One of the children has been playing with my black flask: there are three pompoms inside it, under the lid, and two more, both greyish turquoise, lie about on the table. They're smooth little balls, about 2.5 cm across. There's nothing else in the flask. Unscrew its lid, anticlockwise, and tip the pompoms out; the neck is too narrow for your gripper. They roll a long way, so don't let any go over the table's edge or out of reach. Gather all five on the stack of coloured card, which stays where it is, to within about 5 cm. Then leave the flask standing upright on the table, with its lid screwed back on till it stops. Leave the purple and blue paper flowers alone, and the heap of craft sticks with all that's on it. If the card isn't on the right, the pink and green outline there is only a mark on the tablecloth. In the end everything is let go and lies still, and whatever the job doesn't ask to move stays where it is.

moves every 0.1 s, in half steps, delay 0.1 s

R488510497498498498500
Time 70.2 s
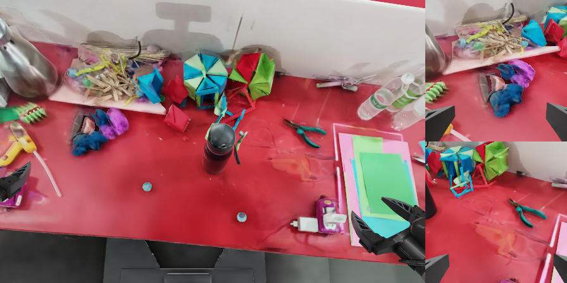C568 R604663276468555577592499538089e604597156 L398666300529558576594498466090e427654194

R474520497496496498500
R440542491492492496492
R417562486488488493492
R393572481486484493488
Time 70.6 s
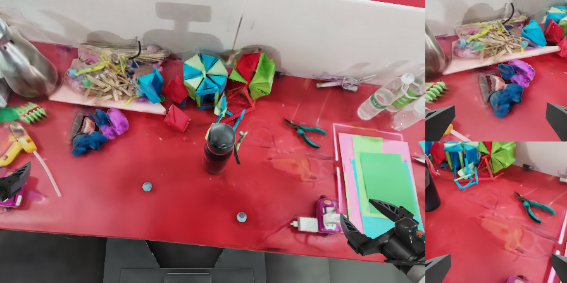C568 R597670275468559574591497541084e605597157 L398666300529558576594498466090e427654194

R387578481484484493492
R383582480484482495489
R385582481484480493492
R389586479484480493488
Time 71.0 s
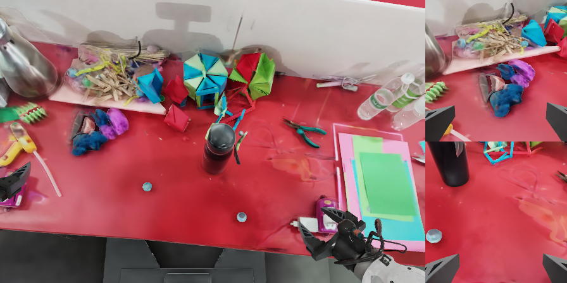C568 R578684271465567565587497550072e610598163 L398666300529558576594498466090e427654194

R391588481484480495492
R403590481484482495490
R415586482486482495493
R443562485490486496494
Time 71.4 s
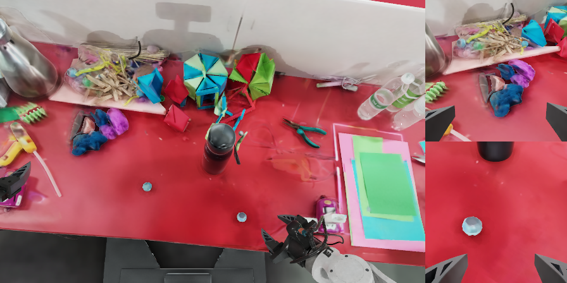C568 R555704268461576551579499562056e619607183 L398666300529558576594498466090e427654194

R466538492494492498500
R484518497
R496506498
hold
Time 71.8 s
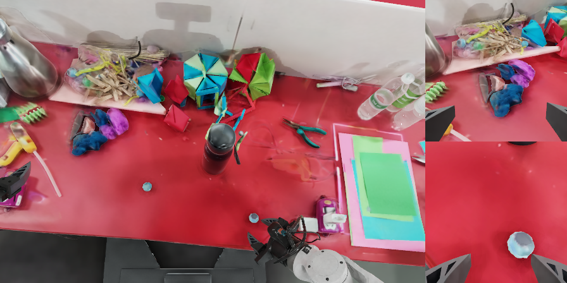C568 R548711266459579547576501565052e618615188 L398666300529558576594498466090e427654194

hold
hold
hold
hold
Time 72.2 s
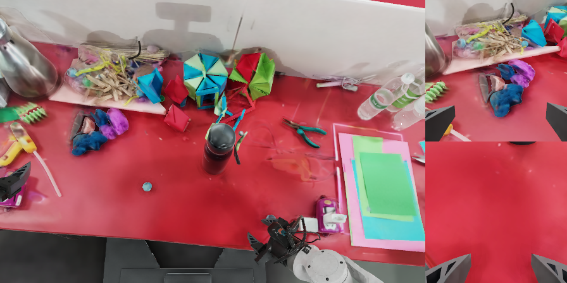C568 R548711266459579546576501565052e618615188 L398666300529558576594498466090e427654194

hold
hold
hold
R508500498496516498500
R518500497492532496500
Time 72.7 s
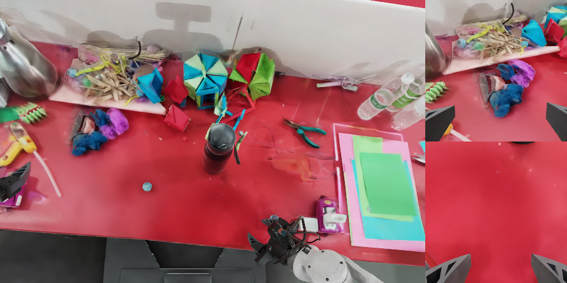C568 R549711266461579547577500564052e617616187 L398666300529558576594498466090e427654194

R526494493488558497500
R538494492486580497500
R539492488492588500500
R539490490500590500500
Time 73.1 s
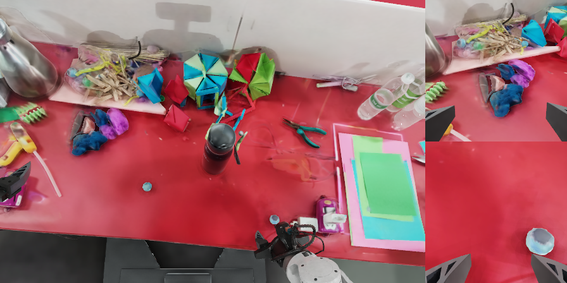C568 R558711265488585552597500522052e607623174 L398666300529558576594498466090e427654194

R527494489502568502500
R514496493504546504500
R506498496502524502500
R496500498500506502500
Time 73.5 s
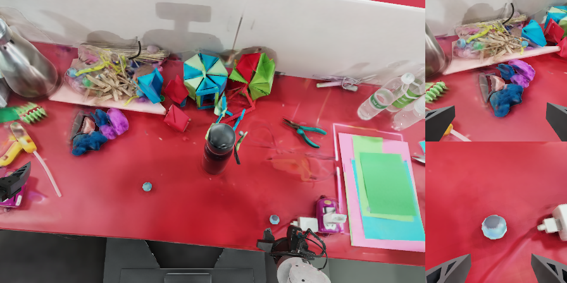C568 R564710263512584553598500479052e588632161 L398666300529558576594498466090e427654194

hold
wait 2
R499504516
R501510530
R504520538
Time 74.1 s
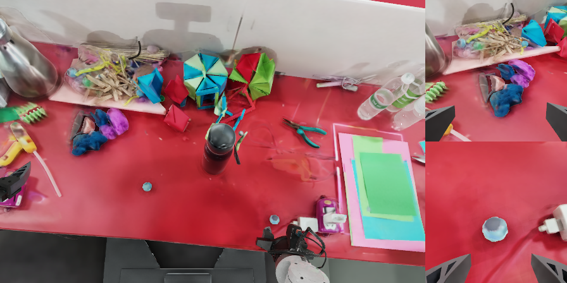C568 R564711265512584553598500478052e587634162 L398666300529558576594498466090e427654194

R506526542
R506526534
R503526524
R501526516
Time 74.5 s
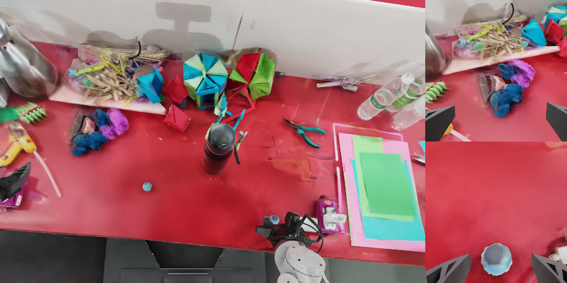C568 R565715272512584554597500478052e586640168 L398666300529558576594498466090e427654194

R503524514
R502514508500500500460
R500504502500500500460
R500500502500502500469
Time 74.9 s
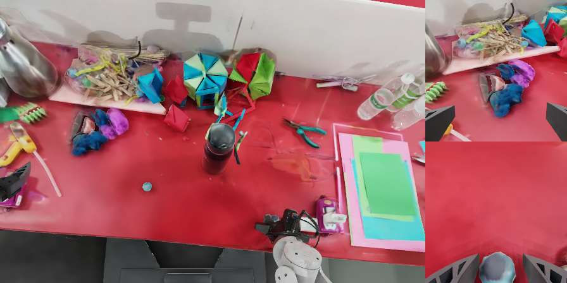C568 R565719274512584553598500478032e585642170 L398666300529558576594498466090e427654194

R500500502500502500482
R500500500500500500482
R500502498500500500482
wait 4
R498484496
R498468492
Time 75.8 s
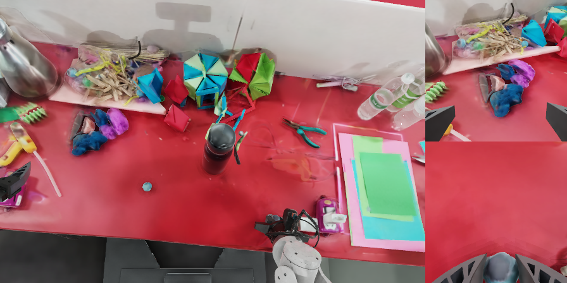C568 R565719274512584553597500477026e585642170 L398666300529558576594498466090e427654194

R512432497
R524404501502502498490
R562414541506506498490
R589442570506510498490
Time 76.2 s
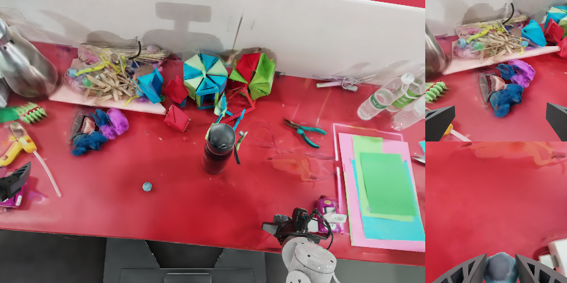C568 R567707273513584553597500477025e585639167 L398666300529558576594498466090e427654194

R610452585506510496490e547512562
R610458585506510496490e565500571
R627466576506510494490
R629476564504510496490
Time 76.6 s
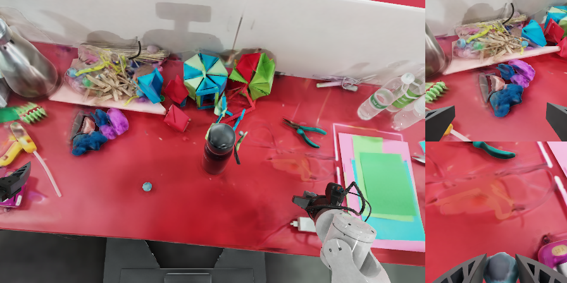C568 R589697290517582555595501470025e594640178 L398666300529558576594498466090e427654194

R636490540504512496490e563458533
R639498525506510496490e567444519
R642516497502508494490
R641526481502510494490
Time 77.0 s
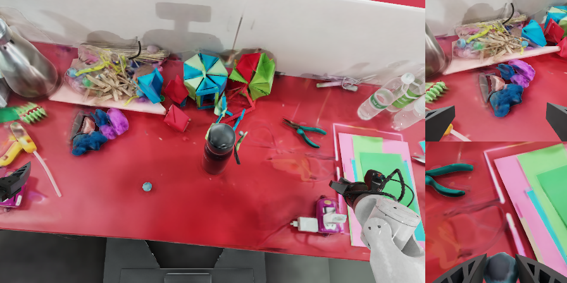C568 R616696298521579557593501464025e605634184 L398666300529558576594498466090e427654194

R636534466502512496490
R634536462502510498490
R628540464502510498490
R624542466504510496490
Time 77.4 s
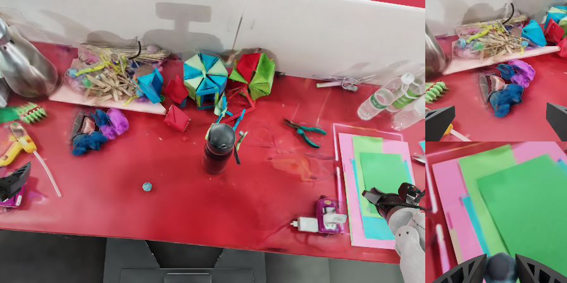C568 R643703292526578558591501458025e609628183 L398666300529558576594498466090e427654194

R575556478502506498490
R533570488
R504556498
R502536498
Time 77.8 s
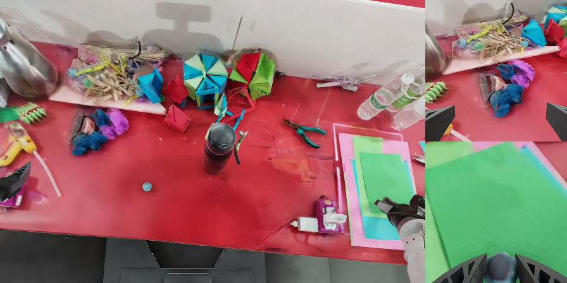C568 R656715288529576558589500455025e610628186 L398666300529558576594498466090e427654194

R500516502500500500521
R500504500500500500521
R498500502500500500516
hold
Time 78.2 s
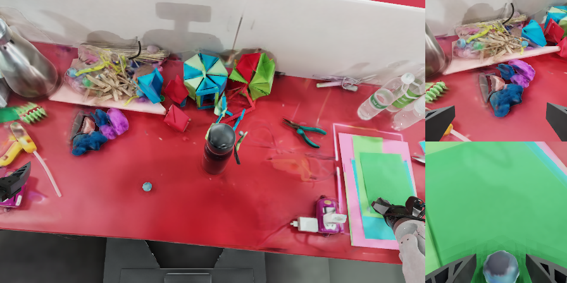C568 R656718288529577557589500455044e610630188 L398666300529558576594498466090e427654194

hold
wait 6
R498484496
R496470490
R481440487
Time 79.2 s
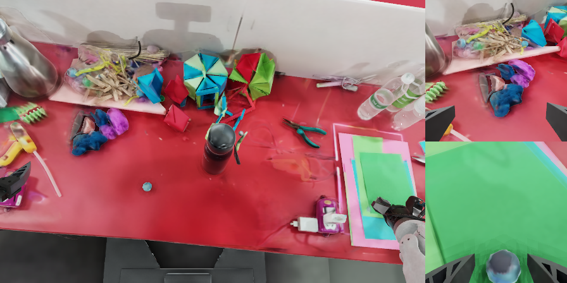C568 R655716287529577557589500455045e610629186 L398666300529558576594498466090e427654194

R467416484
R430424509498484502500
R399444529496472504500
R384456545496468504500
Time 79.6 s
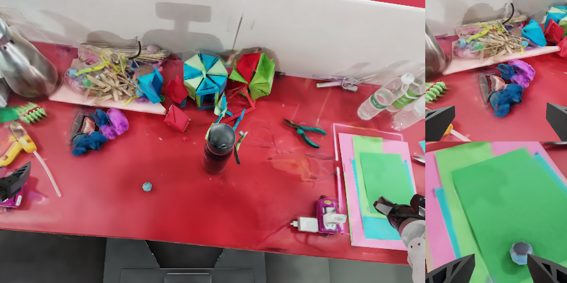C568 R645703287524578557592500461045e610624180 L398666300529558576594498466090e427654194

R382462548496468502500
R376470542496468502500
R372470540496468504500
R369476528498466504500
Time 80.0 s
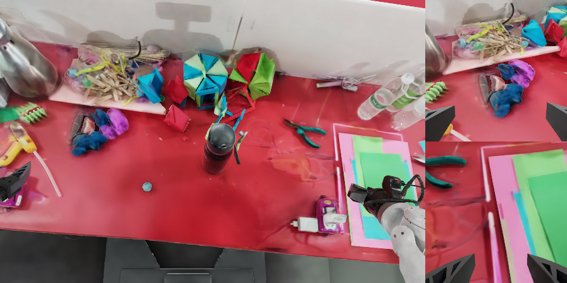C568 R623696295512580558598500480046e613622182 L398666300529558576594498466090e427654194

R367478522500466502500
R366488506498466504500e523476531
R364490500500466504500e524472535
R369498484500468502500
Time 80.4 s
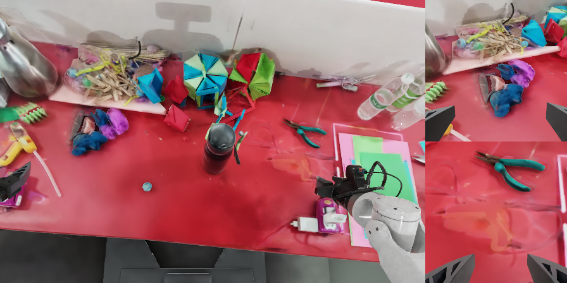C568 R596692299495581558600503504046e616619188 L398666300529558576594498466090e427654194

R365500476500468504500
R367502474502468504500
R369502474504468504500
R367504470504468504500
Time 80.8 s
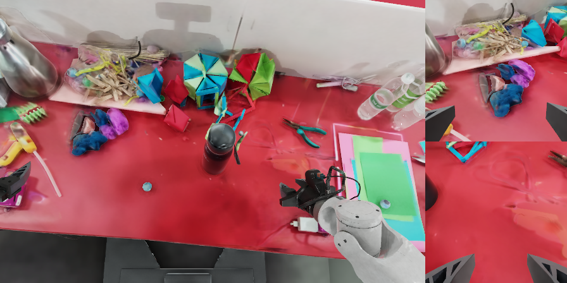C568 R565692294479580556595505529046e618619194 L398666300529558576594498466090e427654194

R367504470504468504500
R365508472504470506500
R363512476506470506500
R363518480508468508505
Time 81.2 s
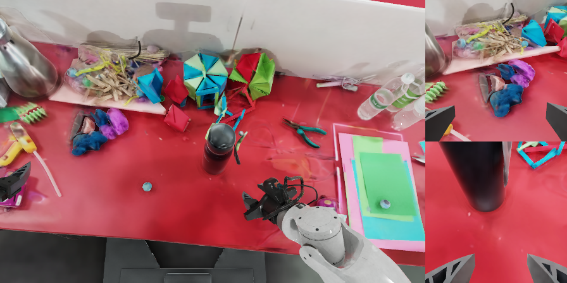C568 R538693289465578553586505550046e613628200 L398666300529558576594498466090e427654194

R365524484508468508505
R370536490508470506500
R368542494508470506500
R372548502508470506500
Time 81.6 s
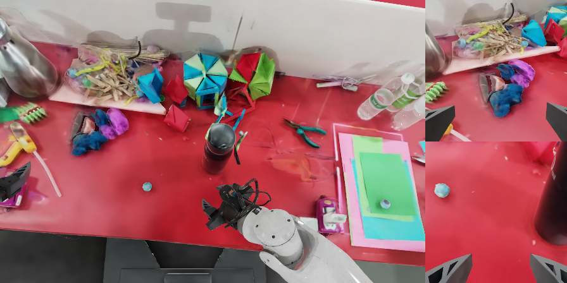C568 R514698287452573549574504567050e605639206 L398666300529558576594498466090e427654194

R375552508510472508500
R389554511510474506500
R399556509508476504500
R432540509506484504500
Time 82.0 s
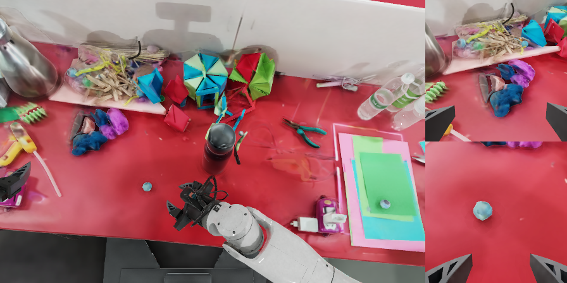C568 R487709289438566542557501582050e591649218 L398666300529558576594498466090e427654194

R458526504502490502500
R484512503
R494504502
hold
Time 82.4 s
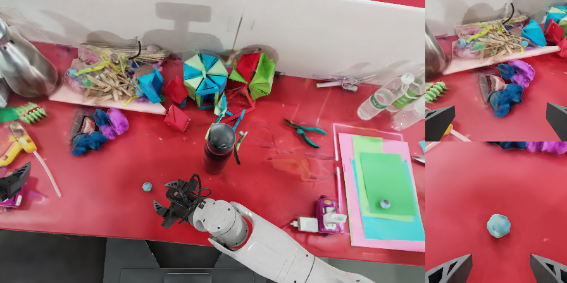C568 R479713290434564539551500586050e585652223 L398666300529558576594498466090e427654194

hold
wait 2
R488502505
R473504515
R461508520
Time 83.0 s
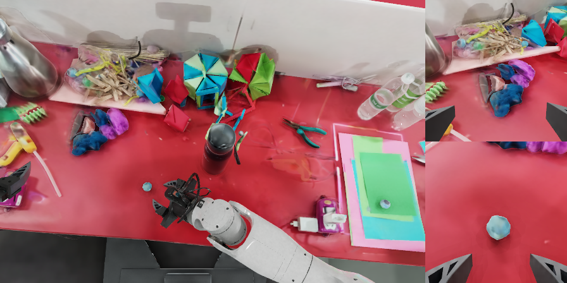C568 R477713291434564539551500586050e583652224 L398666300529558576594498466090e427654194

R457514524
R463518520
R471518515
R479520511
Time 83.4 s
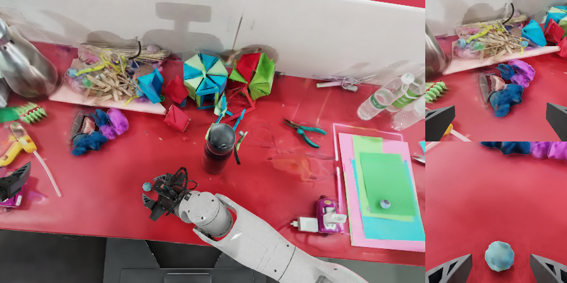C568 R469716295434564539551500586050e575654228 L398666300529558576594498466090e427654194

R482518509
R490510506500500500460
R496504502500500500460
R500502500500500500470
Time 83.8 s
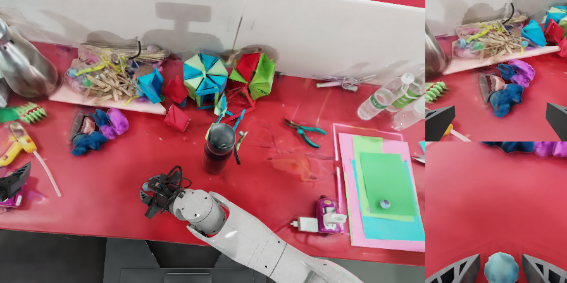C568 R466719297434564539551500586030e571655229 L398666300529558576594498466090e427654194

R500500500500500500483
R500500500500500500483
R500500500500500500483
hold
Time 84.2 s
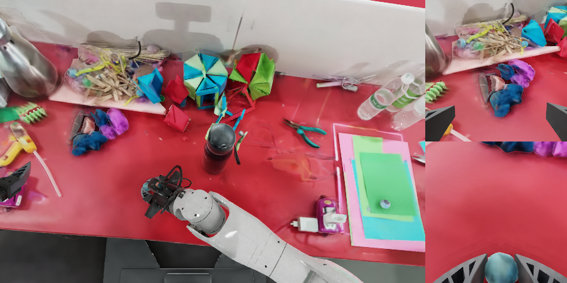C568 R466719297434564539551500586025e572655229 L398666300529558576594498466090e427654194

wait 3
R506486496
R512472493
R535444486
R555424479500504500490
R589432476496514498490
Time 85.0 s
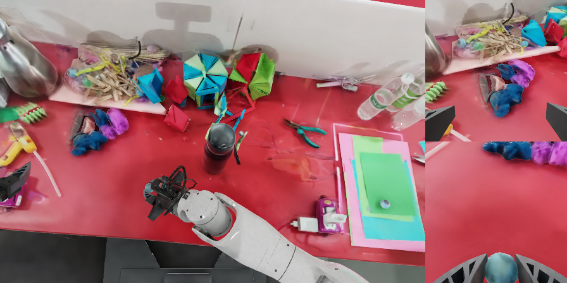C568 R471711294434565539551500586024e578654226 L398666300529558576594498466090e427654194

R613450473490524496490
R629464474490526494490
R629468474490526494490
R635476480490528494490e566458425
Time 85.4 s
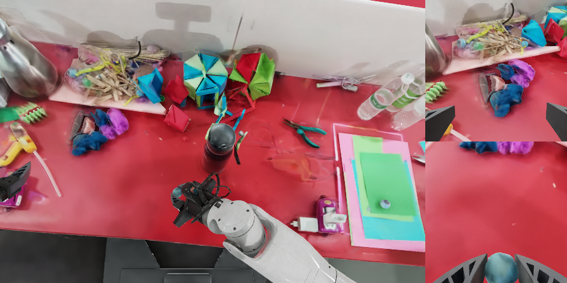C568 R494701289443569545565504576024e593648214 L398666300529558576594498466090e427654194

R633476486492528494490
R636480496492528494490
R638482502492528494490
R639484515494528494490
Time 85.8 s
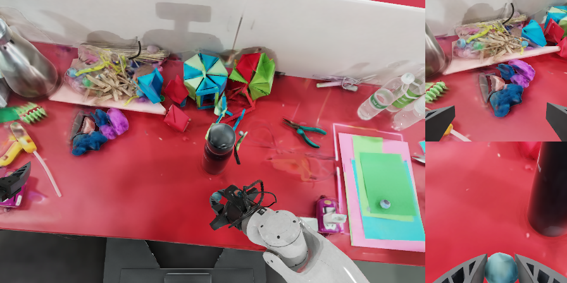C568 R521697287456574550579506561024e605638201 L398666300529558576594498466090e427654194

R635486522496528494490
R637490530496528494490
R635492532496528494490
R639492535496528494490
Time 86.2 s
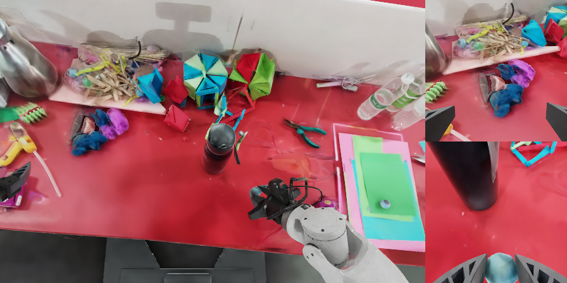C568 R545694290467577554589506546024e613628195 L398666300529558576594498466090e427654194

R637490532498528496490
R637492532498530496490
R637494532498530496490e510474494
R637496530498530496490e510478498
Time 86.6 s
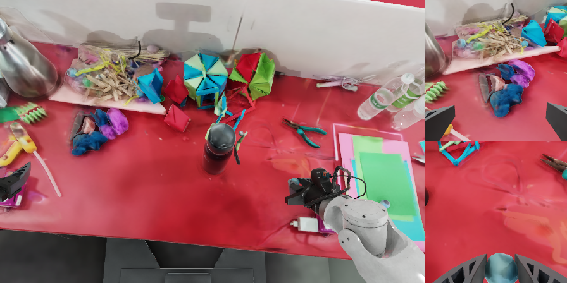C568 R572693297480579558596504527024e616621191 L398666300529558576594498466090e427654194

R637500528500528494490
R635508526500528496490
R633516522500530498490
R633522520502530498490
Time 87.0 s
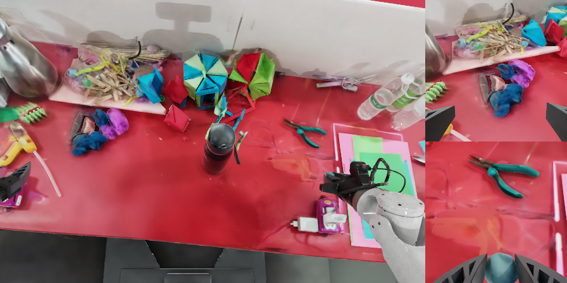C568 R603694303496580560600502504024e617619191 L398666300529558576594498466090e427654194

R633530516504530498490
R632538510504530498490
R628544508502530498490
R620548506502528498490
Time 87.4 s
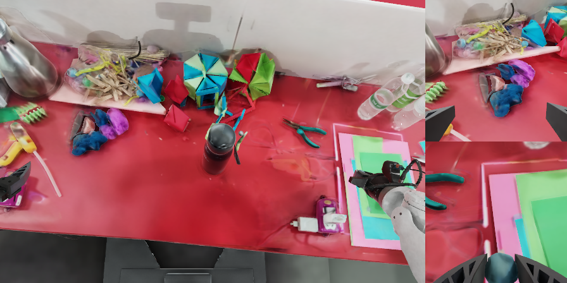C568 R631700307511578562598501482024e617621194 L398666300529558576594498466090e427654194

R612550505504528498490
R568562501502516498490
R524572499
R502558498
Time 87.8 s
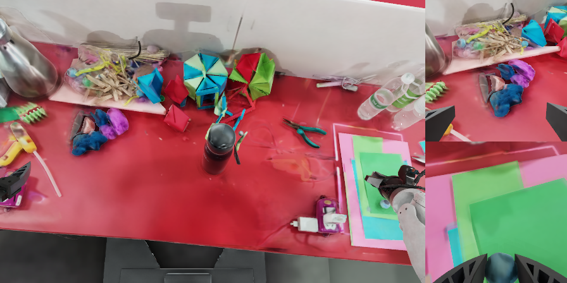C568 R649711308521576561595500469024e615627201 L398666300529558576594498466090e427654194

R500538498
R502514500500500500522
R500506500500500500522
R500500500500500500516
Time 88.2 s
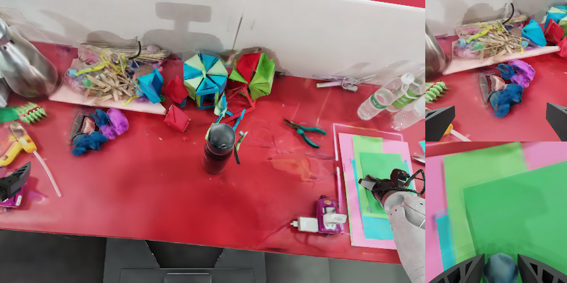C568 R649718308520577561595500468036e613630204 L398666300529558576594498466090e427654194

hold
hold
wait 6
R500484496 L508500502500504502500
R498470490 L514498503502508504500
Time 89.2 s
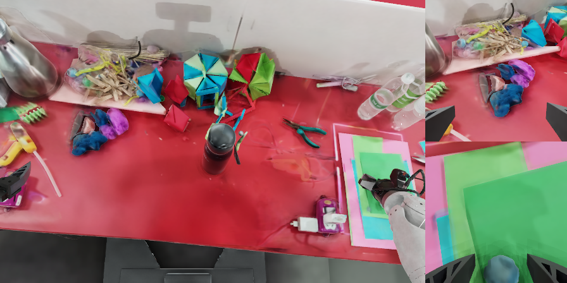C568 R649718308520577561595500468045e613629203 L398666300529558576594498465090e427654194

R487440483 L532496507502516508500
R471416475 L546496510504522510500e463480474
R435414483510484502506 L565496515505532514500e453472470
R404426491518472505506 L576504512505540520500
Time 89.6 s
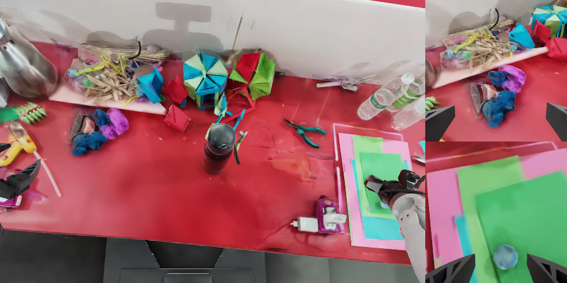C568 R644705304519576562595501470046e616623194 L406664302536557574588505454090e423652192

R386440491520468507509 L585498518509544520500
R380444492520470507506 L591494520511546519500e454476506
R376454492520470505508 L593490522515546517500e447472512
R372458494522470505506 L589496516513546519500
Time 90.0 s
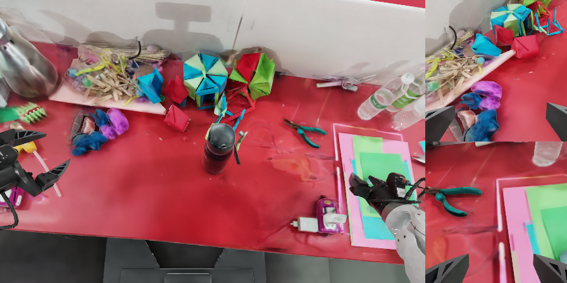C568 R620692302500567574599508492057e615618183 L423663306550558565568521429090e415648193

R368472492522470505509 L591496518515546517500
R366482494524470505506 L591490524519546515500
R364498490522472507508 L589490524520544511500e462478546
R364508490522474507506 L589490524522544511500e462476552
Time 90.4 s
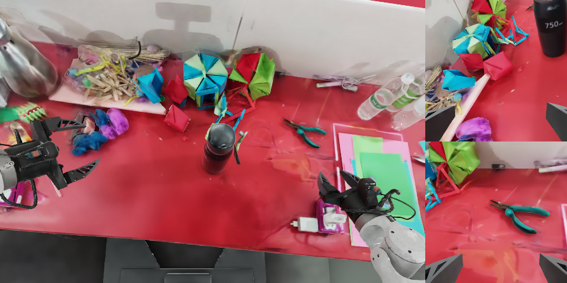C568 R593686302481553583598510516067e612618177 L443662310563557553538537415090e409646200

R364514492524474505508 L587494522522544511500
R364518490524472505506 L589490524524544509500
R366520490524474505508 L589488526526542507500
R366520492524476505506 L589488526528542505500e503494572
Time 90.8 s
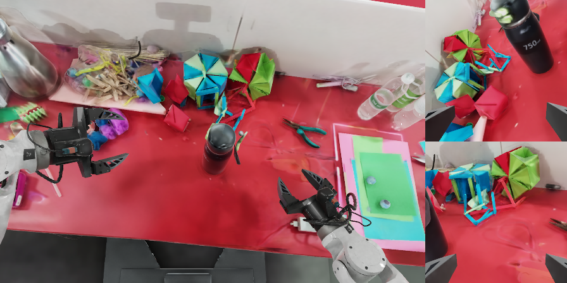C568 R565688300463536586593507537077e609625179 L462661314574554540506553416090e406643211

R364520492526476507508 L587488526528540503500e507492570
R364520492526478507506e437576513 L581488526526538503500
R385534509520484505506e431578523 L567488521522530501500
R405540528514488505500 L555488519518524499500
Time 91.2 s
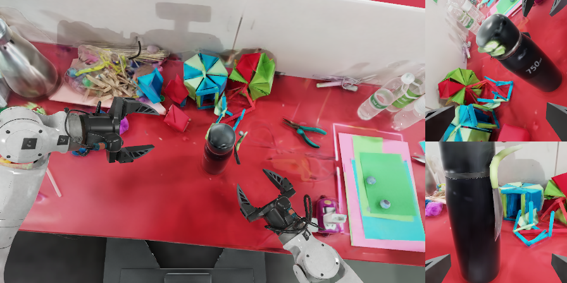C568 R538692299448518583585502553087e600638183 L479660318583549527482568429090e408643224

R442536531508494502500 L537494512512516499500
R469528527 L524496509506510498500e499490522
R489516514 L510498504e491490512
R494504504
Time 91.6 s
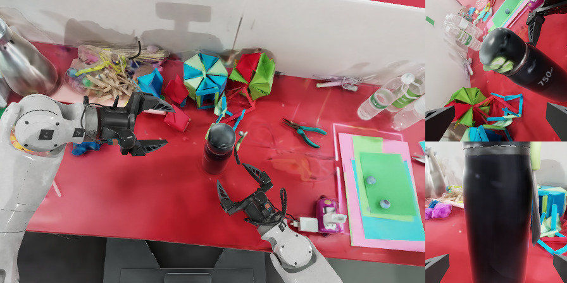C568 R528698304445514582583500556089e591647189 L486659320586547521476574437090e411643230

hold
hold
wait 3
R494512510
R487524517
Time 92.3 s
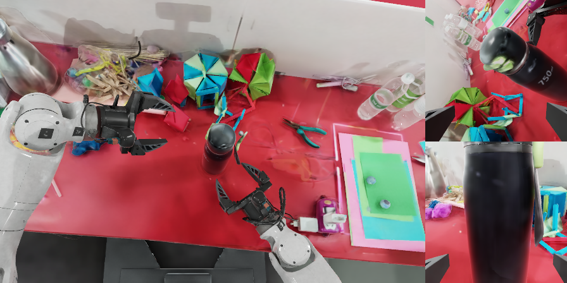C568 R527699305444513582583500556089e590649190 L486659321586547521476574437090e410642231

R476528533
R470528543
R466518548
R466512548
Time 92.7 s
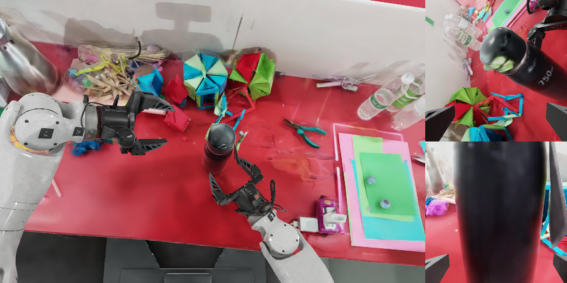C568 R522704312444513582583500556089e585653196 L486659321586547521476574437090e410642231

R472506543
R476506535
R487506517498500500461
R496502504498500500461
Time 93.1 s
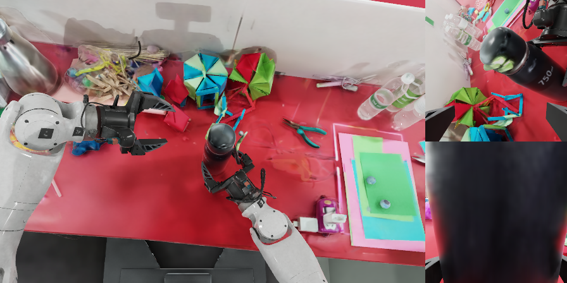C568 R517705320444513582583500556084e579656203 L486659321586547521476574437090e410642231

R500502500498500500472
R500504500500500500472
R502504498500500500472
R502504498
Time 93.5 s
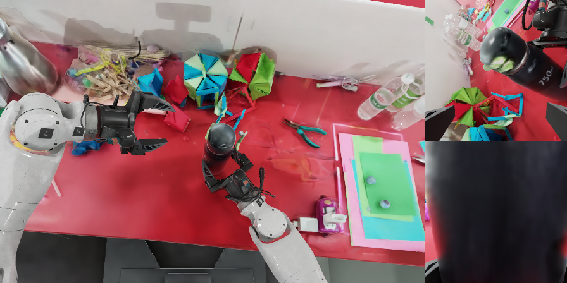C568 R516705320444513582583500556079e579656203 L486659321586547521476574437090e410642231

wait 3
R502486500500502496490
R504472500502502494490
R522442511522510467490
R537416528539518442490
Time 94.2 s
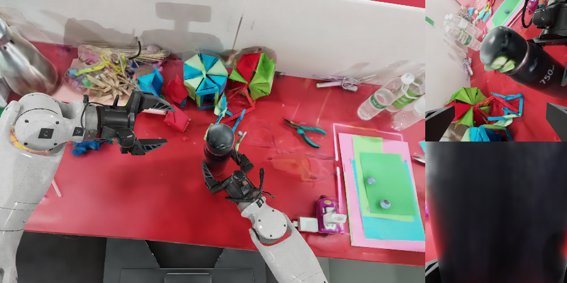C568 R518704320447517583584493554079e581655202 L486659321586547521476574437090e410642231

R556420541541518428490
R578442550540520418490
R586454554534520419490
R576460552528518425490
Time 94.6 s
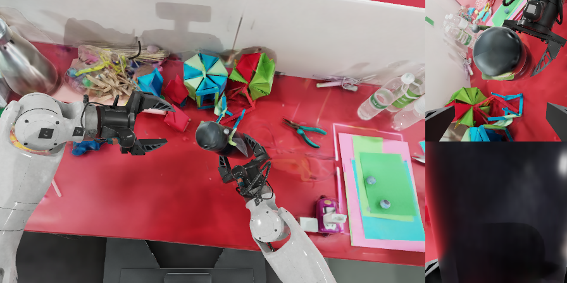C568 R533693328471518594568435533079e586653201 L486659321586547521476574437090e410642231

R550468538518510449490e503500520
R529476525511506471490e499500512
R513484515507504488490
R500484508
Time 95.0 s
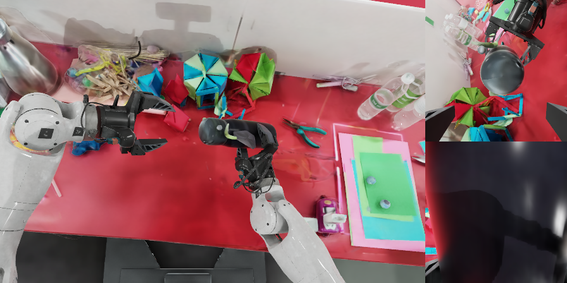C568 R543690334484516597544413522079e587653205 L486659321586547521476574437090e410642231

R498488504
R498488504
R496486504
R496486504
R498488504
R498492502
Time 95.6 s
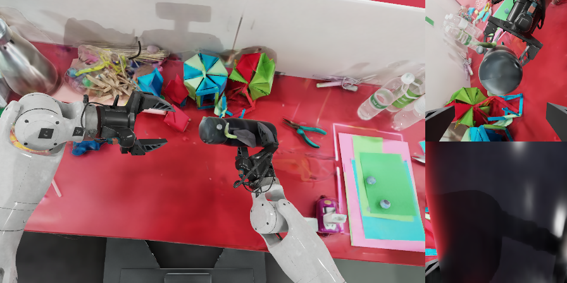C568 R543689335484515598543412521079e587653205 L486659321586547521476574437090e410642231

R500494502
hold
hold
hold
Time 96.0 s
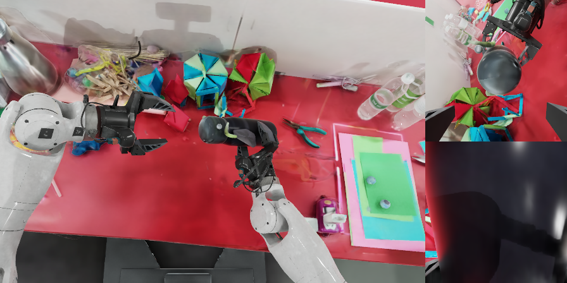C568 R543688335484514598543412520079e587653205 L486659321586547521476574437090e411642231

hold
L514506501
L528512503
L564526505
L590536508500502498500
L590534506
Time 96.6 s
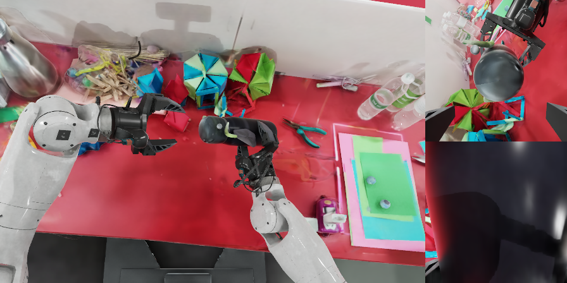C568 R543688335484514598543412520079e587653205 L494663322586547522475574437090e415644233

L578530510
L566528511
L560526509
L546520510
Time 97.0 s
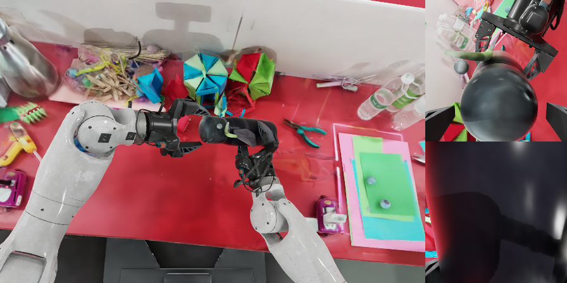C568 R543688335484514598543412520079e587653205 L509670324586546521475574438090e424648236

L538516508
L520508505498500500460
L508502500498500500460
L502500500500500500465
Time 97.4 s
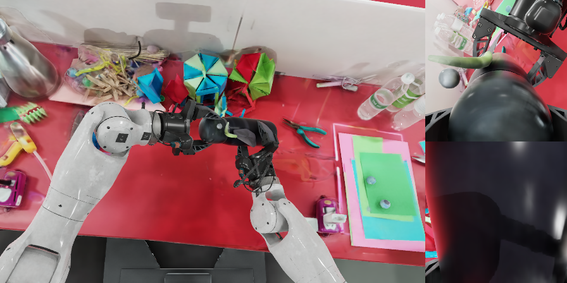C568 R543688335484514598543412520079e587653205 L515672325586546520475574437076e428648238

L500500500500500500475
L500500500500500500475
L500500500500500500475
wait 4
L502500500482490495490
L500500500464482492490
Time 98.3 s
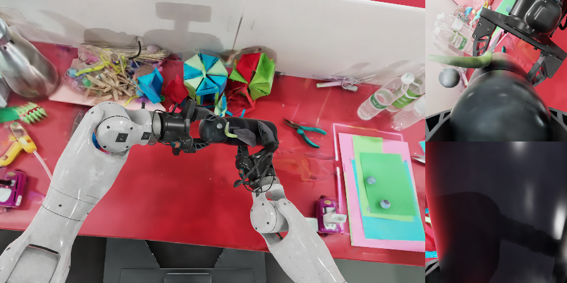C568 R543688335484514598543412520079e587653205 L515672325586546520477572435066e429649238

L500500498443470485490
L500500498425460482490
L500502498419456480490
L500500498417456480490
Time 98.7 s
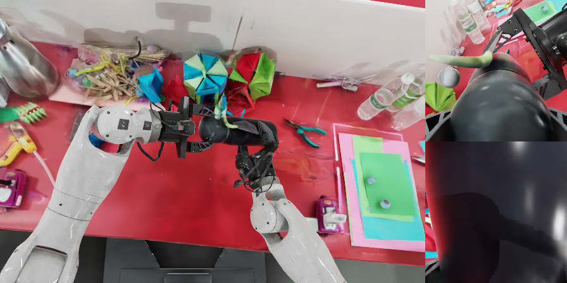C568 R543688335484514598543412520079e587653205 L515672325586547520503535406066e432650238

L500500496419458480490
L502500496425460480490
L502502496443468485490
L502502498461478488490
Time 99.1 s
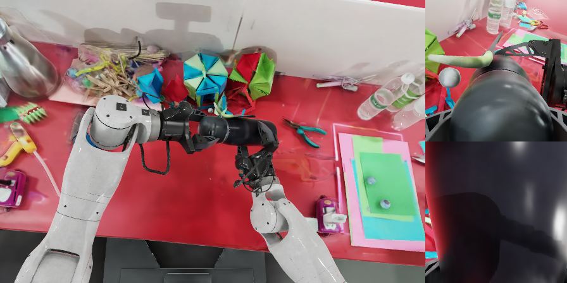C568 R543688335484514598543412520079e587653205 L515672326586547520534477409066e439652236

L498500496480490493490
L494496496494498498490
L492496496
L494498496
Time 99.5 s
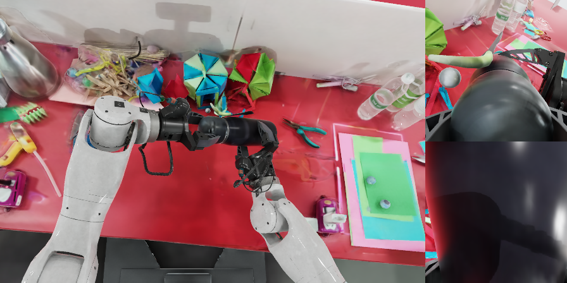C568 R543688335484514598543412520079e587653205 L514672325586546521539465415066e441653236

L498498496
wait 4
L488494493
L476488493
L446474489
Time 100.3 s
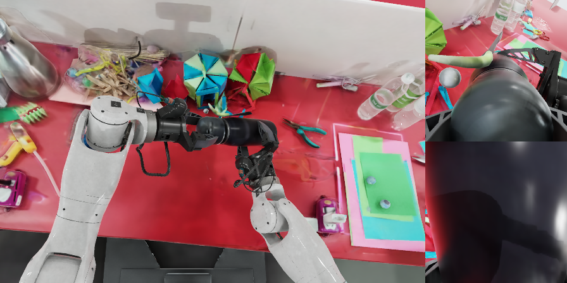C568 R543688335484514598543412520079e587652205 L512671324586546520539464415066e439653235

L423460484
R514502497498502500490 L411456486
R530504493496504498490 L413458486
R567508483492508498490 L434472491e436480489
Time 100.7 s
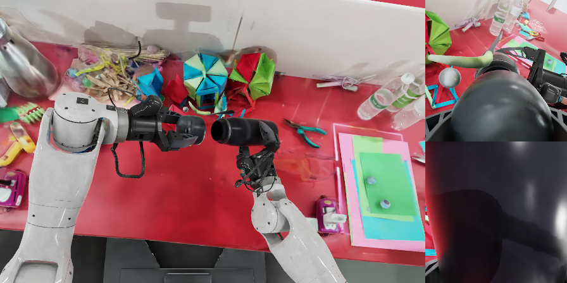C568 R545688335485515598544412520079e589652204 L498662321587546519538463415066e430651233

R595510474490512498490 L456482496e446480493
R617512471486514495490 L478498497
R624512470486514495490 L492500500
R630510470486516493490
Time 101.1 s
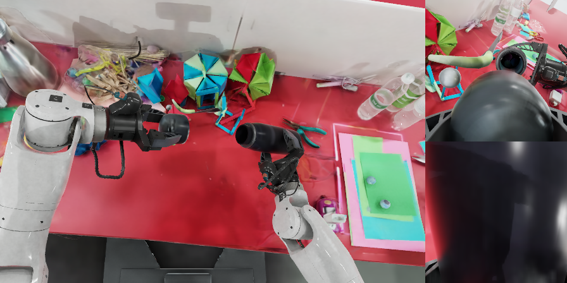C568 R566691330494523597544413523079e596646199 L490659319587546520539464415066e421649231

R630512468484516493490
R630510468486516495490 Le480488501
R630510468486516495490e525466473 Le476488501
R628512468486516493490e523468477 L498502502
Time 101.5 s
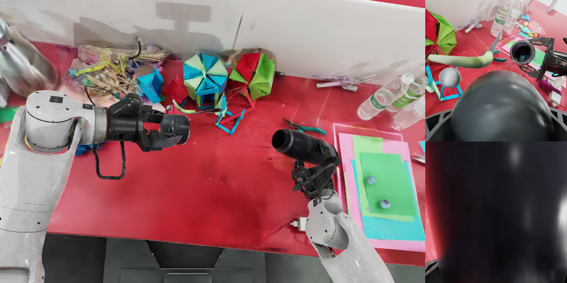C568 R593693323507534594545415527079e604638193 L490659319587546520539463416066e420648231

R632512468486516495490 L502496504
R632512468484516495490 L502496502
R634510468484516493490
R632512468486516493490
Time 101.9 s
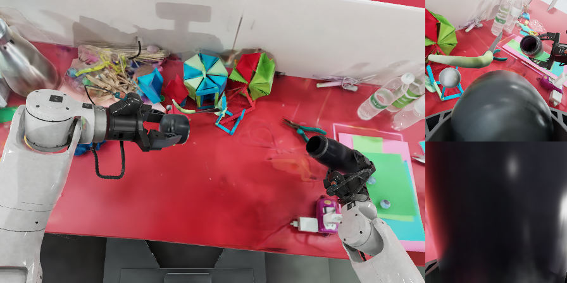C568 R616696317518542589546416530079e608632190 L490659319586546520539464415066e419647231

R632512468486516495490 Le482490501
R632512468484518495490 Le482490501
R634510468486518493490 L496502500
R634510468486516495490
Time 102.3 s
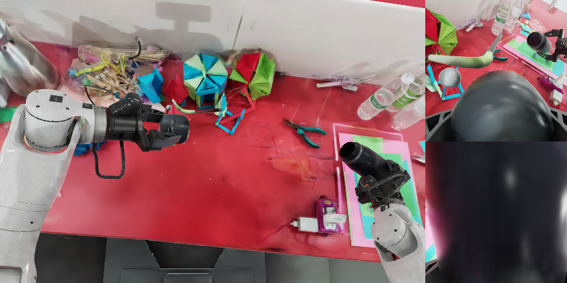C568 R646699310531551580547418534079e613627191 L490659319586546520539464415066e417646231

R634510468486516495490
R636508468486518493490
R634512466484518495490
R630512468484518495490
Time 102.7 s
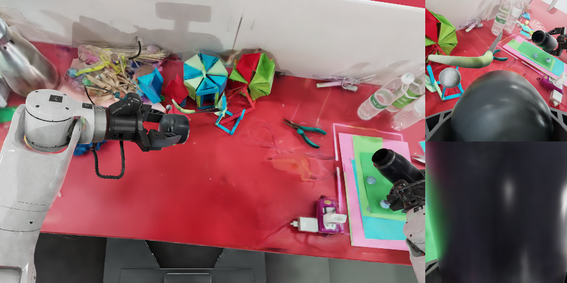C568 R673702303542558570549421536079e615625197 L490659319586546520539464415066e416646231

R628508470486516495490
R595506476488512493490 Le488492501
R571504479490512492490 Le486492501
R530506491483504483490
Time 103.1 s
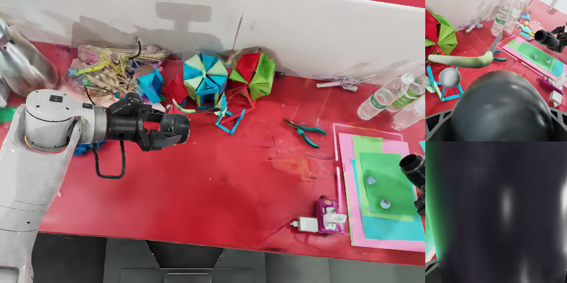C568 R695703298551561560549422538079e616626207 L490659319586546520539464415066e415645231

R508506498475502473490
R494504508473498471490
R490500510475498471490
R490500506481500477490
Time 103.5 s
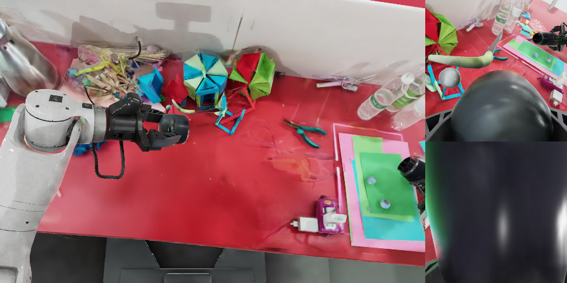C568 R698704298562560550537421549079e615626211 L490659319586546520539464415066e415645231

R488502507485498485490
R494498506485498485490 Le488490501
R496494504487500485490 Le486490501
R498492500489500485490
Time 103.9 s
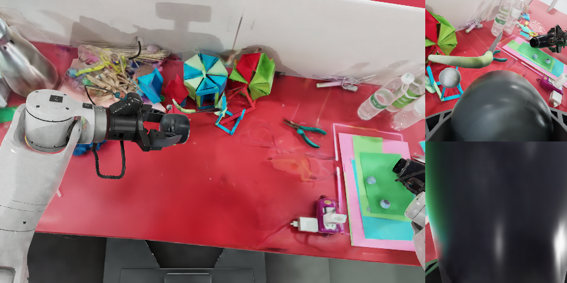C568 R696703299571556542524424560079e614627214 L490659319586546520539464415066e414644231

R498490500489500487490
R502486496489500487490
R508480496489500485490
R512480491487500485490
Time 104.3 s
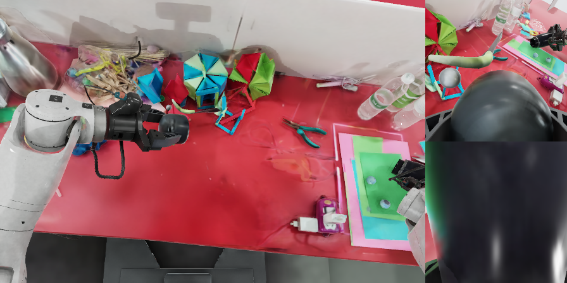C568 R696701299577552538517427566079e614627215 L490659319586546520539464415066e413644231

R510482492489500487490
R515480489490500490490 Le486490501
R519478485490500490490 Le486488501
R527476477492500490490
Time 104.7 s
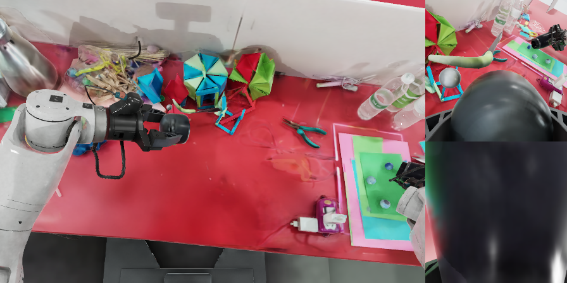C568 R698697297580548535511430571079e615625215 L490659319586546520539464415066e412643232

R531478471492500492490
R531480473494502494490
R527482479496502494490
R517490485
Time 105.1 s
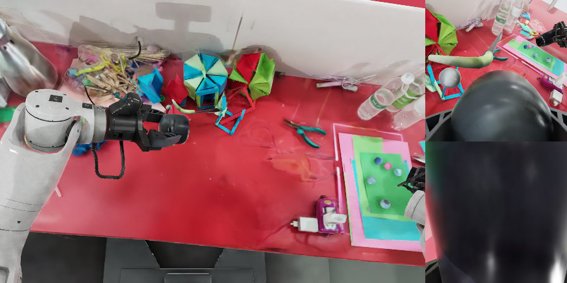C568 R703693293583545533508433573079e617623214 L490659319586546520539464415066e411642232

R508494490 Le490492502
R504496496 Le492492502
R504496496
R504498496
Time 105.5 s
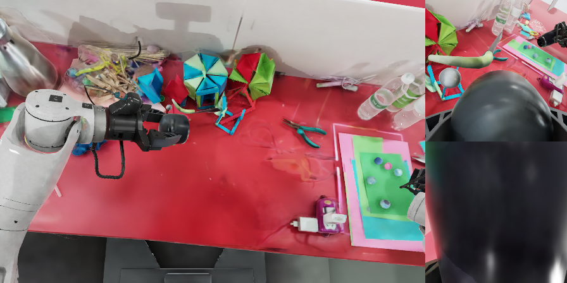C568 R704693292583545532507433574079e617622214 L490659319586546520539464415066e410642232

R504498496
R504498496
R504498498
hold
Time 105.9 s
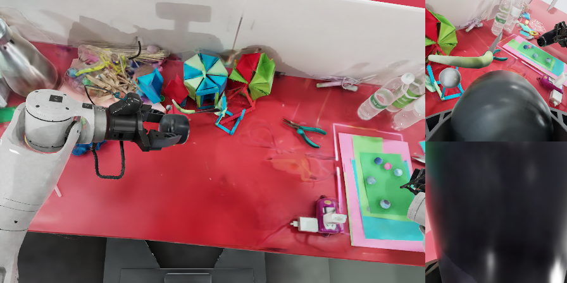C568 R704693292584545532507433574079e617622214 L490659319586546520539464415066e410642232

hold
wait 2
R500484500500500504490
R498468500502498506490
R471446511512494509490
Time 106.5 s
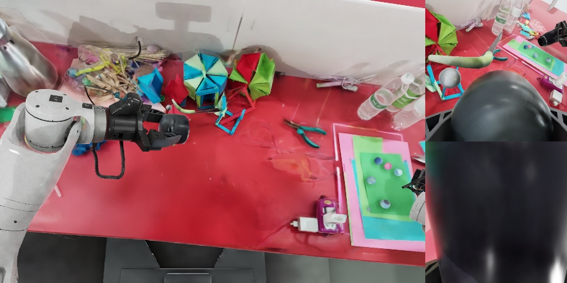C568 R705691291583546532509433574079e619619212 L490659319586546520539464415066e410642232

R443436519519490513490
R402460533521482513490
R378486540524480509490
R360512537521478513490 Le486488501
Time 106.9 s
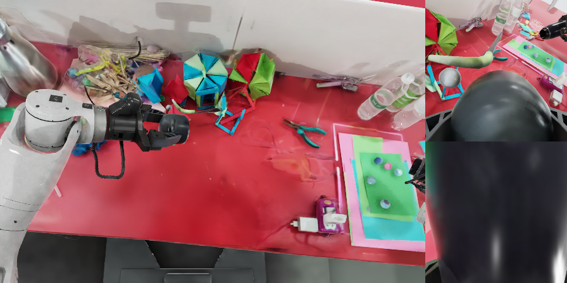C568 R691681296576547545509424564079e623607205 L490659319586546520539464415066e410641232

R364512536521480515490 Le484486503
R364510536523480517490
R364510534523480519490e484542461
R364510534521480519490e480548467
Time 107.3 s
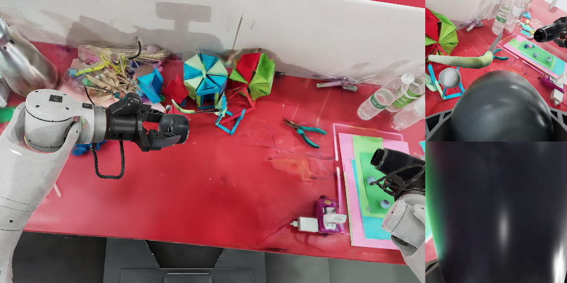C568 R666683303565545561508416554079e623608200 L490659319586547520539464415066e408640232

R364508534523482519490
R362506536523480519490
R362508536521480519490
R364508536519480519490 Le486488503
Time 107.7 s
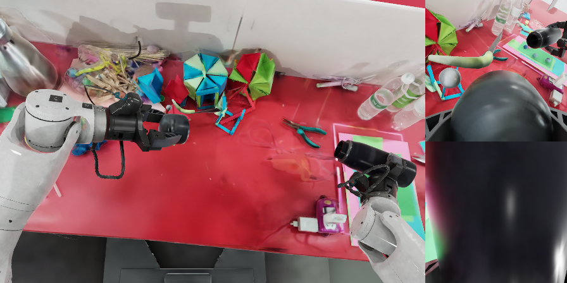C568 R635684311548541578512409540079e618619194 L490659319586546520539464415066e408640232

R360508535519478521490 Le486486503
R360506535519478523490
R362506536519478523490
R362504536519478521490
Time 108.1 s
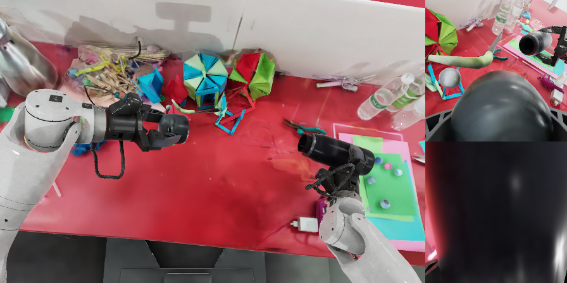C568 R607686318529535589520407530079e612629195 L490659319586547520539464415066e407638232

R362506536517478521490
R362506536515478523490
R364506536515478523490 Le488486503
R364504536515478523490 Le486486503
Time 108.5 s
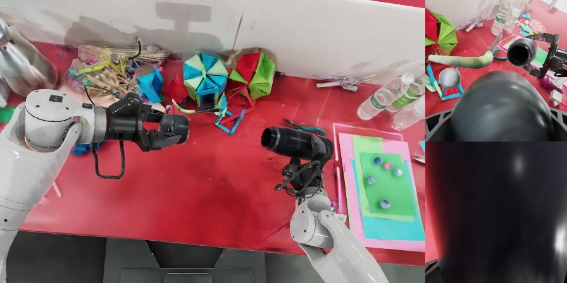C568 R583687325512528595528407524079e605638197 L490659319586546520539464415066e407638232

R362506536513478523490
R372504532511478521490
R380502530511480521490
R417500522507486514490e455530518 L512506503
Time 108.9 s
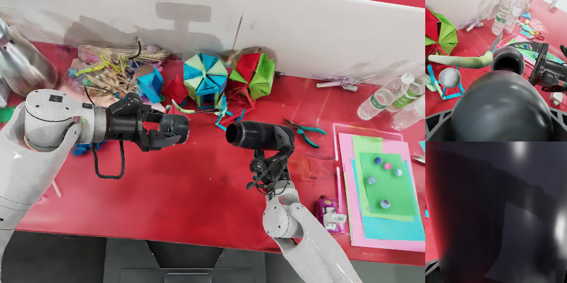C568 R553688333490518598539410520079e595648204 L490659319586546520539464415066e405637233

R443500513506492510490e467520510 L522512505
R476498507502498506490 L544524508
R488496503 L561532515e531512525
R494496502 L573534513e539514528
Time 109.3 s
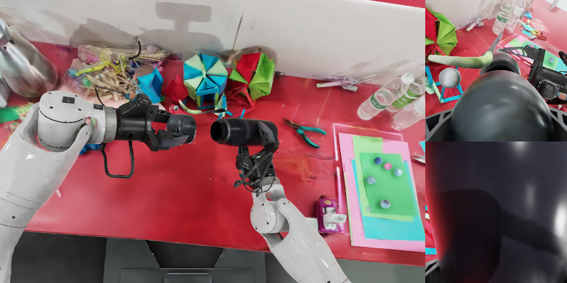C568 R544689335485515598543412520079e589651207 L496663321586547521540464415066e409639235

R496494500 L571534515
R496496500 L554524511
R494496500 L536516506
R496498500 L514508505
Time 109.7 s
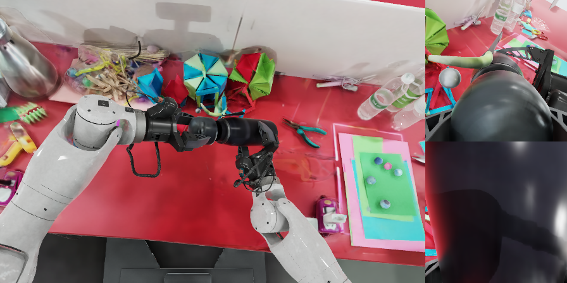C568 R544689335485515598543412520079e589651207 L508669323586546520539464415066e416642239

L506502500
hold
hold
L506504502
L512508505
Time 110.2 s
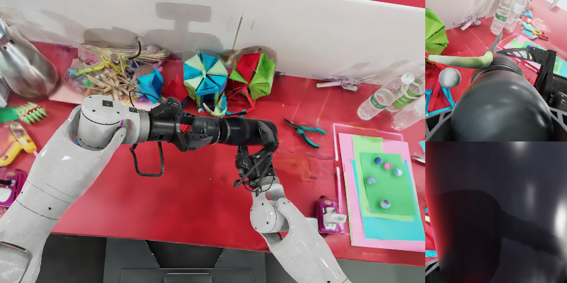C568 R543688335484515598543412520079e589652207 L510669324586546520539464415066e417642240

L516508503
L514508503
L510506502
L508506500
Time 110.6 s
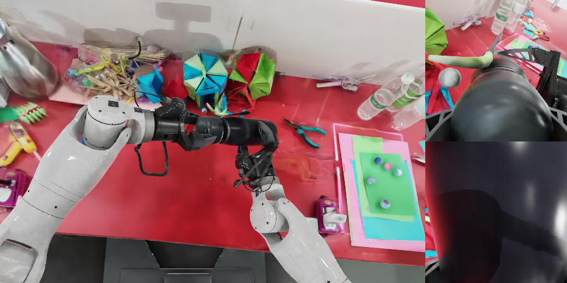C568 R543688335484515598543412520079e589652207 L512671325586546520539464415066e419643241

L510506500
L510506500
L508504500
L508506500
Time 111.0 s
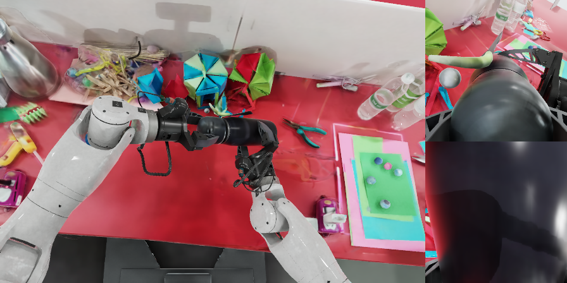C568 R543688335484515598543412520079e589652207 L514671325586546520539464415066e420643241

L508506500
L506506500
L504504498524514505490
L502502498547526512490e475476513
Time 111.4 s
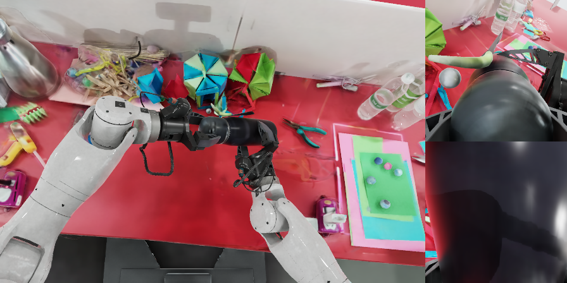C568 R543688335484515598543412520079e589652207 L515672325587546521538468413066e420643242

L498502498567538517490
L498502498583546522490
L496502498585544522490
L498502498583544520490
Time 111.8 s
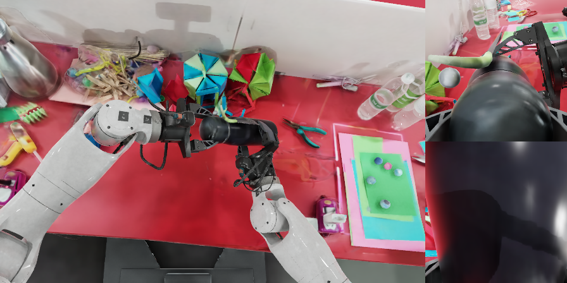C568 R544688335485515598543412520079e589652207 L515672325587546520511523403066e416638245

L498502500569538517490
L498502500559532517490e498496502
L498502500547524512490e500502498
L498502500534518508490
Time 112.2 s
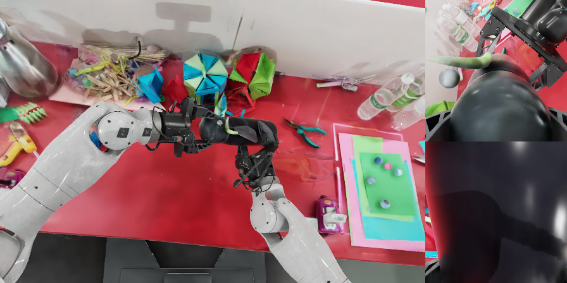C568 R543688335484515598544412520079e589652207 L515672325586547520481567428066e414635246

L500502500528514505490
L500500500524512505490
L498500500514508503490
L500500500500500500490
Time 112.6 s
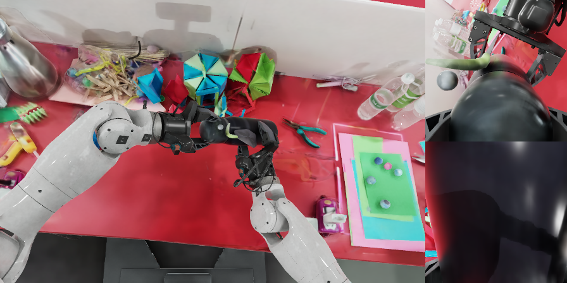C568 R544688335485514598543412520078e589652207 L516672325587546520472578444066e413635246

L500500500500500500490
hold
hold
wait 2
L500500500500500500525
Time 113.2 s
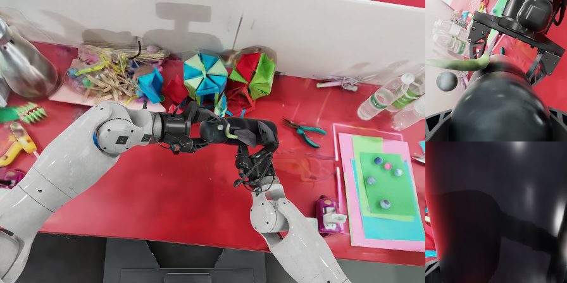C568 R543688335485515598543412520078e589652207 L516672325587546520471578444066e413635246

L500500500500500500525
L500500500500500500520
R504498502
hold
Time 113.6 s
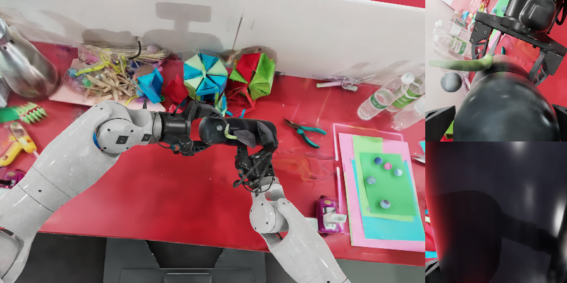C568 R543689335484515598543412520078e589652207 L516672325587546520471578445089e413635246

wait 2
L490496498
L478490495
R490502496500496510490 L452476490
R480502489497494522490 L433466485
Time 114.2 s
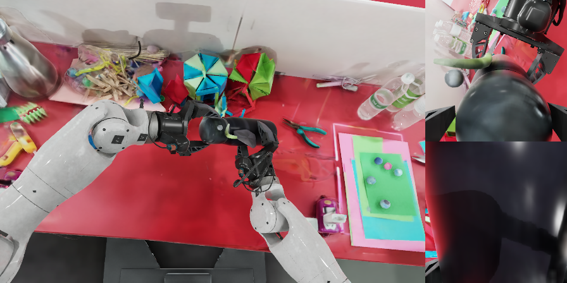C568 R543688335483514598545413521078e589652206 L513670324587546520471578445089e410633245

R463510474490490546490 L417452482
R442512465483484567490 L411442480
R430512459476482577490 L419442484
R426512456470482583490 L427446485e460470466
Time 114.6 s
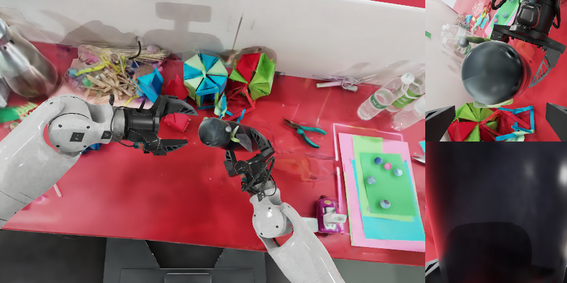C568 R535690331471514595567433531078e588652204 L499661321587545519472578445089e401628239

R428514459466480579490 L451462488e475484475
R436516461465480572490 L468478495
R459534474476488547490e468514493 L488494493
R477552485489496522490e464516500 L496498498
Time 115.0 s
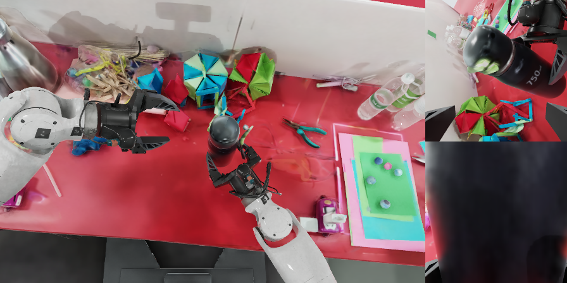C568 R519693322448512585585493553078e584654200 L488652319587546520471578445089e395623235

R488556491494500508490
R492548496
R494532498
R494524498
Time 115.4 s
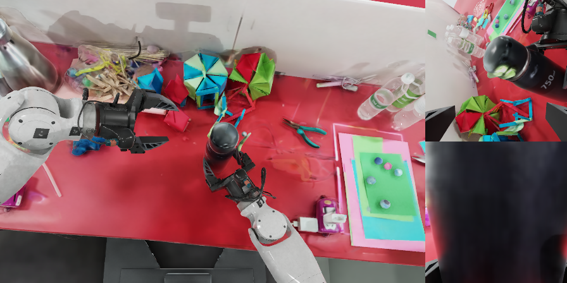C568 R517703320447512584585500553078e579656201 L488652319587546520471578445089e394623234

R494512498500498502514
R494504498500498502512
R496506496498498500510
R496508494
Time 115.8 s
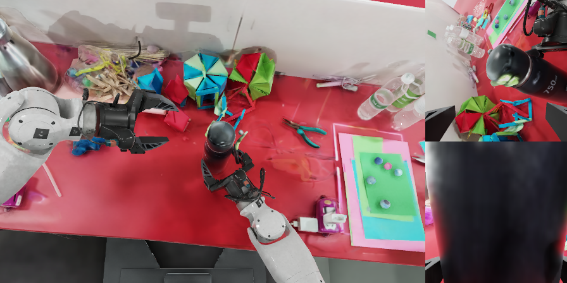C568 R517704321447511584584500554088e578657203 L488652318587546520471578445089e394623234

R496508494
R498506496
R498504496
R500504498
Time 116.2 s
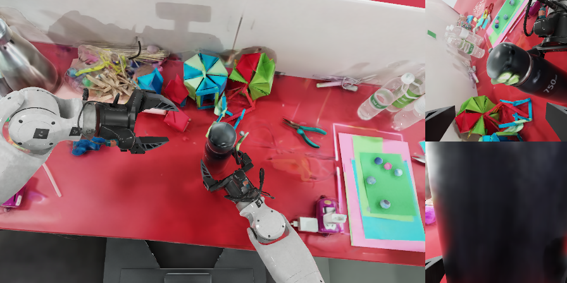C568 R517704320446512584584501554089e578657202 L488652318587546520471578445089e394623234

hold
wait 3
R506498490
R513496481
R526494459
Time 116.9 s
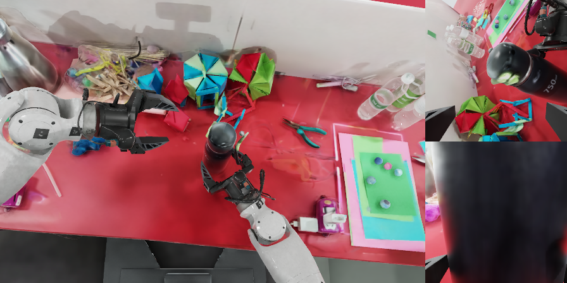C568 R517705319446513583584501554089e579656201 L488652318587546520471578445089e394623234

R539490444
R545480436
R545466436
R541450444
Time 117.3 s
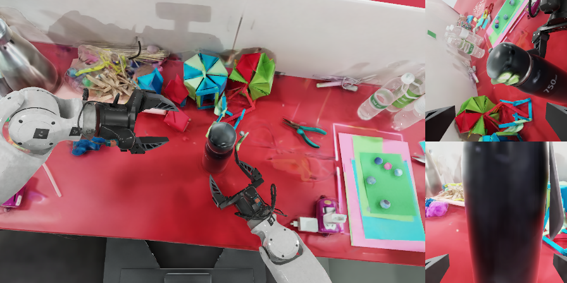C568 R523703309446513583584501554089e585652193 L488652318587546520471578445089e394623234

R536440450
R526450465
R515468479e513478473
R508484492e501492484
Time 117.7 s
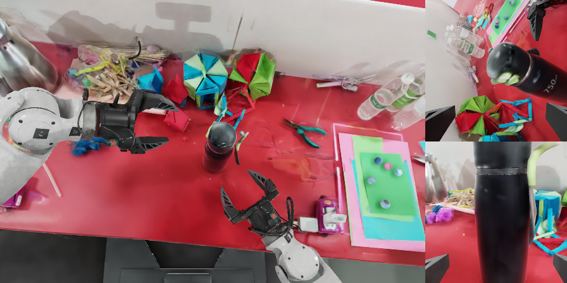C568 R531693298446513583584501554089e594643183 L488652318587546520471578445089e394623234

R504494498
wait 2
R500496502
R500496502
hold
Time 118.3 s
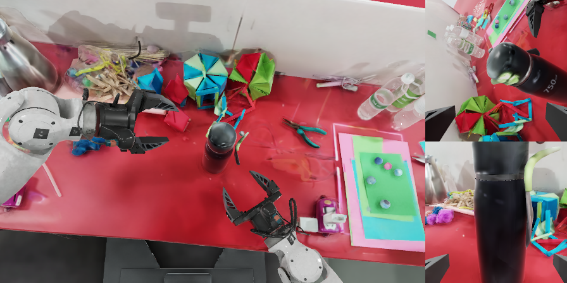C568 R532692297446513583584501554089e595642181 L488652318587546520471578445089e394623234

hold
hold
hold
hold
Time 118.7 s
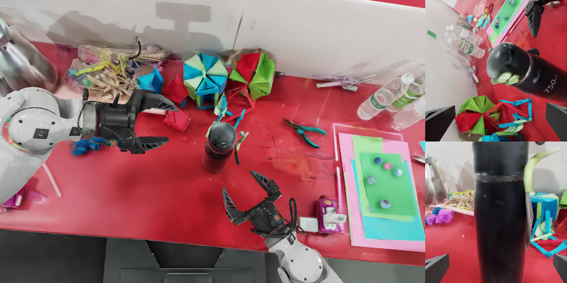C568 R532692297446512583584501554089e595642181 L488652318587546520471578445089e394623234

hold
hold
hold
hold
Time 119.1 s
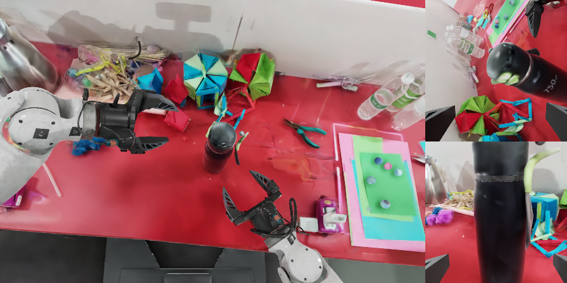C568 R532692297446512583584501554089e595642181 L488652318587546520471578445089e394623234

hold
hold
hold
hold
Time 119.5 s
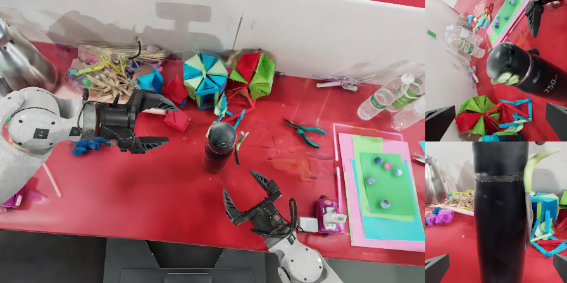C568 R532692297446512583584501554089e595642181 L488652318587546520471578445089e394623234

done
